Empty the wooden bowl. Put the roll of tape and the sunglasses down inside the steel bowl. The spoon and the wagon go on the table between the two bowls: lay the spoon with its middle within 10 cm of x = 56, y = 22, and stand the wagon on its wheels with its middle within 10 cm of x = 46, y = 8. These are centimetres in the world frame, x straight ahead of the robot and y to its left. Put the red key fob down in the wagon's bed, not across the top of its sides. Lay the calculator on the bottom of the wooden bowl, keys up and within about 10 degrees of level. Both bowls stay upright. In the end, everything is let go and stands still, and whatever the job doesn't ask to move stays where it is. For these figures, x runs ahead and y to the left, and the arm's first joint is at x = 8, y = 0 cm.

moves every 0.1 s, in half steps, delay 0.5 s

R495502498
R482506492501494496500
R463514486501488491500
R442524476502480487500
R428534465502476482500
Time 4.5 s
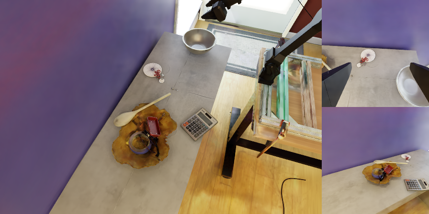C557 R545618448426563524530499595086

R415546454503472480500
R409558442503468478500
R404574431502464476500
R405586420503462473500
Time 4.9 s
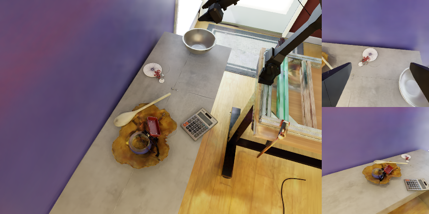C557 R540621446428566520525498597086

R408598412503460473500
R418608404504458475500
R429616398504460477500
R443618397504462477500
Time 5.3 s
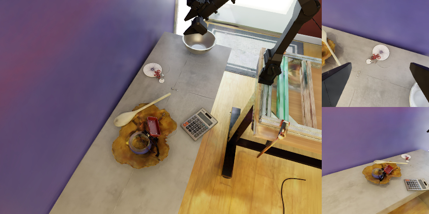C557 R523632436435576506504495600086

R457616401505464479500
R471612408504466482500
R481600420503472484500
R491586433502478487500
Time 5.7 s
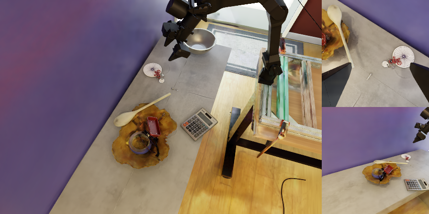C557 R504656415453588490472495596086

R495564451502482489500
R499538473502490493500
R498512488
hold
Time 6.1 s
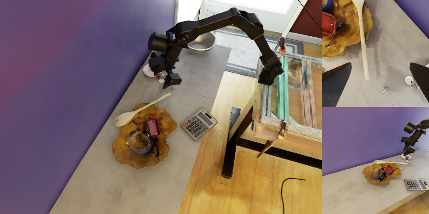C557 R499679397469594483450499587086

hold
hold
hold
hold
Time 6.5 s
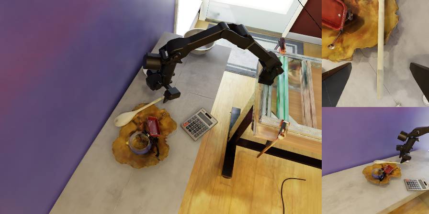C557 R499687390475595482443501582086

R497506499500500500460
R496514499500500500460
R495516498500500500460
R495514498500500500479
R495512498
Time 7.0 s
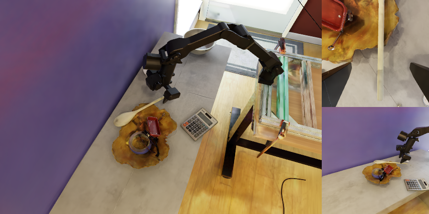C557 R498687390475595482443501582086

R495510498
R497510497500502500500
R497508499
R497506499
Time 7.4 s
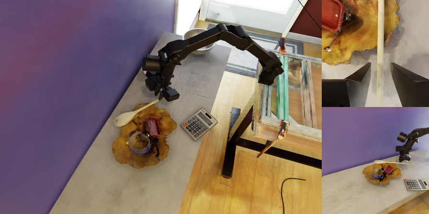C557 R498690390475595482443501582028

R498508501
R497508499
R497508499
R499510498
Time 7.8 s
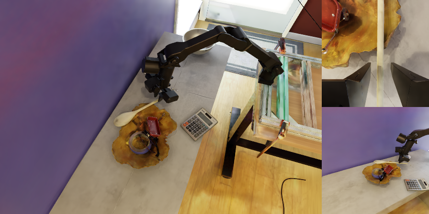C557 R497692390475595482444501583029

R499510498
R497510499
R497510499
R497508499
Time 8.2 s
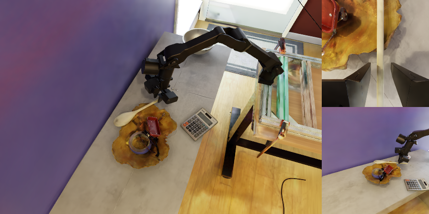C557 R496693389475595482444501583029

R497506499
hold
hold
hold
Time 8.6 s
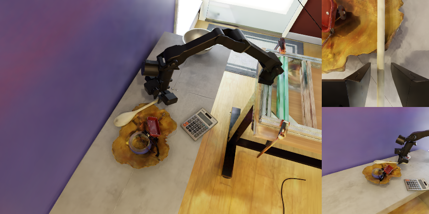C557 R496695389475595482444501583029

hold
R500500500501500502472
R500500500501500502472
R502500499500500500486
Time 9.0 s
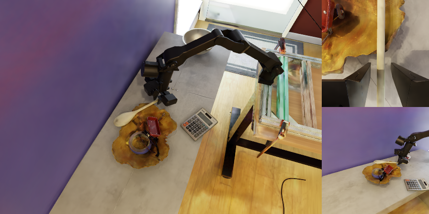C557 R496696389475595482444501583029

R500498500500500500492
R500500500500500500492
R500500500500500500492
R506476506
R515452507500502500492
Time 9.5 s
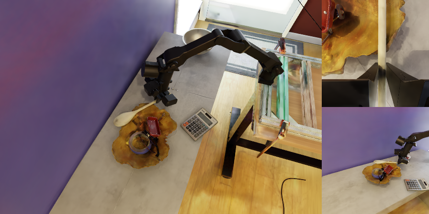C557 R496696389475595482444501583008

R529426511500512500492
R541418513499522498492
R539430513499524498492
R533446509499520498492
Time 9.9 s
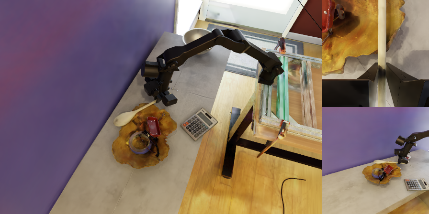C557 R496696389475595482444501583008

R518474504499510498492
R507490502
hold
hold
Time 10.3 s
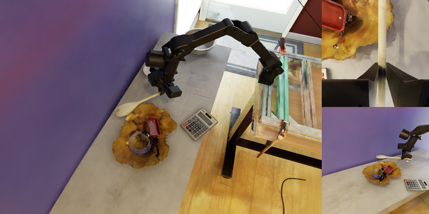C557 R502682391474595485453501588008

hold
hold
hold
hold
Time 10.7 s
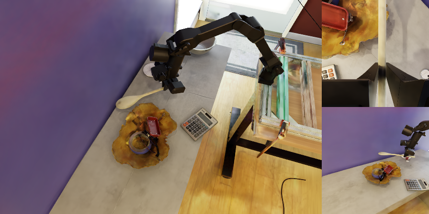C557 R505676392474596487459501591008

hold
R500506500502504499492
R503518501502514499492
R508534505499526498492
R514552510499536498492
R520558514500544500492
R527564516502550499492
R533564516500552500492
R535562519499550503492
R535556521499548504492
R534546517499540504492
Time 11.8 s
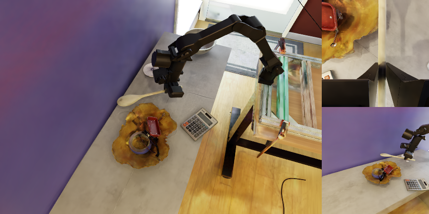C557 R507685394472596494481500598008

R528534513499532504492
R518520508499518504492
R508508504501508502492
hold
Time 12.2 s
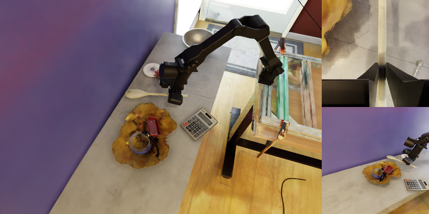C557 R514698398471595506515499599008

hold
hold
hold
R500504500
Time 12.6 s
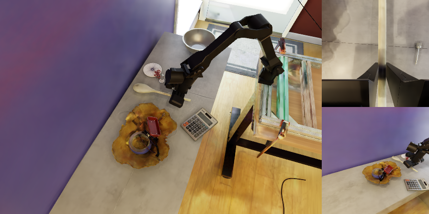C557 R518702400469595510530499595008

R500508500
R502510499
R500510500
R502512499
R501512502
R501510502
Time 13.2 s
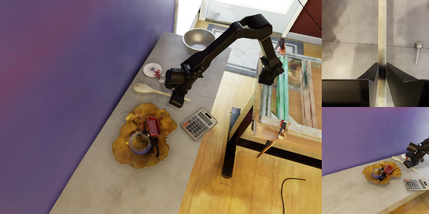C557 R518702399469595511530499595008

R501510502
R503512501
R500508500
R501510502
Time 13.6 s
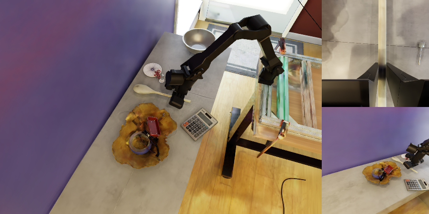C557 R518704399469595511530499595008

R502510499
R500510500
R500510500
R501510502
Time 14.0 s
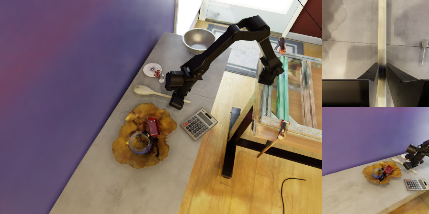C557 R518706399469595511530499595008

R500500500
R500500500
R500500500
hold
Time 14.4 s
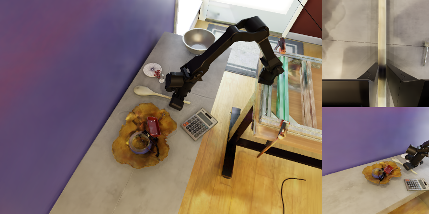C557 R518707399469595511530499595008

R502498499
R500492500
R500494500
hold
hold
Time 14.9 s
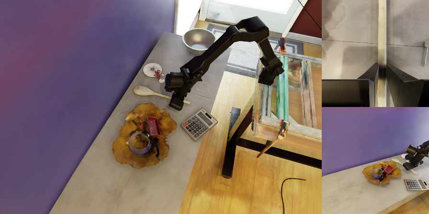C557 R518707399469595511530499595008

hold
R500500500500500500540
R500500500500500500540
R500498500500500500540
R500498500501500502529
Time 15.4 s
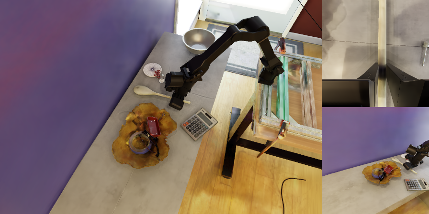C557 R518707399469595511530499595008

R501476497498500501510
R503454497498502501506
R495428487492510503500
R489416476487518505500
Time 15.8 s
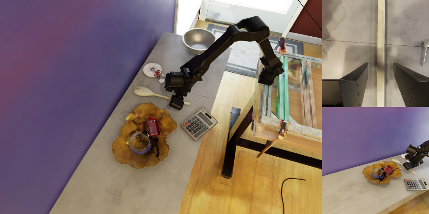C557 R518706399469595511530499595054

R489428474486520503500
R492444477488516502500
R494472489494508502500
R499492496
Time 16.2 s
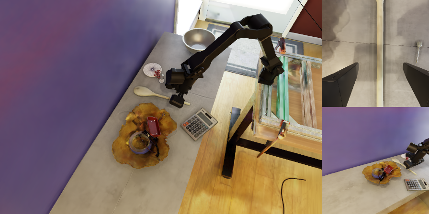C557 R518700399469595510532500595064

hold
hold
hold
hold
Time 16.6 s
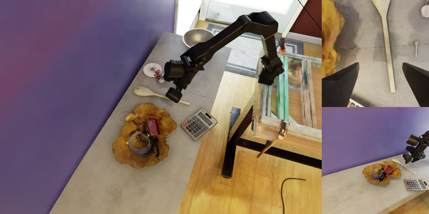C557 R516688394468594507543508590064

R497500499500502500500
R493498492496508499500
R484498480490516502500
R478496468484522504500
R470496460480526503500
R468496454475532503500
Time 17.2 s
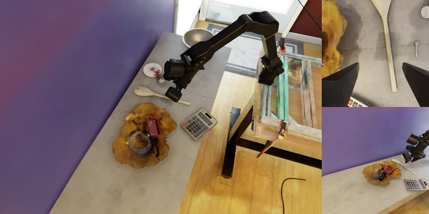C557 R516687394467594507543509590064

R466494448474536503500
R466496442471538502500
R467494438471540502500
R469496437470542500500
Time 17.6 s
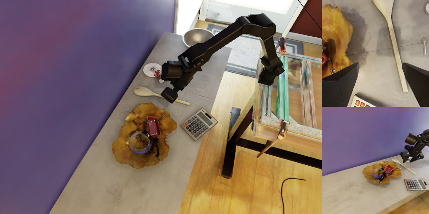C557 R512687390467594504553515583064

R471496438470540498500
R474496441469538496500
R479498444471536496500
R482500449473534497500
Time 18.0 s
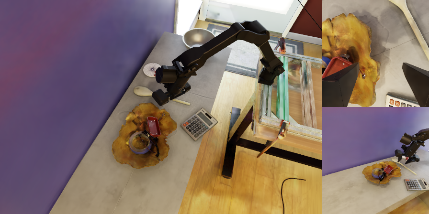C557 R505686380465594496572529563064

R487500454477528496500
R490500461481524494500
R492500471486518497500
R496502484491510499500
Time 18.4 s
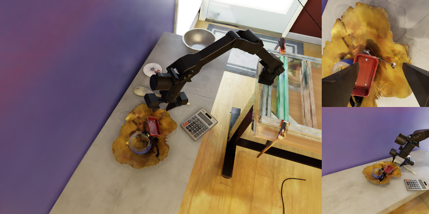C557 R499686368464592488586538534064

R499500492
hold
hold
hold
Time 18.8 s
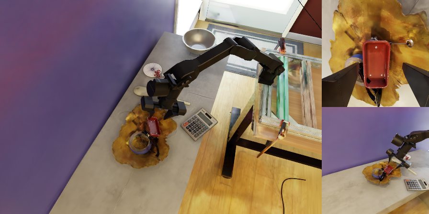C557 R496686359463591482592539508064

hold
R496506499498496501500
R491508499498492501500
R491512499498490501500
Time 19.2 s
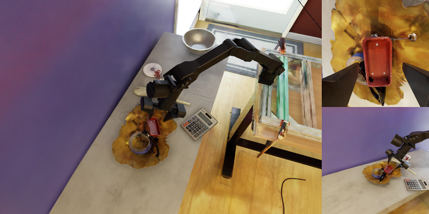C557 R496686358463591482592539507064

R491512499498492501500
R493508498496494501500
R495508498
R497508497
R497508497
R495508498
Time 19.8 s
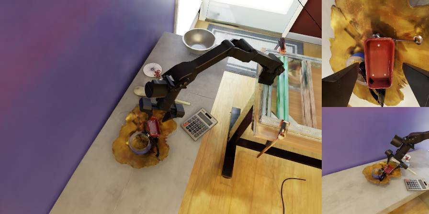C557 R495687358463590479591540510064

R496508499
R497510497
R497510497
R495508498
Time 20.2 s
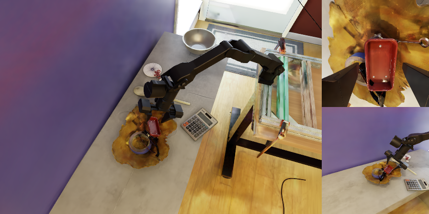C557 R494689357463590476591540511064

R495508498
R497510499
R497510499500498500500
R497506499
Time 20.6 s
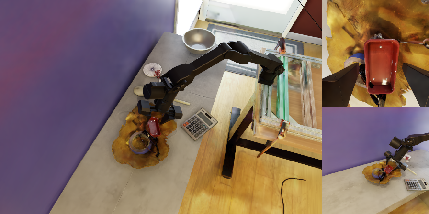C557 R493691357463590476591540511064

R498504501
hold
hold
hold
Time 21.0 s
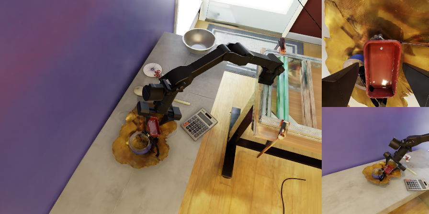C557 R492693357463590476591540512064

R500502500500500500476
R500502500500500500476
R502502499500500500488
R502500499500500500493
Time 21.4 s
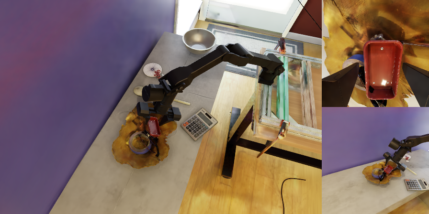C557 R492693356463590476591540512064

R502502499500500500493
R500500500500500500493
R512476510
R524452519502500499490
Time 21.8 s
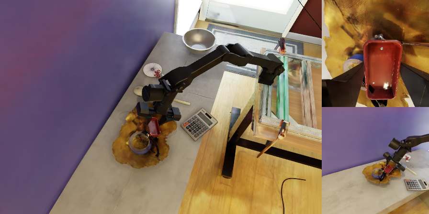C557 R492693356463590476591541512047

R540428534510500492490
R547416547519502487490
R542428544519502487490
R533444537516500490504
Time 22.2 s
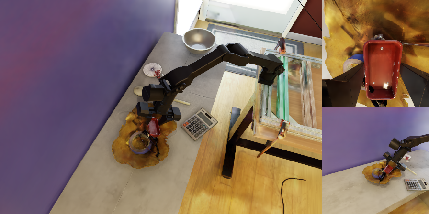C557 R492692357463590476591540512047

R517472517507500495500
R504488505502500499490
hold
R499496498501500502504
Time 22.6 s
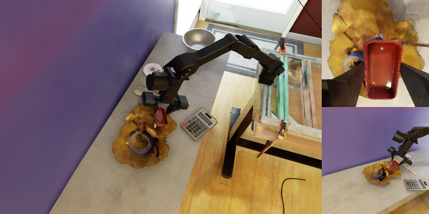C557 R500679364470594484593532515046

hold
R499496498500500500490
hold
R500500500500500500504
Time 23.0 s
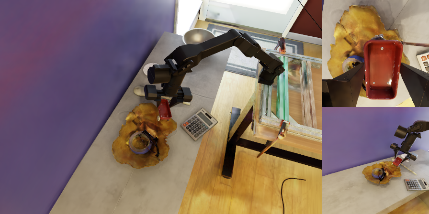C557 R503674367473596488594529516046

hold
R500500500500500500490
hold
R498500501500500500504
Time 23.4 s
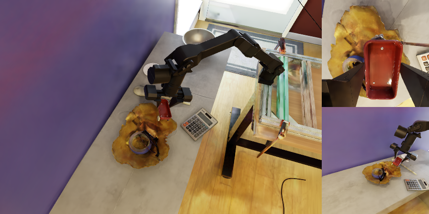C557 R503674367473596488594529517046

hold
R500500500500500500490
R500502511
R502512540503500497504
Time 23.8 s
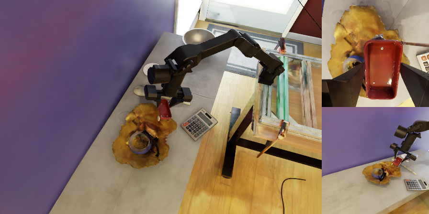C557 R503674367473596488594529517046

R504522582508500493500
R513532619513500489490
R527538644514498486490
R544544654513498483504
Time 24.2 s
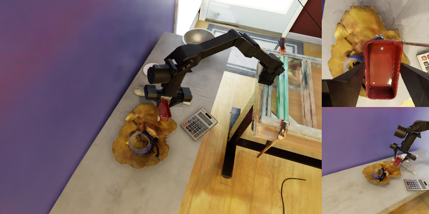C557 R503674368473596489594529516046

R558546660510498481500
R577544653508498480490
R589542638505498479490
R589538616504498482504
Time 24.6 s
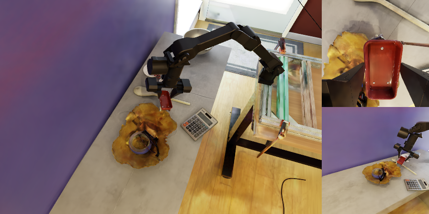C557 R505679385479597493596522518046

R583532589503498484500
R568524565500498487490
R543512536500498494490
R517504513499498498504
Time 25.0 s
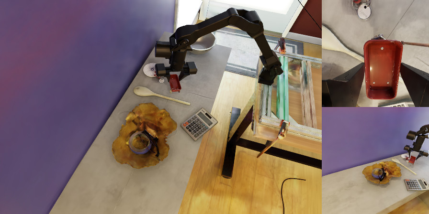C557 R518687416492600499598508520046

hold
R499500498500500500490
hold
hold
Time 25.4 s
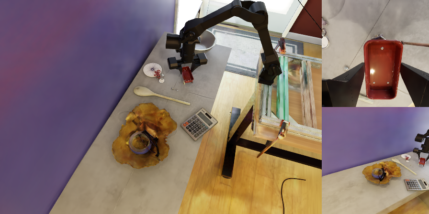C557 R533692433502600500598498521046

R500500500500500500504
hold
R500504500500500500490
R500508500
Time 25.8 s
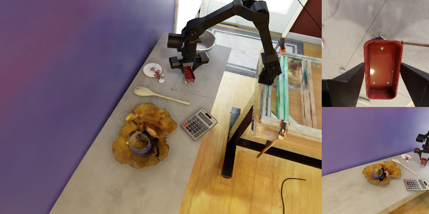C557 R534692434502600500598498521046

R500510500
R500510500500500500504
R501510502
R500512500499500498490
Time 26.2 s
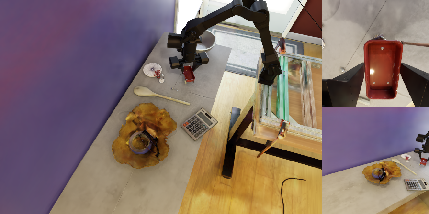C557 R534692434502600500598498521046

R500510500
R500510500500500500504
R501510497
R500510500500500500490
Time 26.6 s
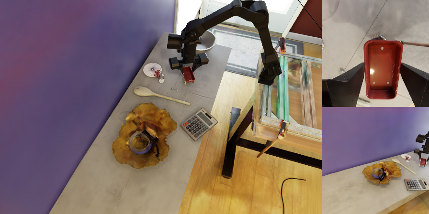C557 R534694434502600500598498521046

R502508499
R501508502
R500510500500500500504
R500510500
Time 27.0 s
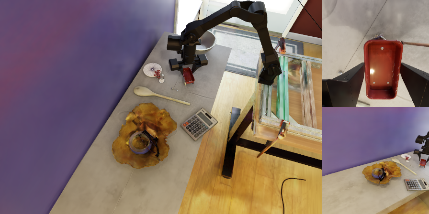C557 R534696434502600500598498521046

R502510499500500500490
R502510499
R500512500499500498504
R500500500500500500500
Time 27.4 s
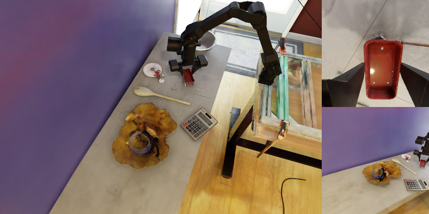C557 R534697433502600500598498521046

R500500500500500500490
R502504499
hold
R500502500500500500504
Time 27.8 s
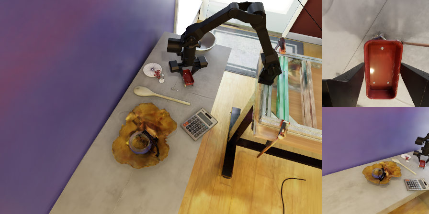C557 R534699433501600500598499521046

hold
R502502499499500498490
hold
R500500500500500500504
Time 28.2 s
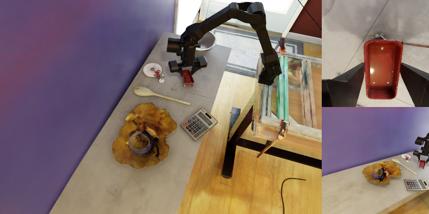C557 R533699433501600500598499522046

R502500499500500500522
R503502501500500500522
R500500500500500500514
hold
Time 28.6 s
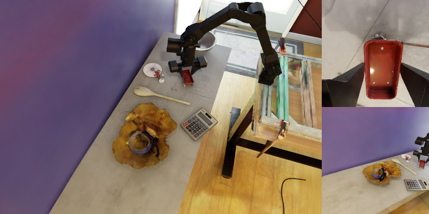C557 R533699433501600499598499522046

R498476501
R500456500
R496446501
R494452502
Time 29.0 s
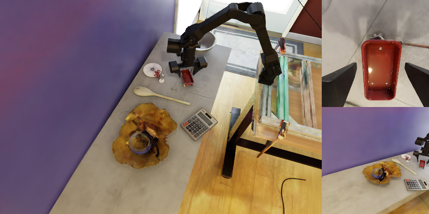C557 R534699433502600499598499521070

R494472500
R497490499
hold
hold
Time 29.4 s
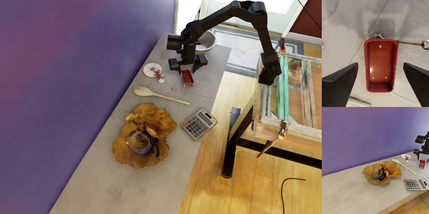C557 R533694433502600499598499521066

R492500503501496502500
R475502507503486503500
R449504512506474506500
R428506518510462509500
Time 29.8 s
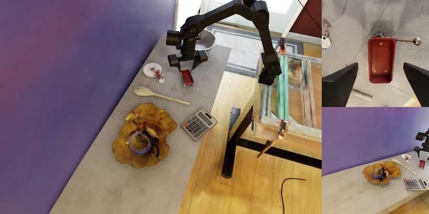C557 R533689434501600499598499521066

R415510523512454510500
R407512525515450512500
R405514526517448513500
R411516524519448512500
R420518521518452508500
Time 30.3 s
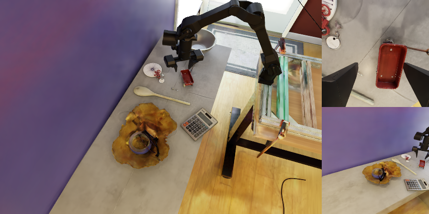C557 R526690435498600501594501533066

R434516518517460506500
R452512515514468503500
R471508508510480503500
R487502505503492501500
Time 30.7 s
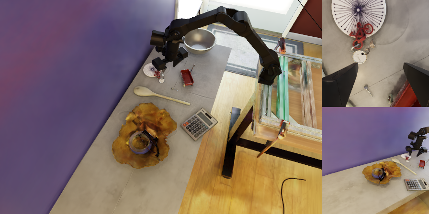C557 R506694441487599509574504567067

hold
hold
hold
hold
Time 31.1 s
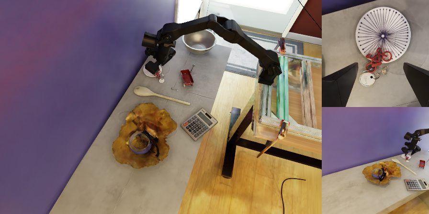C557 R496697443481597514557500582067

hold
hold
R499504498
R499506498
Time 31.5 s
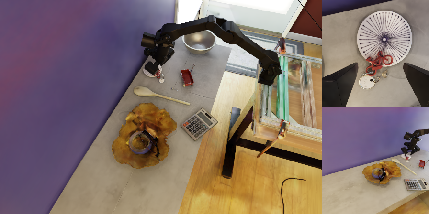C557 R495697444481597514556499583067

R500510500
R500510500
R498512501
R498512501500502500500
R499510503
R499508503
R498510501
R500510500
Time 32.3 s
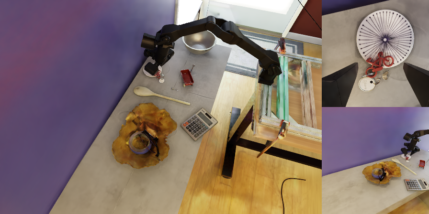C557 R495699444481597514556499583067

R500510500
R500508500500502500500
R501508502
R499508503
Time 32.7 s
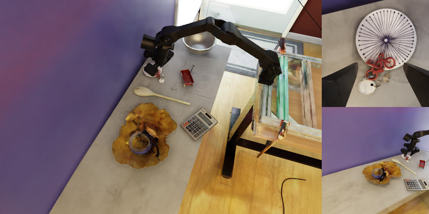C557 R495701444481597514557499582067

R501510502
R500510500
R498510501
R500510500
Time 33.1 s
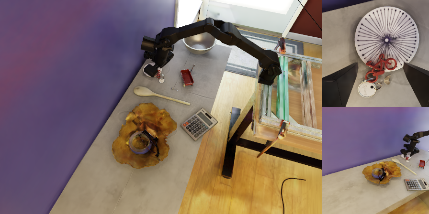C557 R494703444480597514557500582067

R500510500
R500510500
R500510500
R500500500
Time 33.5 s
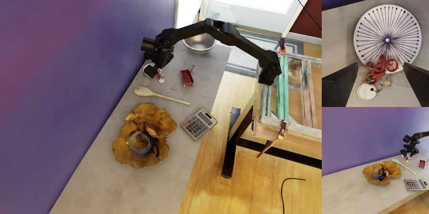C557 R494704444480597514557500582067

R500500500
hold
hold
R500500500
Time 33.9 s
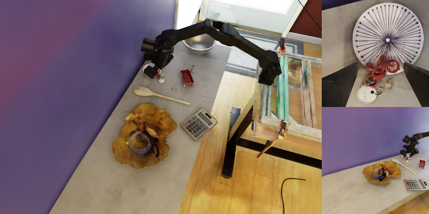C557 R494705444480597515557500582067

R500496500
hold
hold
hold
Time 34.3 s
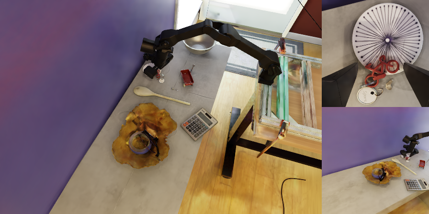C557 R494705444480597515557499582067

hold
R500500500501500502474
R500502500501500502474
R500500500500500500486
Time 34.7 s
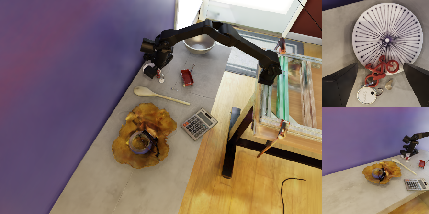C557 R494705444480597515557499582067

R502500499500500500494
R500500500500500500494
R500500500500500500494
R500486500500500500504
R500474500
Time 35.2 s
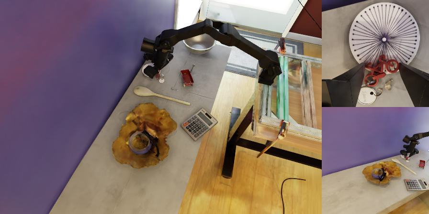C557 R494705444480597515557499582047

R500466500
R500466500
R500480500
R500492500
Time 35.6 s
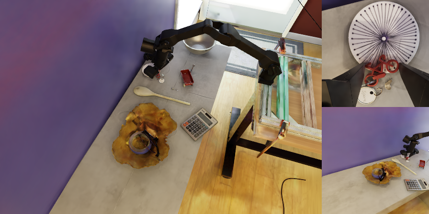C557 R494705444480597515557499582047

hold
hold
hold
hold
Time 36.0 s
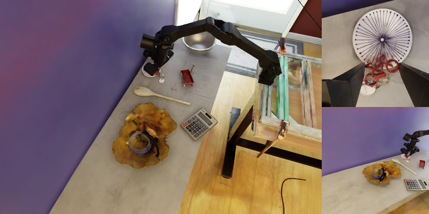C557 R494700444480597515557499582047

R502498499
R508494497
R516488492500496500500
R529484487500494500500
R539478484500492500500
R549476482500492500500
R557476481500490500500
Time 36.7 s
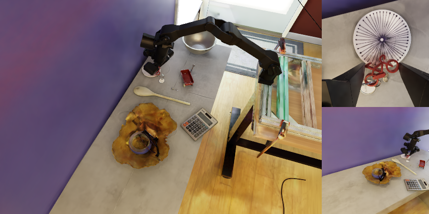C557 R494699444480597515557499582047

R566480478500490500500
R573482478499490498500
R577486478499490498500
R576490481500490500500
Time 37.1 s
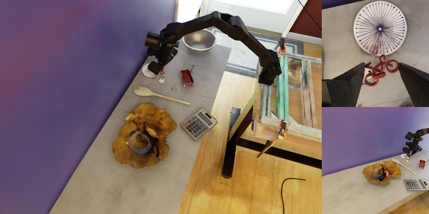C557 R502694441480597514554499584047

R574496481500492500500
R569498484500492500500
R559500487500494500500
R543500491500496500500
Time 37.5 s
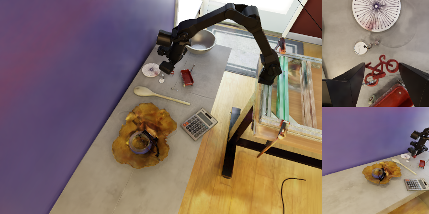C557 R514690437479597512549500587047

R528502494
R510500498
hold
hold
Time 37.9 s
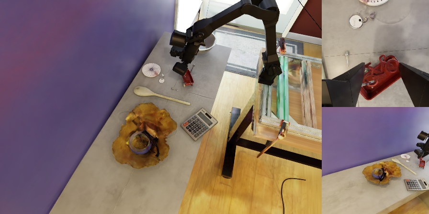C557 R528689434478597511543500590047

hold
hold
R502504499
R501506497500498500500
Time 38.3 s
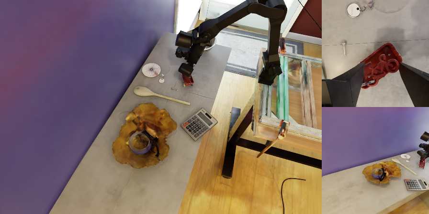C557 R533689433478597510542500591047

R501510497
R500510500
R500510500500498500500
R502510499
R504512499
R502510499
R502508499
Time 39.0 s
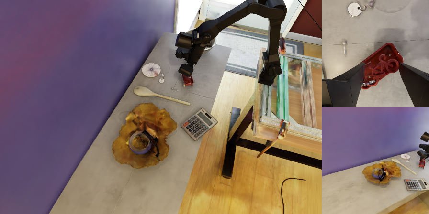C557 R533690433478597510542500591047

R502508499
R500510500500498500500
R501512497
R501510497
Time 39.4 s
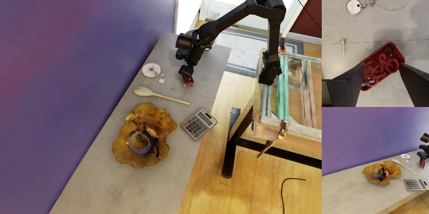C557 R533692433478597510541500591047

R504510499
R502506499
hold
hold
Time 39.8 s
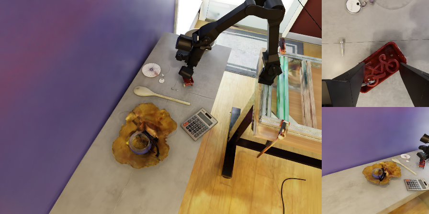C557 R533693433478597510540500592047

hold
hold
hold
hold
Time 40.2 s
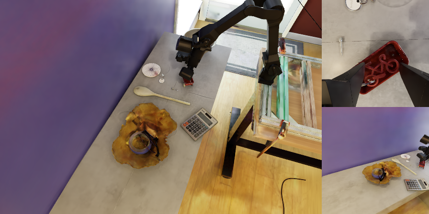C557 R533695432478597510539500592047

hold
R498500501500500500514
R499500503500500500513
R500500500500500500509
hold
R502482499
R497460499
R498454494
R496458489
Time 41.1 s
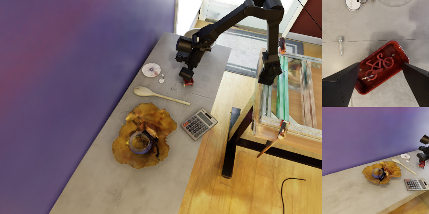C557 R533695432478597510539500592060

R497476492
R499492498
hold
hold
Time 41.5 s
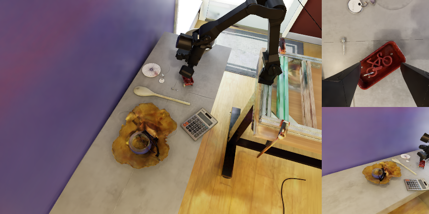C557 R533689432478597509539500592058

hold
hold
R497500497
R485498488497504503500
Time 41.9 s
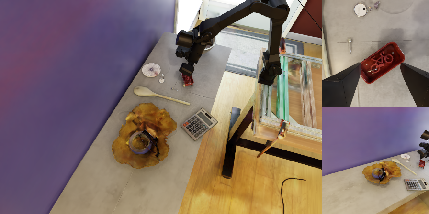C557 R533686431478597509539500592058

R471496472494508506500
R456494456491512510500
R445492441488514513500
R438494429483518512500
R434494413480520514500
R431492399477522513500
R433492386473522514500
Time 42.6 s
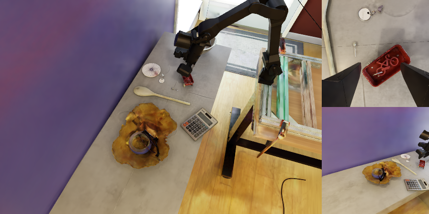C557 R528686426475596508544504590058

R435492375471522513500
R442494366467524510500
R450492358466524506500
R462494356465522504500
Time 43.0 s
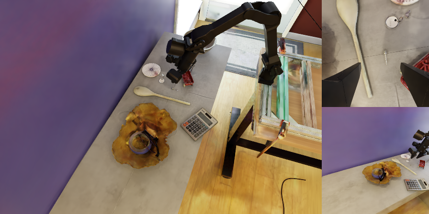C557 R516685412467595501553517583058

R473496355465520502500
R481496356464518500500
R489496366465516498500
R499498375469516496500
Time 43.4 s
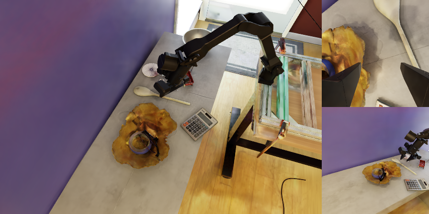C557 R504684387459591489564536568058

R507498385471514496500
R509500403475510494500
R510500422479506495500
R508500442486506497500
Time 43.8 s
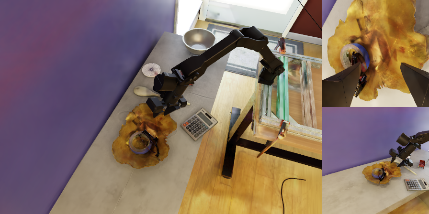C557 R499684355456585473573552545058

R507500466492504496500
R503498486
hold
hold
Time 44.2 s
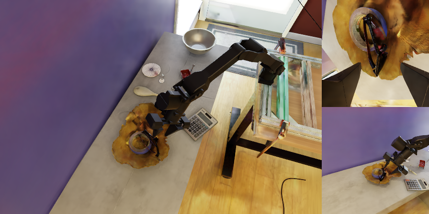C557 R500684337455582463577556531058

hold
hold
hold
hold
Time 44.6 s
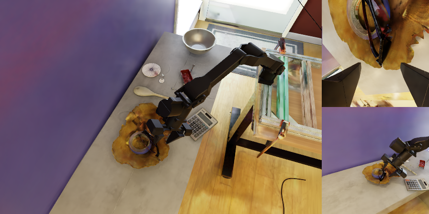C557 R501684331456581461579556526058

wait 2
R496506501495496498475
R494514502489490493475
R494518500488488491486
R495514498491490493508
R497514497492492495500
R497512497492494495500
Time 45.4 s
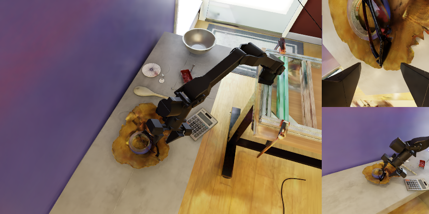C557 R501684331457580459579556526047

R496512499494494494500
R497506499497496497500
R497506499
R498508494
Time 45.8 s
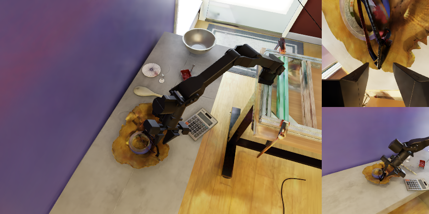C557 R500687331463579451580554527034

R496508495
R498506494
R498508494
R496508495
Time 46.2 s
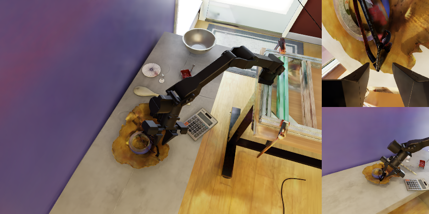C557 R499689331467578447581552528033

R496508495
R497508497
R498506494
R498508494499498498500
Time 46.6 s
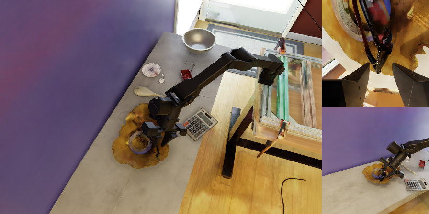C557 R499690330467578447580552528033

R497506497
hold
hold
hold
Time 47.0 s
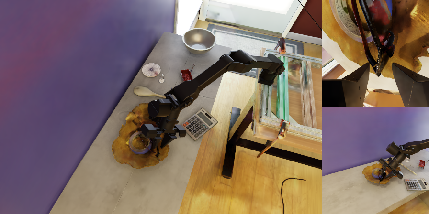C557 R498692329467578447580552528033

hold
R500500500500500500467
R500500500500502500467
R500500500500502500482
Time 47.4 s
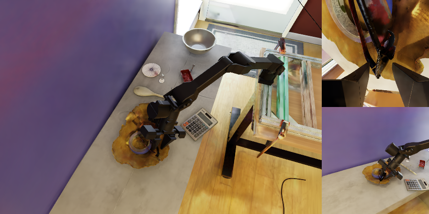C557 R498693328468579447581552528033

hold
hold
hold
R503478508
R509456514
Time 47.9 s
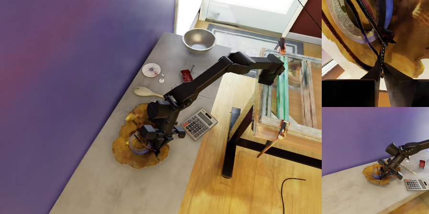C557 R498693328468578447581552528003

R509444518
R509446518
R506470511
R503490503
hold
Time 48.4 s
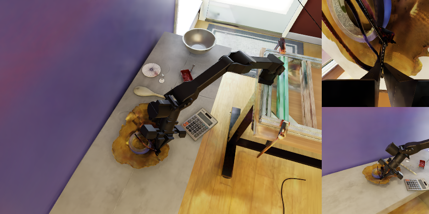C557 R499689329468579447581551528003

hold
hold
hold
hold
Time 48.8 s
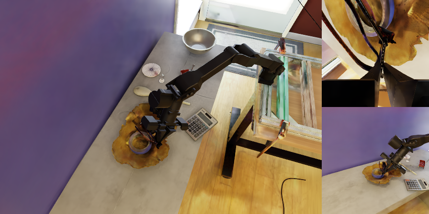C557 R499682332468579447581552527003

R498498505
R491500522503500501498
R483502547508500504498
R474500573513500506498
R468504595515500507498
R468502616518500508498
R468502635522500507498
R473502653525500506498
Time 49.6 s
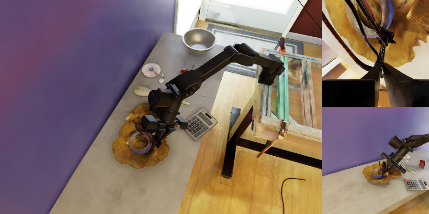C557 R499682334468579448581552528003

R480502667527500503498
R491500680529498502498
R503500690530496500498
R519500698531496497498
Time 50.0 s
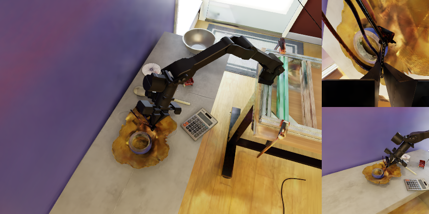C557 R493682354464582456578553534003

R535500696530494495498
R550498697529494492498
R565496689526492490498
R580494684525490487498
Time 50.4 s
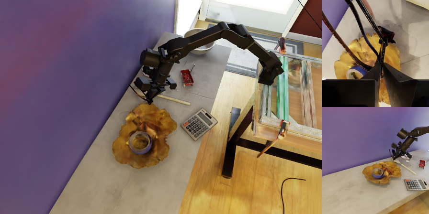C557 R489682388462588471576547545003

R593494673522490484498
R605494660519490482498
R615494645517490481498
R619494629512488481498
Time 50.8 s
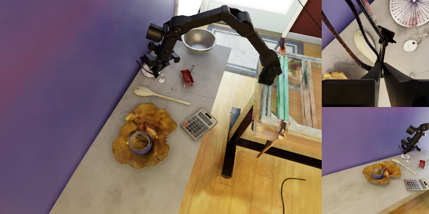C557 R497681427467593486575535556003

R620494614510486481498
R620494597506488483498
R617492581504488482498
R609492567502490482498
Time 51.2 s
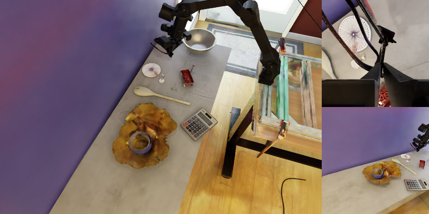C557 R516679461477597497573519565003

R600492553501490485498
R589492540498490490498
R577494529498492490498
R561496522499494492498
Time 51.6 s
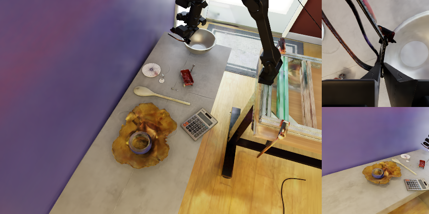C557 R539677483489599500568507573003

R543498512498496494498
R526498507
R511500502
hold
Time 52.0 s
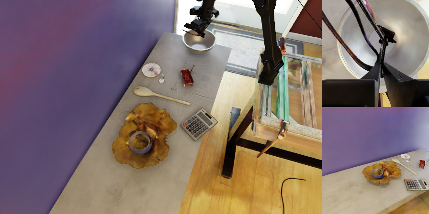C557 R558675493497600500563502577003

hold
hold
hold
R500512500
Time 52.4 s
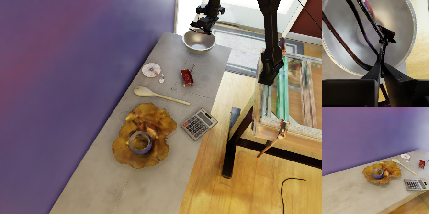C557 R566675496500600499562501579003

R501522502
R501530502
R501532502
R500526500
R500526500
R500528500
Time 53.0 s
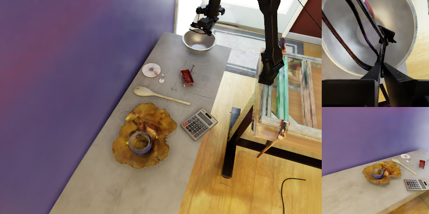C557 R566676496500600499562501579003

R500530500
R501528502
R501526502
R501522502
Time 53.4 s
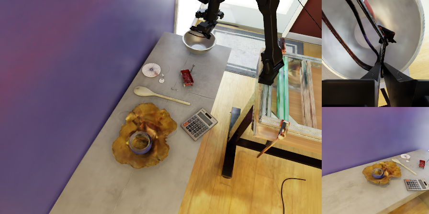C557 R566681496500600499562501579003

R500520500
R500518500
R500516500
R500516500
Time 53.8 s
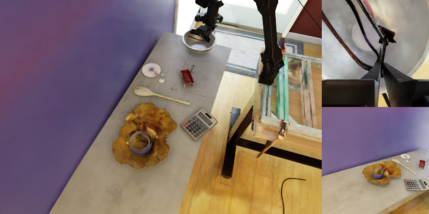C557 R566687496500600499562501579003

R502512499
R500510500
R500510500
R500512500
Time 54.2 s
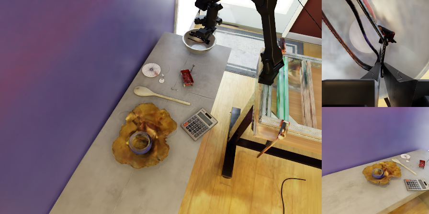C557 R566691496500600499562501579003

R502512499
R500510500
R500510500
R500510500
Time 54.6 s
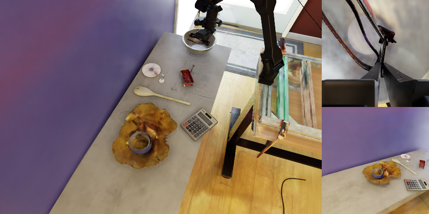C557 R566693496500600499562501579003

R502510499
R502512499
R500510500
R500510500
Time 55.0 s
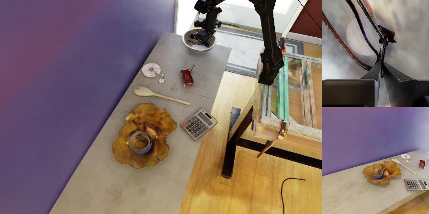C557 R566695496500600499562501579003

R500510500
R500508500
hold
hold
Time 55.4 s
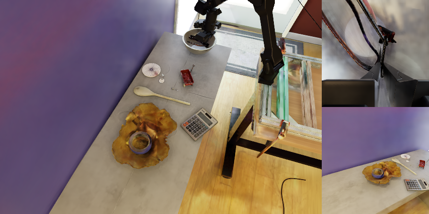C557 R566697496500600499562501579003

hold
hold
hold
R500500500499500498528
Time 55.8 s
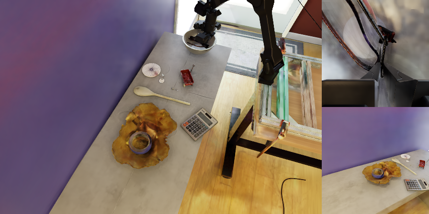C557 R566698496500600499562501579003

R500500500499500498528
R500500500500498500523
hold
R499478498
R501456497
R496434489
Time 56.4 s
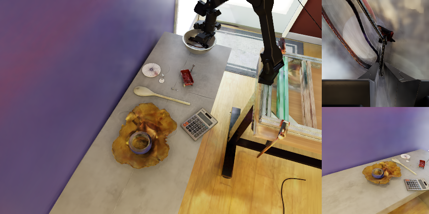C557 R566698496501600499562501579018

R491426480
R487436477
R488452479
R491476486
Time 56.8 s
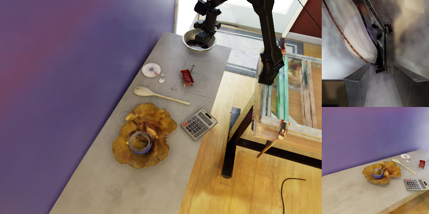C557 R566696496501600499561501579030

R496492495
hold
hold
R493502498
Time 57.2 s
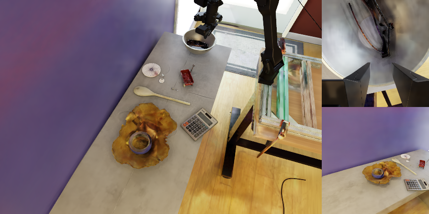C557 R564683493501600499561501579030

R473506495504496501500
R440508488510490503500
R406510477514486508500
R379512461517482511500
R357512441520478514500
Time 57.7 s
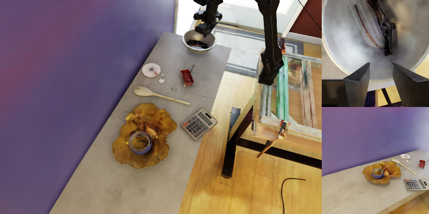C557 R563681492501600499561501579030

R340514418521476518500
R329514388518474521500
R325514357518472525500
R328510326515472531500
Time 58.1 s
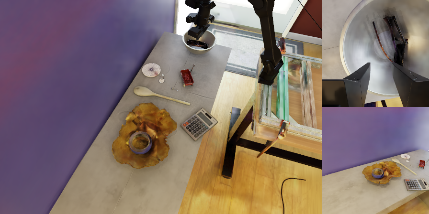C557 R547683487496600507554496584030

R341508298512470532500
R362506274508472533500
R387504254502472535500
R415502244498472535500
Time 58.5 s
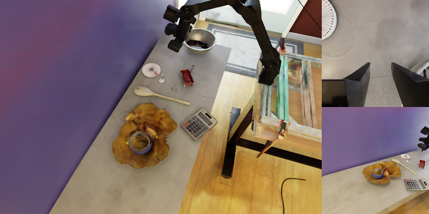C557 R514687466480596519538490592030

R444500246495474532500
R471500257491476529500
R494500274488478526500
R510498305489482521500
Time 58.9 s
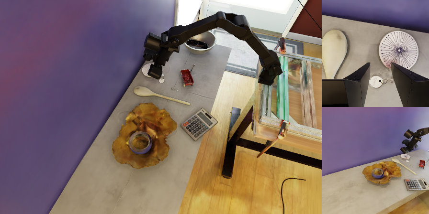C557 R485689421455587518521490597030

R517498343490486519500
R518496385492490514500
R512498434494494506500
R504500477
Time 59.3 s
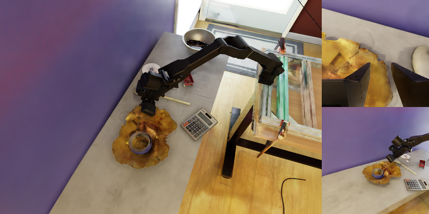C557 R478690378437578506506497600030

hold
hold
hold
hold
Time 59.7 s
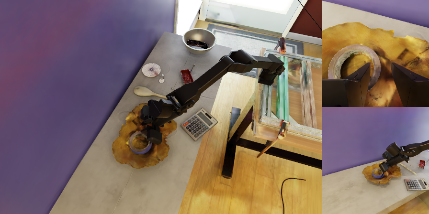C557 R481690349429570495496503600030

hold
R498508501
R497516503
R494516502
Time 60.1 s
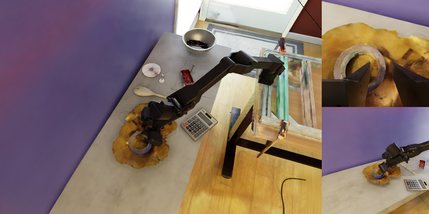C557 R481690348429570495496504600030

R494516502
R492510503
R494508502
R496510501499498498500
R496506501
R496506501
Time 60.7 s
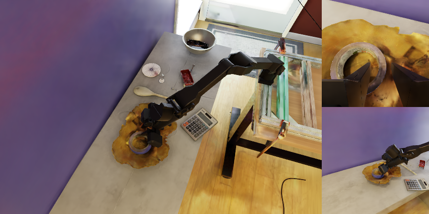C557 R481693348429570495496504600030

R496506501
R496506499
R496506499
R497506499
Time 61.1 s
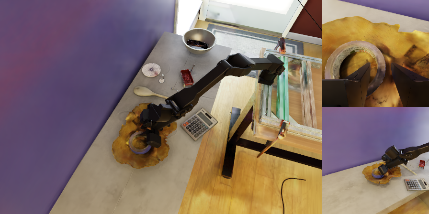C557 R480695348429570494496504600030

R496506499
R496506499
R496508499
R496508499
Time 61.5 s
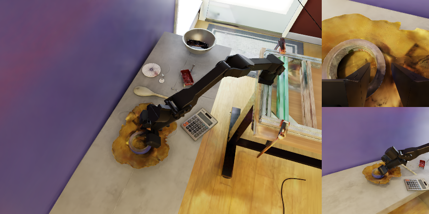C557 R480697348430571494496505600030

R496508499
R497504499
hold
hold
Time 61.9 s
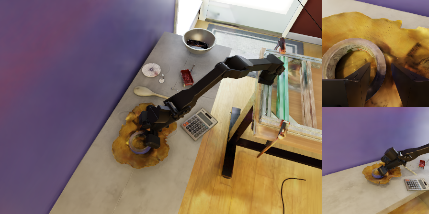C557 R479699348430571494496505600030

hold
hold
R500498500500500500470
R500500500500500500470
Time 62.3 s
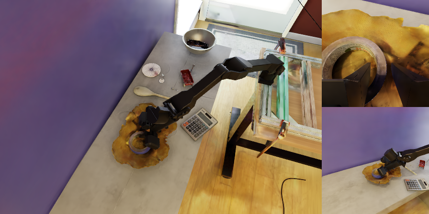C557 R478700348430571494496505600030

R500500500500500500485
R500502500500500500489
R500502500500500500489
R500500500500500500489
R504480501
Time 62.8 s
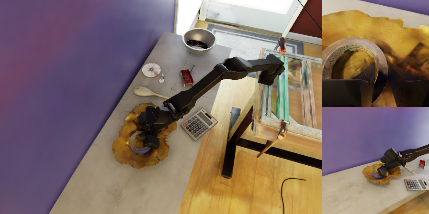C557 R478700348429571494496505600014

R509460501
R511454500
R508452499
R504472501
R502488499
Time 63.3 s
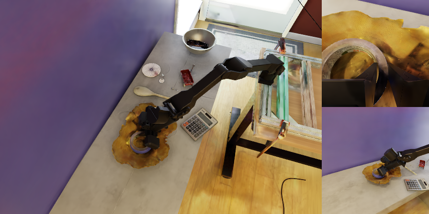C557 R479699348430571494496504600012

hold
hold
hold
hold
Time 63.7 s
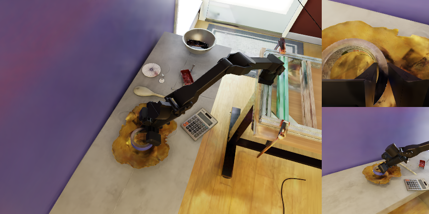C557 R480691349430571494496504600012

hold
hold
hold
hold
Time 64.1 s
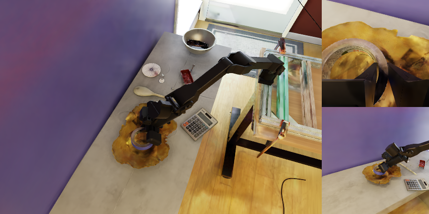C557 R480691349430571494496504600012

hold
R495500510
R487498541501504497490
R478494585503506497490
R471490632504510494490
R473488672504512494490
R482486702504514494490
R500488728504516492490
R521486746503516490490
R548486755504518492490
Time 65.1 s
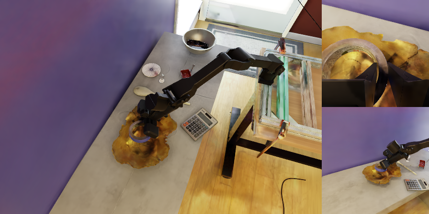C557 R477690360431572497499504600012

R576484755504518492490
R604488745502518493490
R628488728500518494490
R650492707499520496490
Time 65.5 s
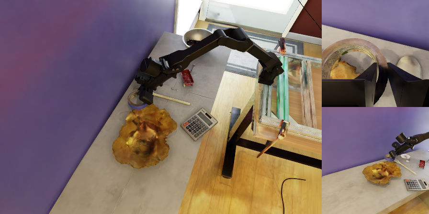C557 R475686401434575505510501600012

R662494677499518498490
R669498649499518498490
R668500617499516498490
R660502589500516500490
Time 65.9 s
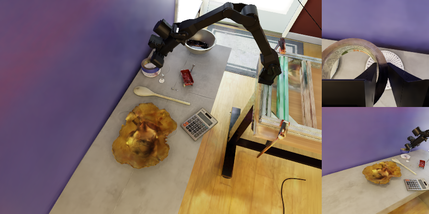C557 R491682452439578515523500597012

R644502567501514502490
R623504547500512500490
R599504528500510500490
R571504514501506502490
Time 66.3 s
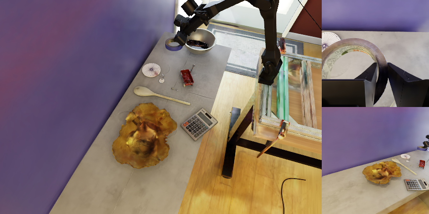C557 R524680487442579522536501593012

R543504506
R516502503
hold
hold
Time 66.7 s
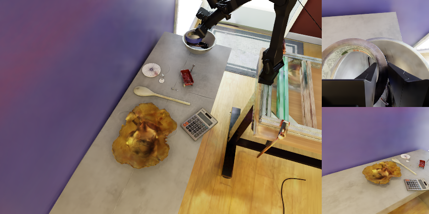C557 R551680499444578527545501589012

hold
hold
hold
hold
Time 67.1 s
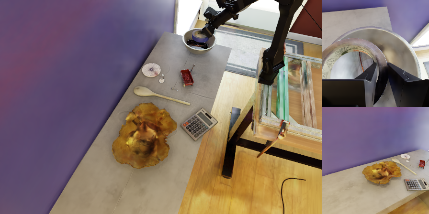C557 R558680501444577529547501588012

R500510500
R500520500
R502526499
R500520500
R500516500
R502518499
R502518499
R502518499
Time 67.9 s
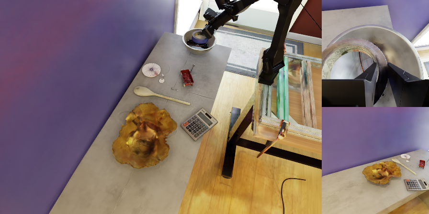C557 R558682501443577529546501589012

R500514500
R500514500
R499512498
R502512499
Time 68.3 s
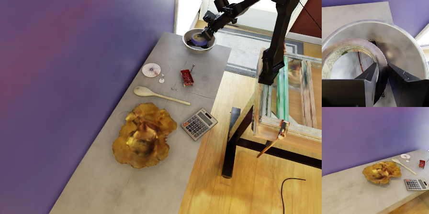C557 R558686501443577528546501589012

R502510499
R502508499
R500508500
R500512500
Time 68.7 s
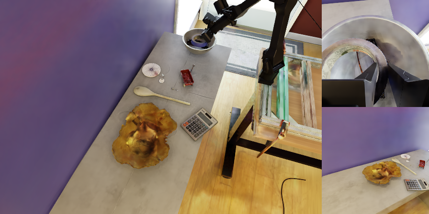C557 R558688501443577529546501589012

R502512499
R501510497
R501512497
R500510500
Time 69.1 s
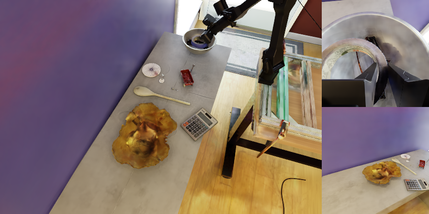C557 R558690501443577528546501589012

R500510500
R502508499
R502506499
hold
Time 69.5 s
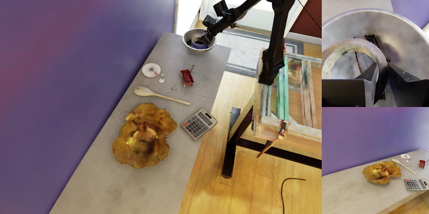C557 R559692501443577529546501589012

hold
hold
R500500500500502500530
R500500500500502500530
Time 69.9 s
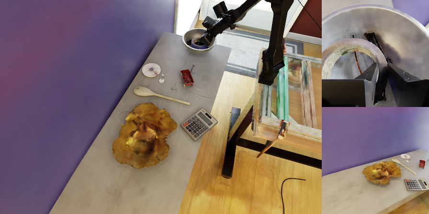C557 R559694501443577528546501589012

R500500500500500500526
hold
R510478492
R520454484
R513434459501500508500
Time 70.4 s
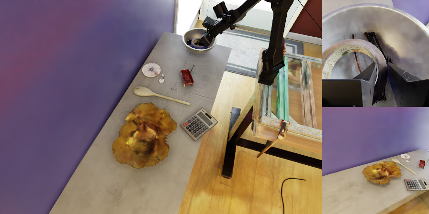C557 R559694501444577529547501588026

R501426438501500515500
R488422426503498520500
R485424423504498522500
R482428421503498520500
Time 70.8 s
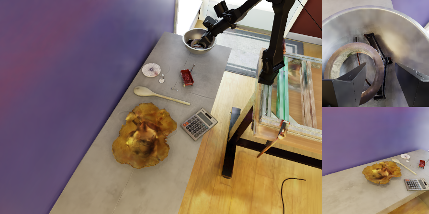C557 R560691500443577529547501588041

R482428421503498520500
R486442439502500516500
R491458452502500512500
R496478478502500506500
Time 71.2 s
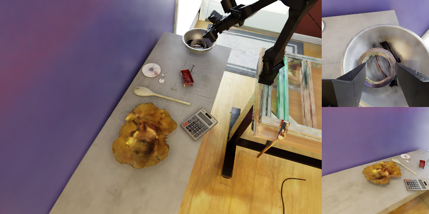C557 R560676488436571530546504589041

R497492492
hold
hold
hold
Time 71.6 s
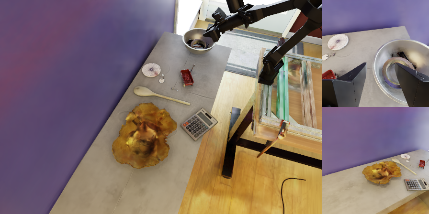C557 R556662474427561531544508589041

hold
R499500498499500503500
R491506486494500502500
R481514471488498502500
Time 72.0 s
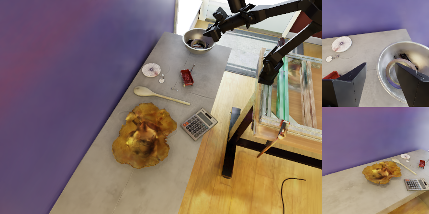C557 R556661473426560531544508589041

R468520454482496504500
R464524441481496505500
R460528425474496505500
R460534413469496503500
R461538399467494502500
R465542387464494500500
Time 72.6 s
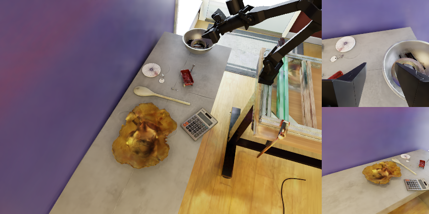C557 R553663469425561527543513589041

R473542378463494497500
R482544370462496495500
R492544367461496493500
R504544364462496490500
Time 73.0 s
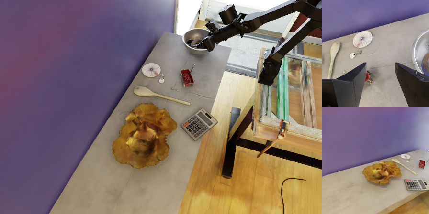C557 R546669453423563514540530587041

R517544366464496488500
R529542368465496485500
R538542376467496484500
R546538385469496484500
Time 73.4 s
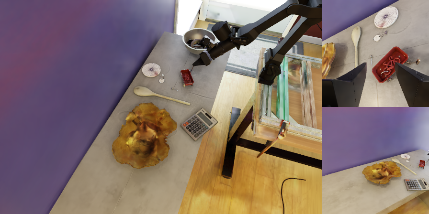C557 R541678425426566493539552576041

R552536396472498482500
R554532408476498481500
R556530420479500482500
R554526431481500483500
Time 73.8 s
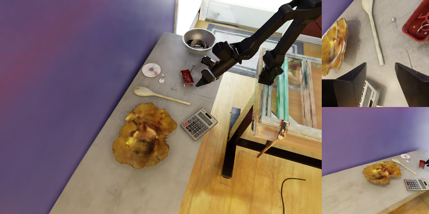C557 R545686402432569477542563565041

R548522444484500487500
R539516460488500490500
R530512472493500492500
R515506484496500495500
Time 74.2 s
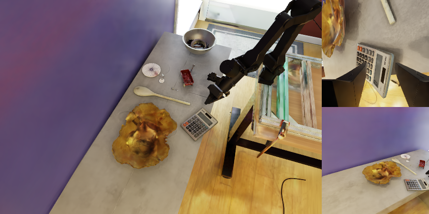C557 R557693380442572462550568553041

R506502494
hold
hold
hold
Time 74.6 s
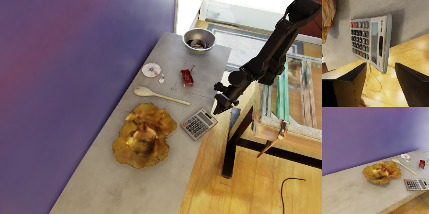C557 R565697371447573457555568548041

hold
R495504498494494496500
R489508493489488493500
R488510490489488493500
R490510489492490495500
R490510489492492496500
R490510491494494496500
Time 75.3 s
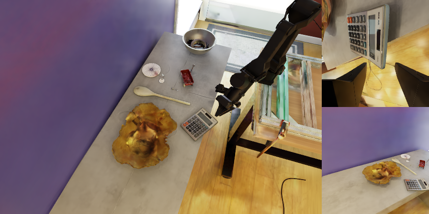C557 R565697370448574456556568547041

R490508491495494498500
R491508493495494498500
R496506495
R496506495
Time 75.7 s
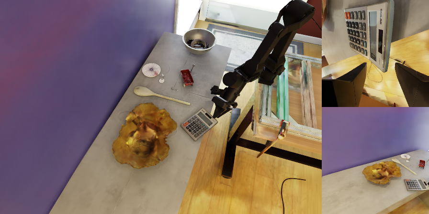C557 R563699369456572447556569546041

R495506493
R495506493
R495504493
R496506495
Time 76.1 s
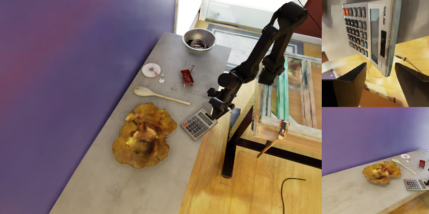C557 R561701367459571443556569546041

R495506493
R495506493
R494506494
R496506495
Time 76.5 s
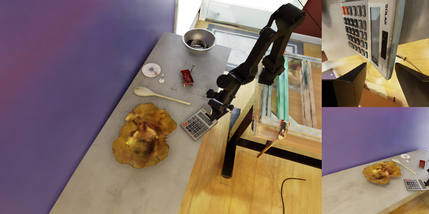C557 R561702366459571443555569546041

R495506493
R496508495
R498506494
R499502498
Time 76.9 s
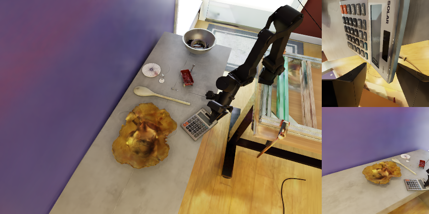C557 R560703365459571443555569546041

hold
hold
hold
hold
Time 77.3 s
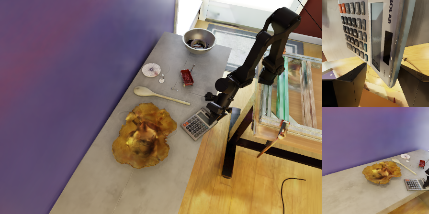C557 R559704364459571443555569546041

hold
R499480498500500500460
R497458497500500500460
R494446496500500500474
R491446493500500500486
R492446495499500498488
R491440493500502500490
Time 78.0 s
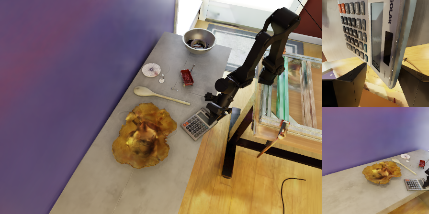C557 R559704364459571443556569546034

R488430496500512506490
R483420500500522511491
R484432502499522509491
R487446500500518506491
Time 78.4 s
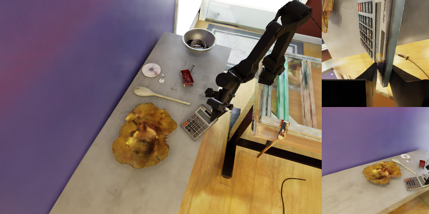C557 R557694362459571443556569546011

R494472500501510504491
R497488499
hold
hold
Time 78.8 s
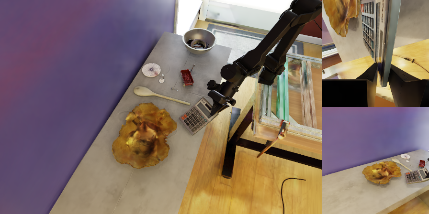C557 R555680362451570447557571541010

hold
hold
R492498496
R472494489499504503491
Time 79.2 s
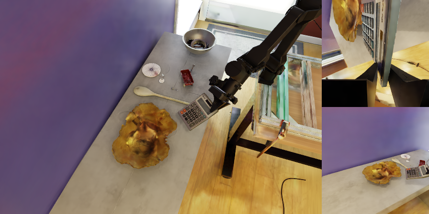C557 R553675362446569451558572538010

R447488477498510505491
R423486464496514508491
R403488457496518508491
R390492449495522510491
R384500444495524510491
R383510443495524510491
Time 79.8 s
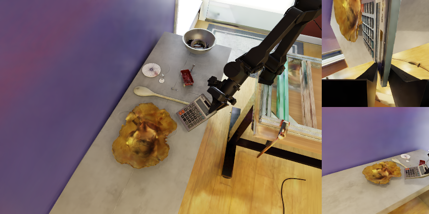C557 R550675360445568452558573537010

R388516443493524511491
R395524447492524514491
R408532453491522512491
R422534460493520511491
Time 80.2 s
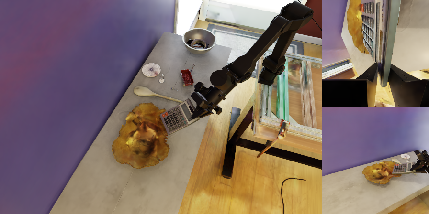C557 R530674351435564458557577528010

R439530467493516509491
R456524478494514506491
R476514487497508503491
R489502493
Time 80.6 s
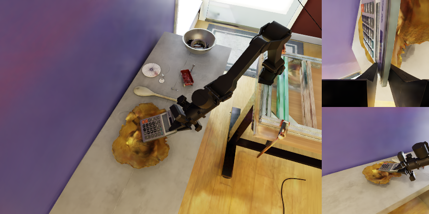C557 R506680339423556469554583514010

hold
hold
hold
hold
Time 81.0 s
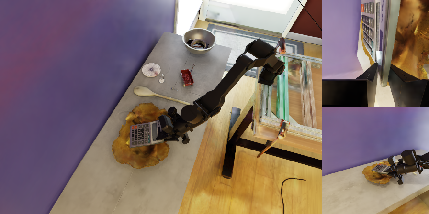C557 R498686335418551474551585507010

R500504500
R500508500
R500510500
R500510500
R500510500
R500510500
R500510500
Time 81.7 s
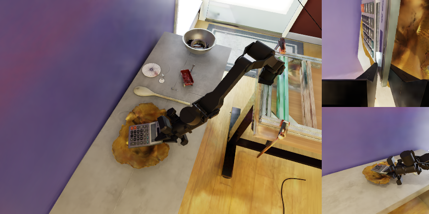C557 R497686334418551475551586506010

R500510500
R502508499
R502506499
R502510499
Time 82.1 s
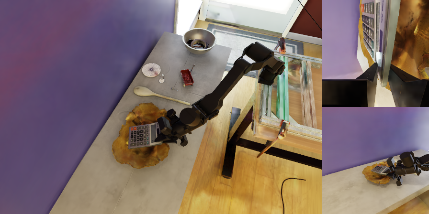C557 R497688334418551475551586506010

R500512500
R501512497
R502512499
R501510497
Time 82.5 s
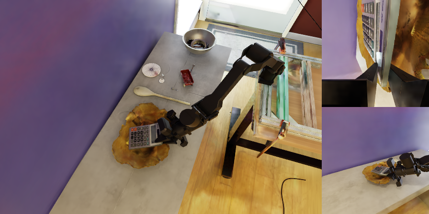C557 R497690334418551475551586506010

R500508500
R500504500
hold
hold
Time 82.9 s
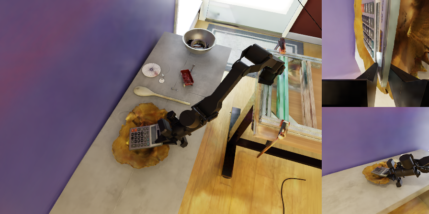C557 R497692334418551475551586506010

hold
hold
hold
R500502500500500500514
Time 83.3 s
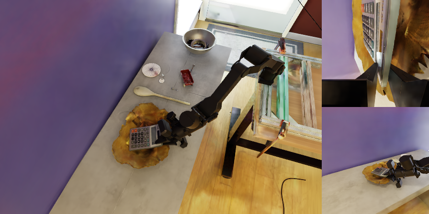C557 R497693334418551475551586506010

R500502500500500500514
R500500500500500500513
hold
R510496503
R522488507
R525486510
R525486506
R518490504
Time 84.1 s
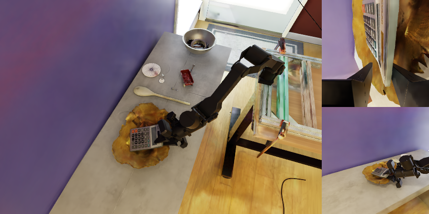C557 R497693334418551475551586506023

R530460512
R544428520
R542404521
R535404519
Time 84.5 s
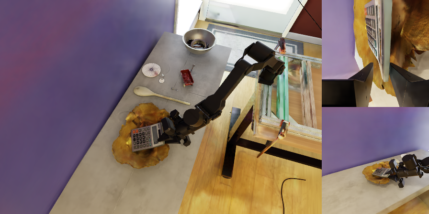C557 R501690336418551475551586507022

R524420515
R519440512
R510472505
R504492501
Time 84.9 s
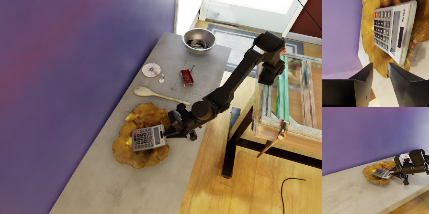C557 R507680338417550475551586507022

hold
hold
hold
hold
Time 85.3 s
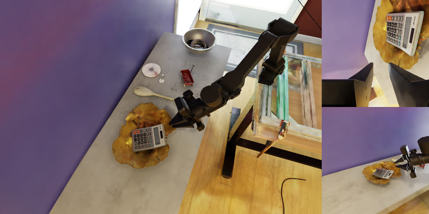C557 R511665341417550475550586507022

hold
hold
hold
hold
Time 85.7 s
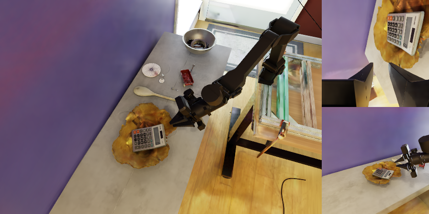C557 R511665341417550475550586507022

hold
hold
hold
hold
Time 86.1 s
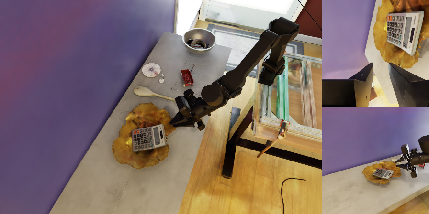C557 R511665341417550475551586507022

hold
hold
hold
hold
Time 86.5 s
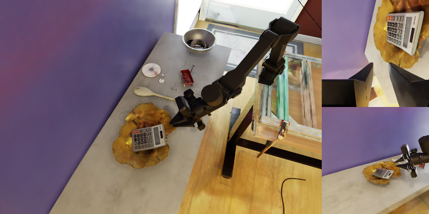C557 R511665341417550475551586507022

done
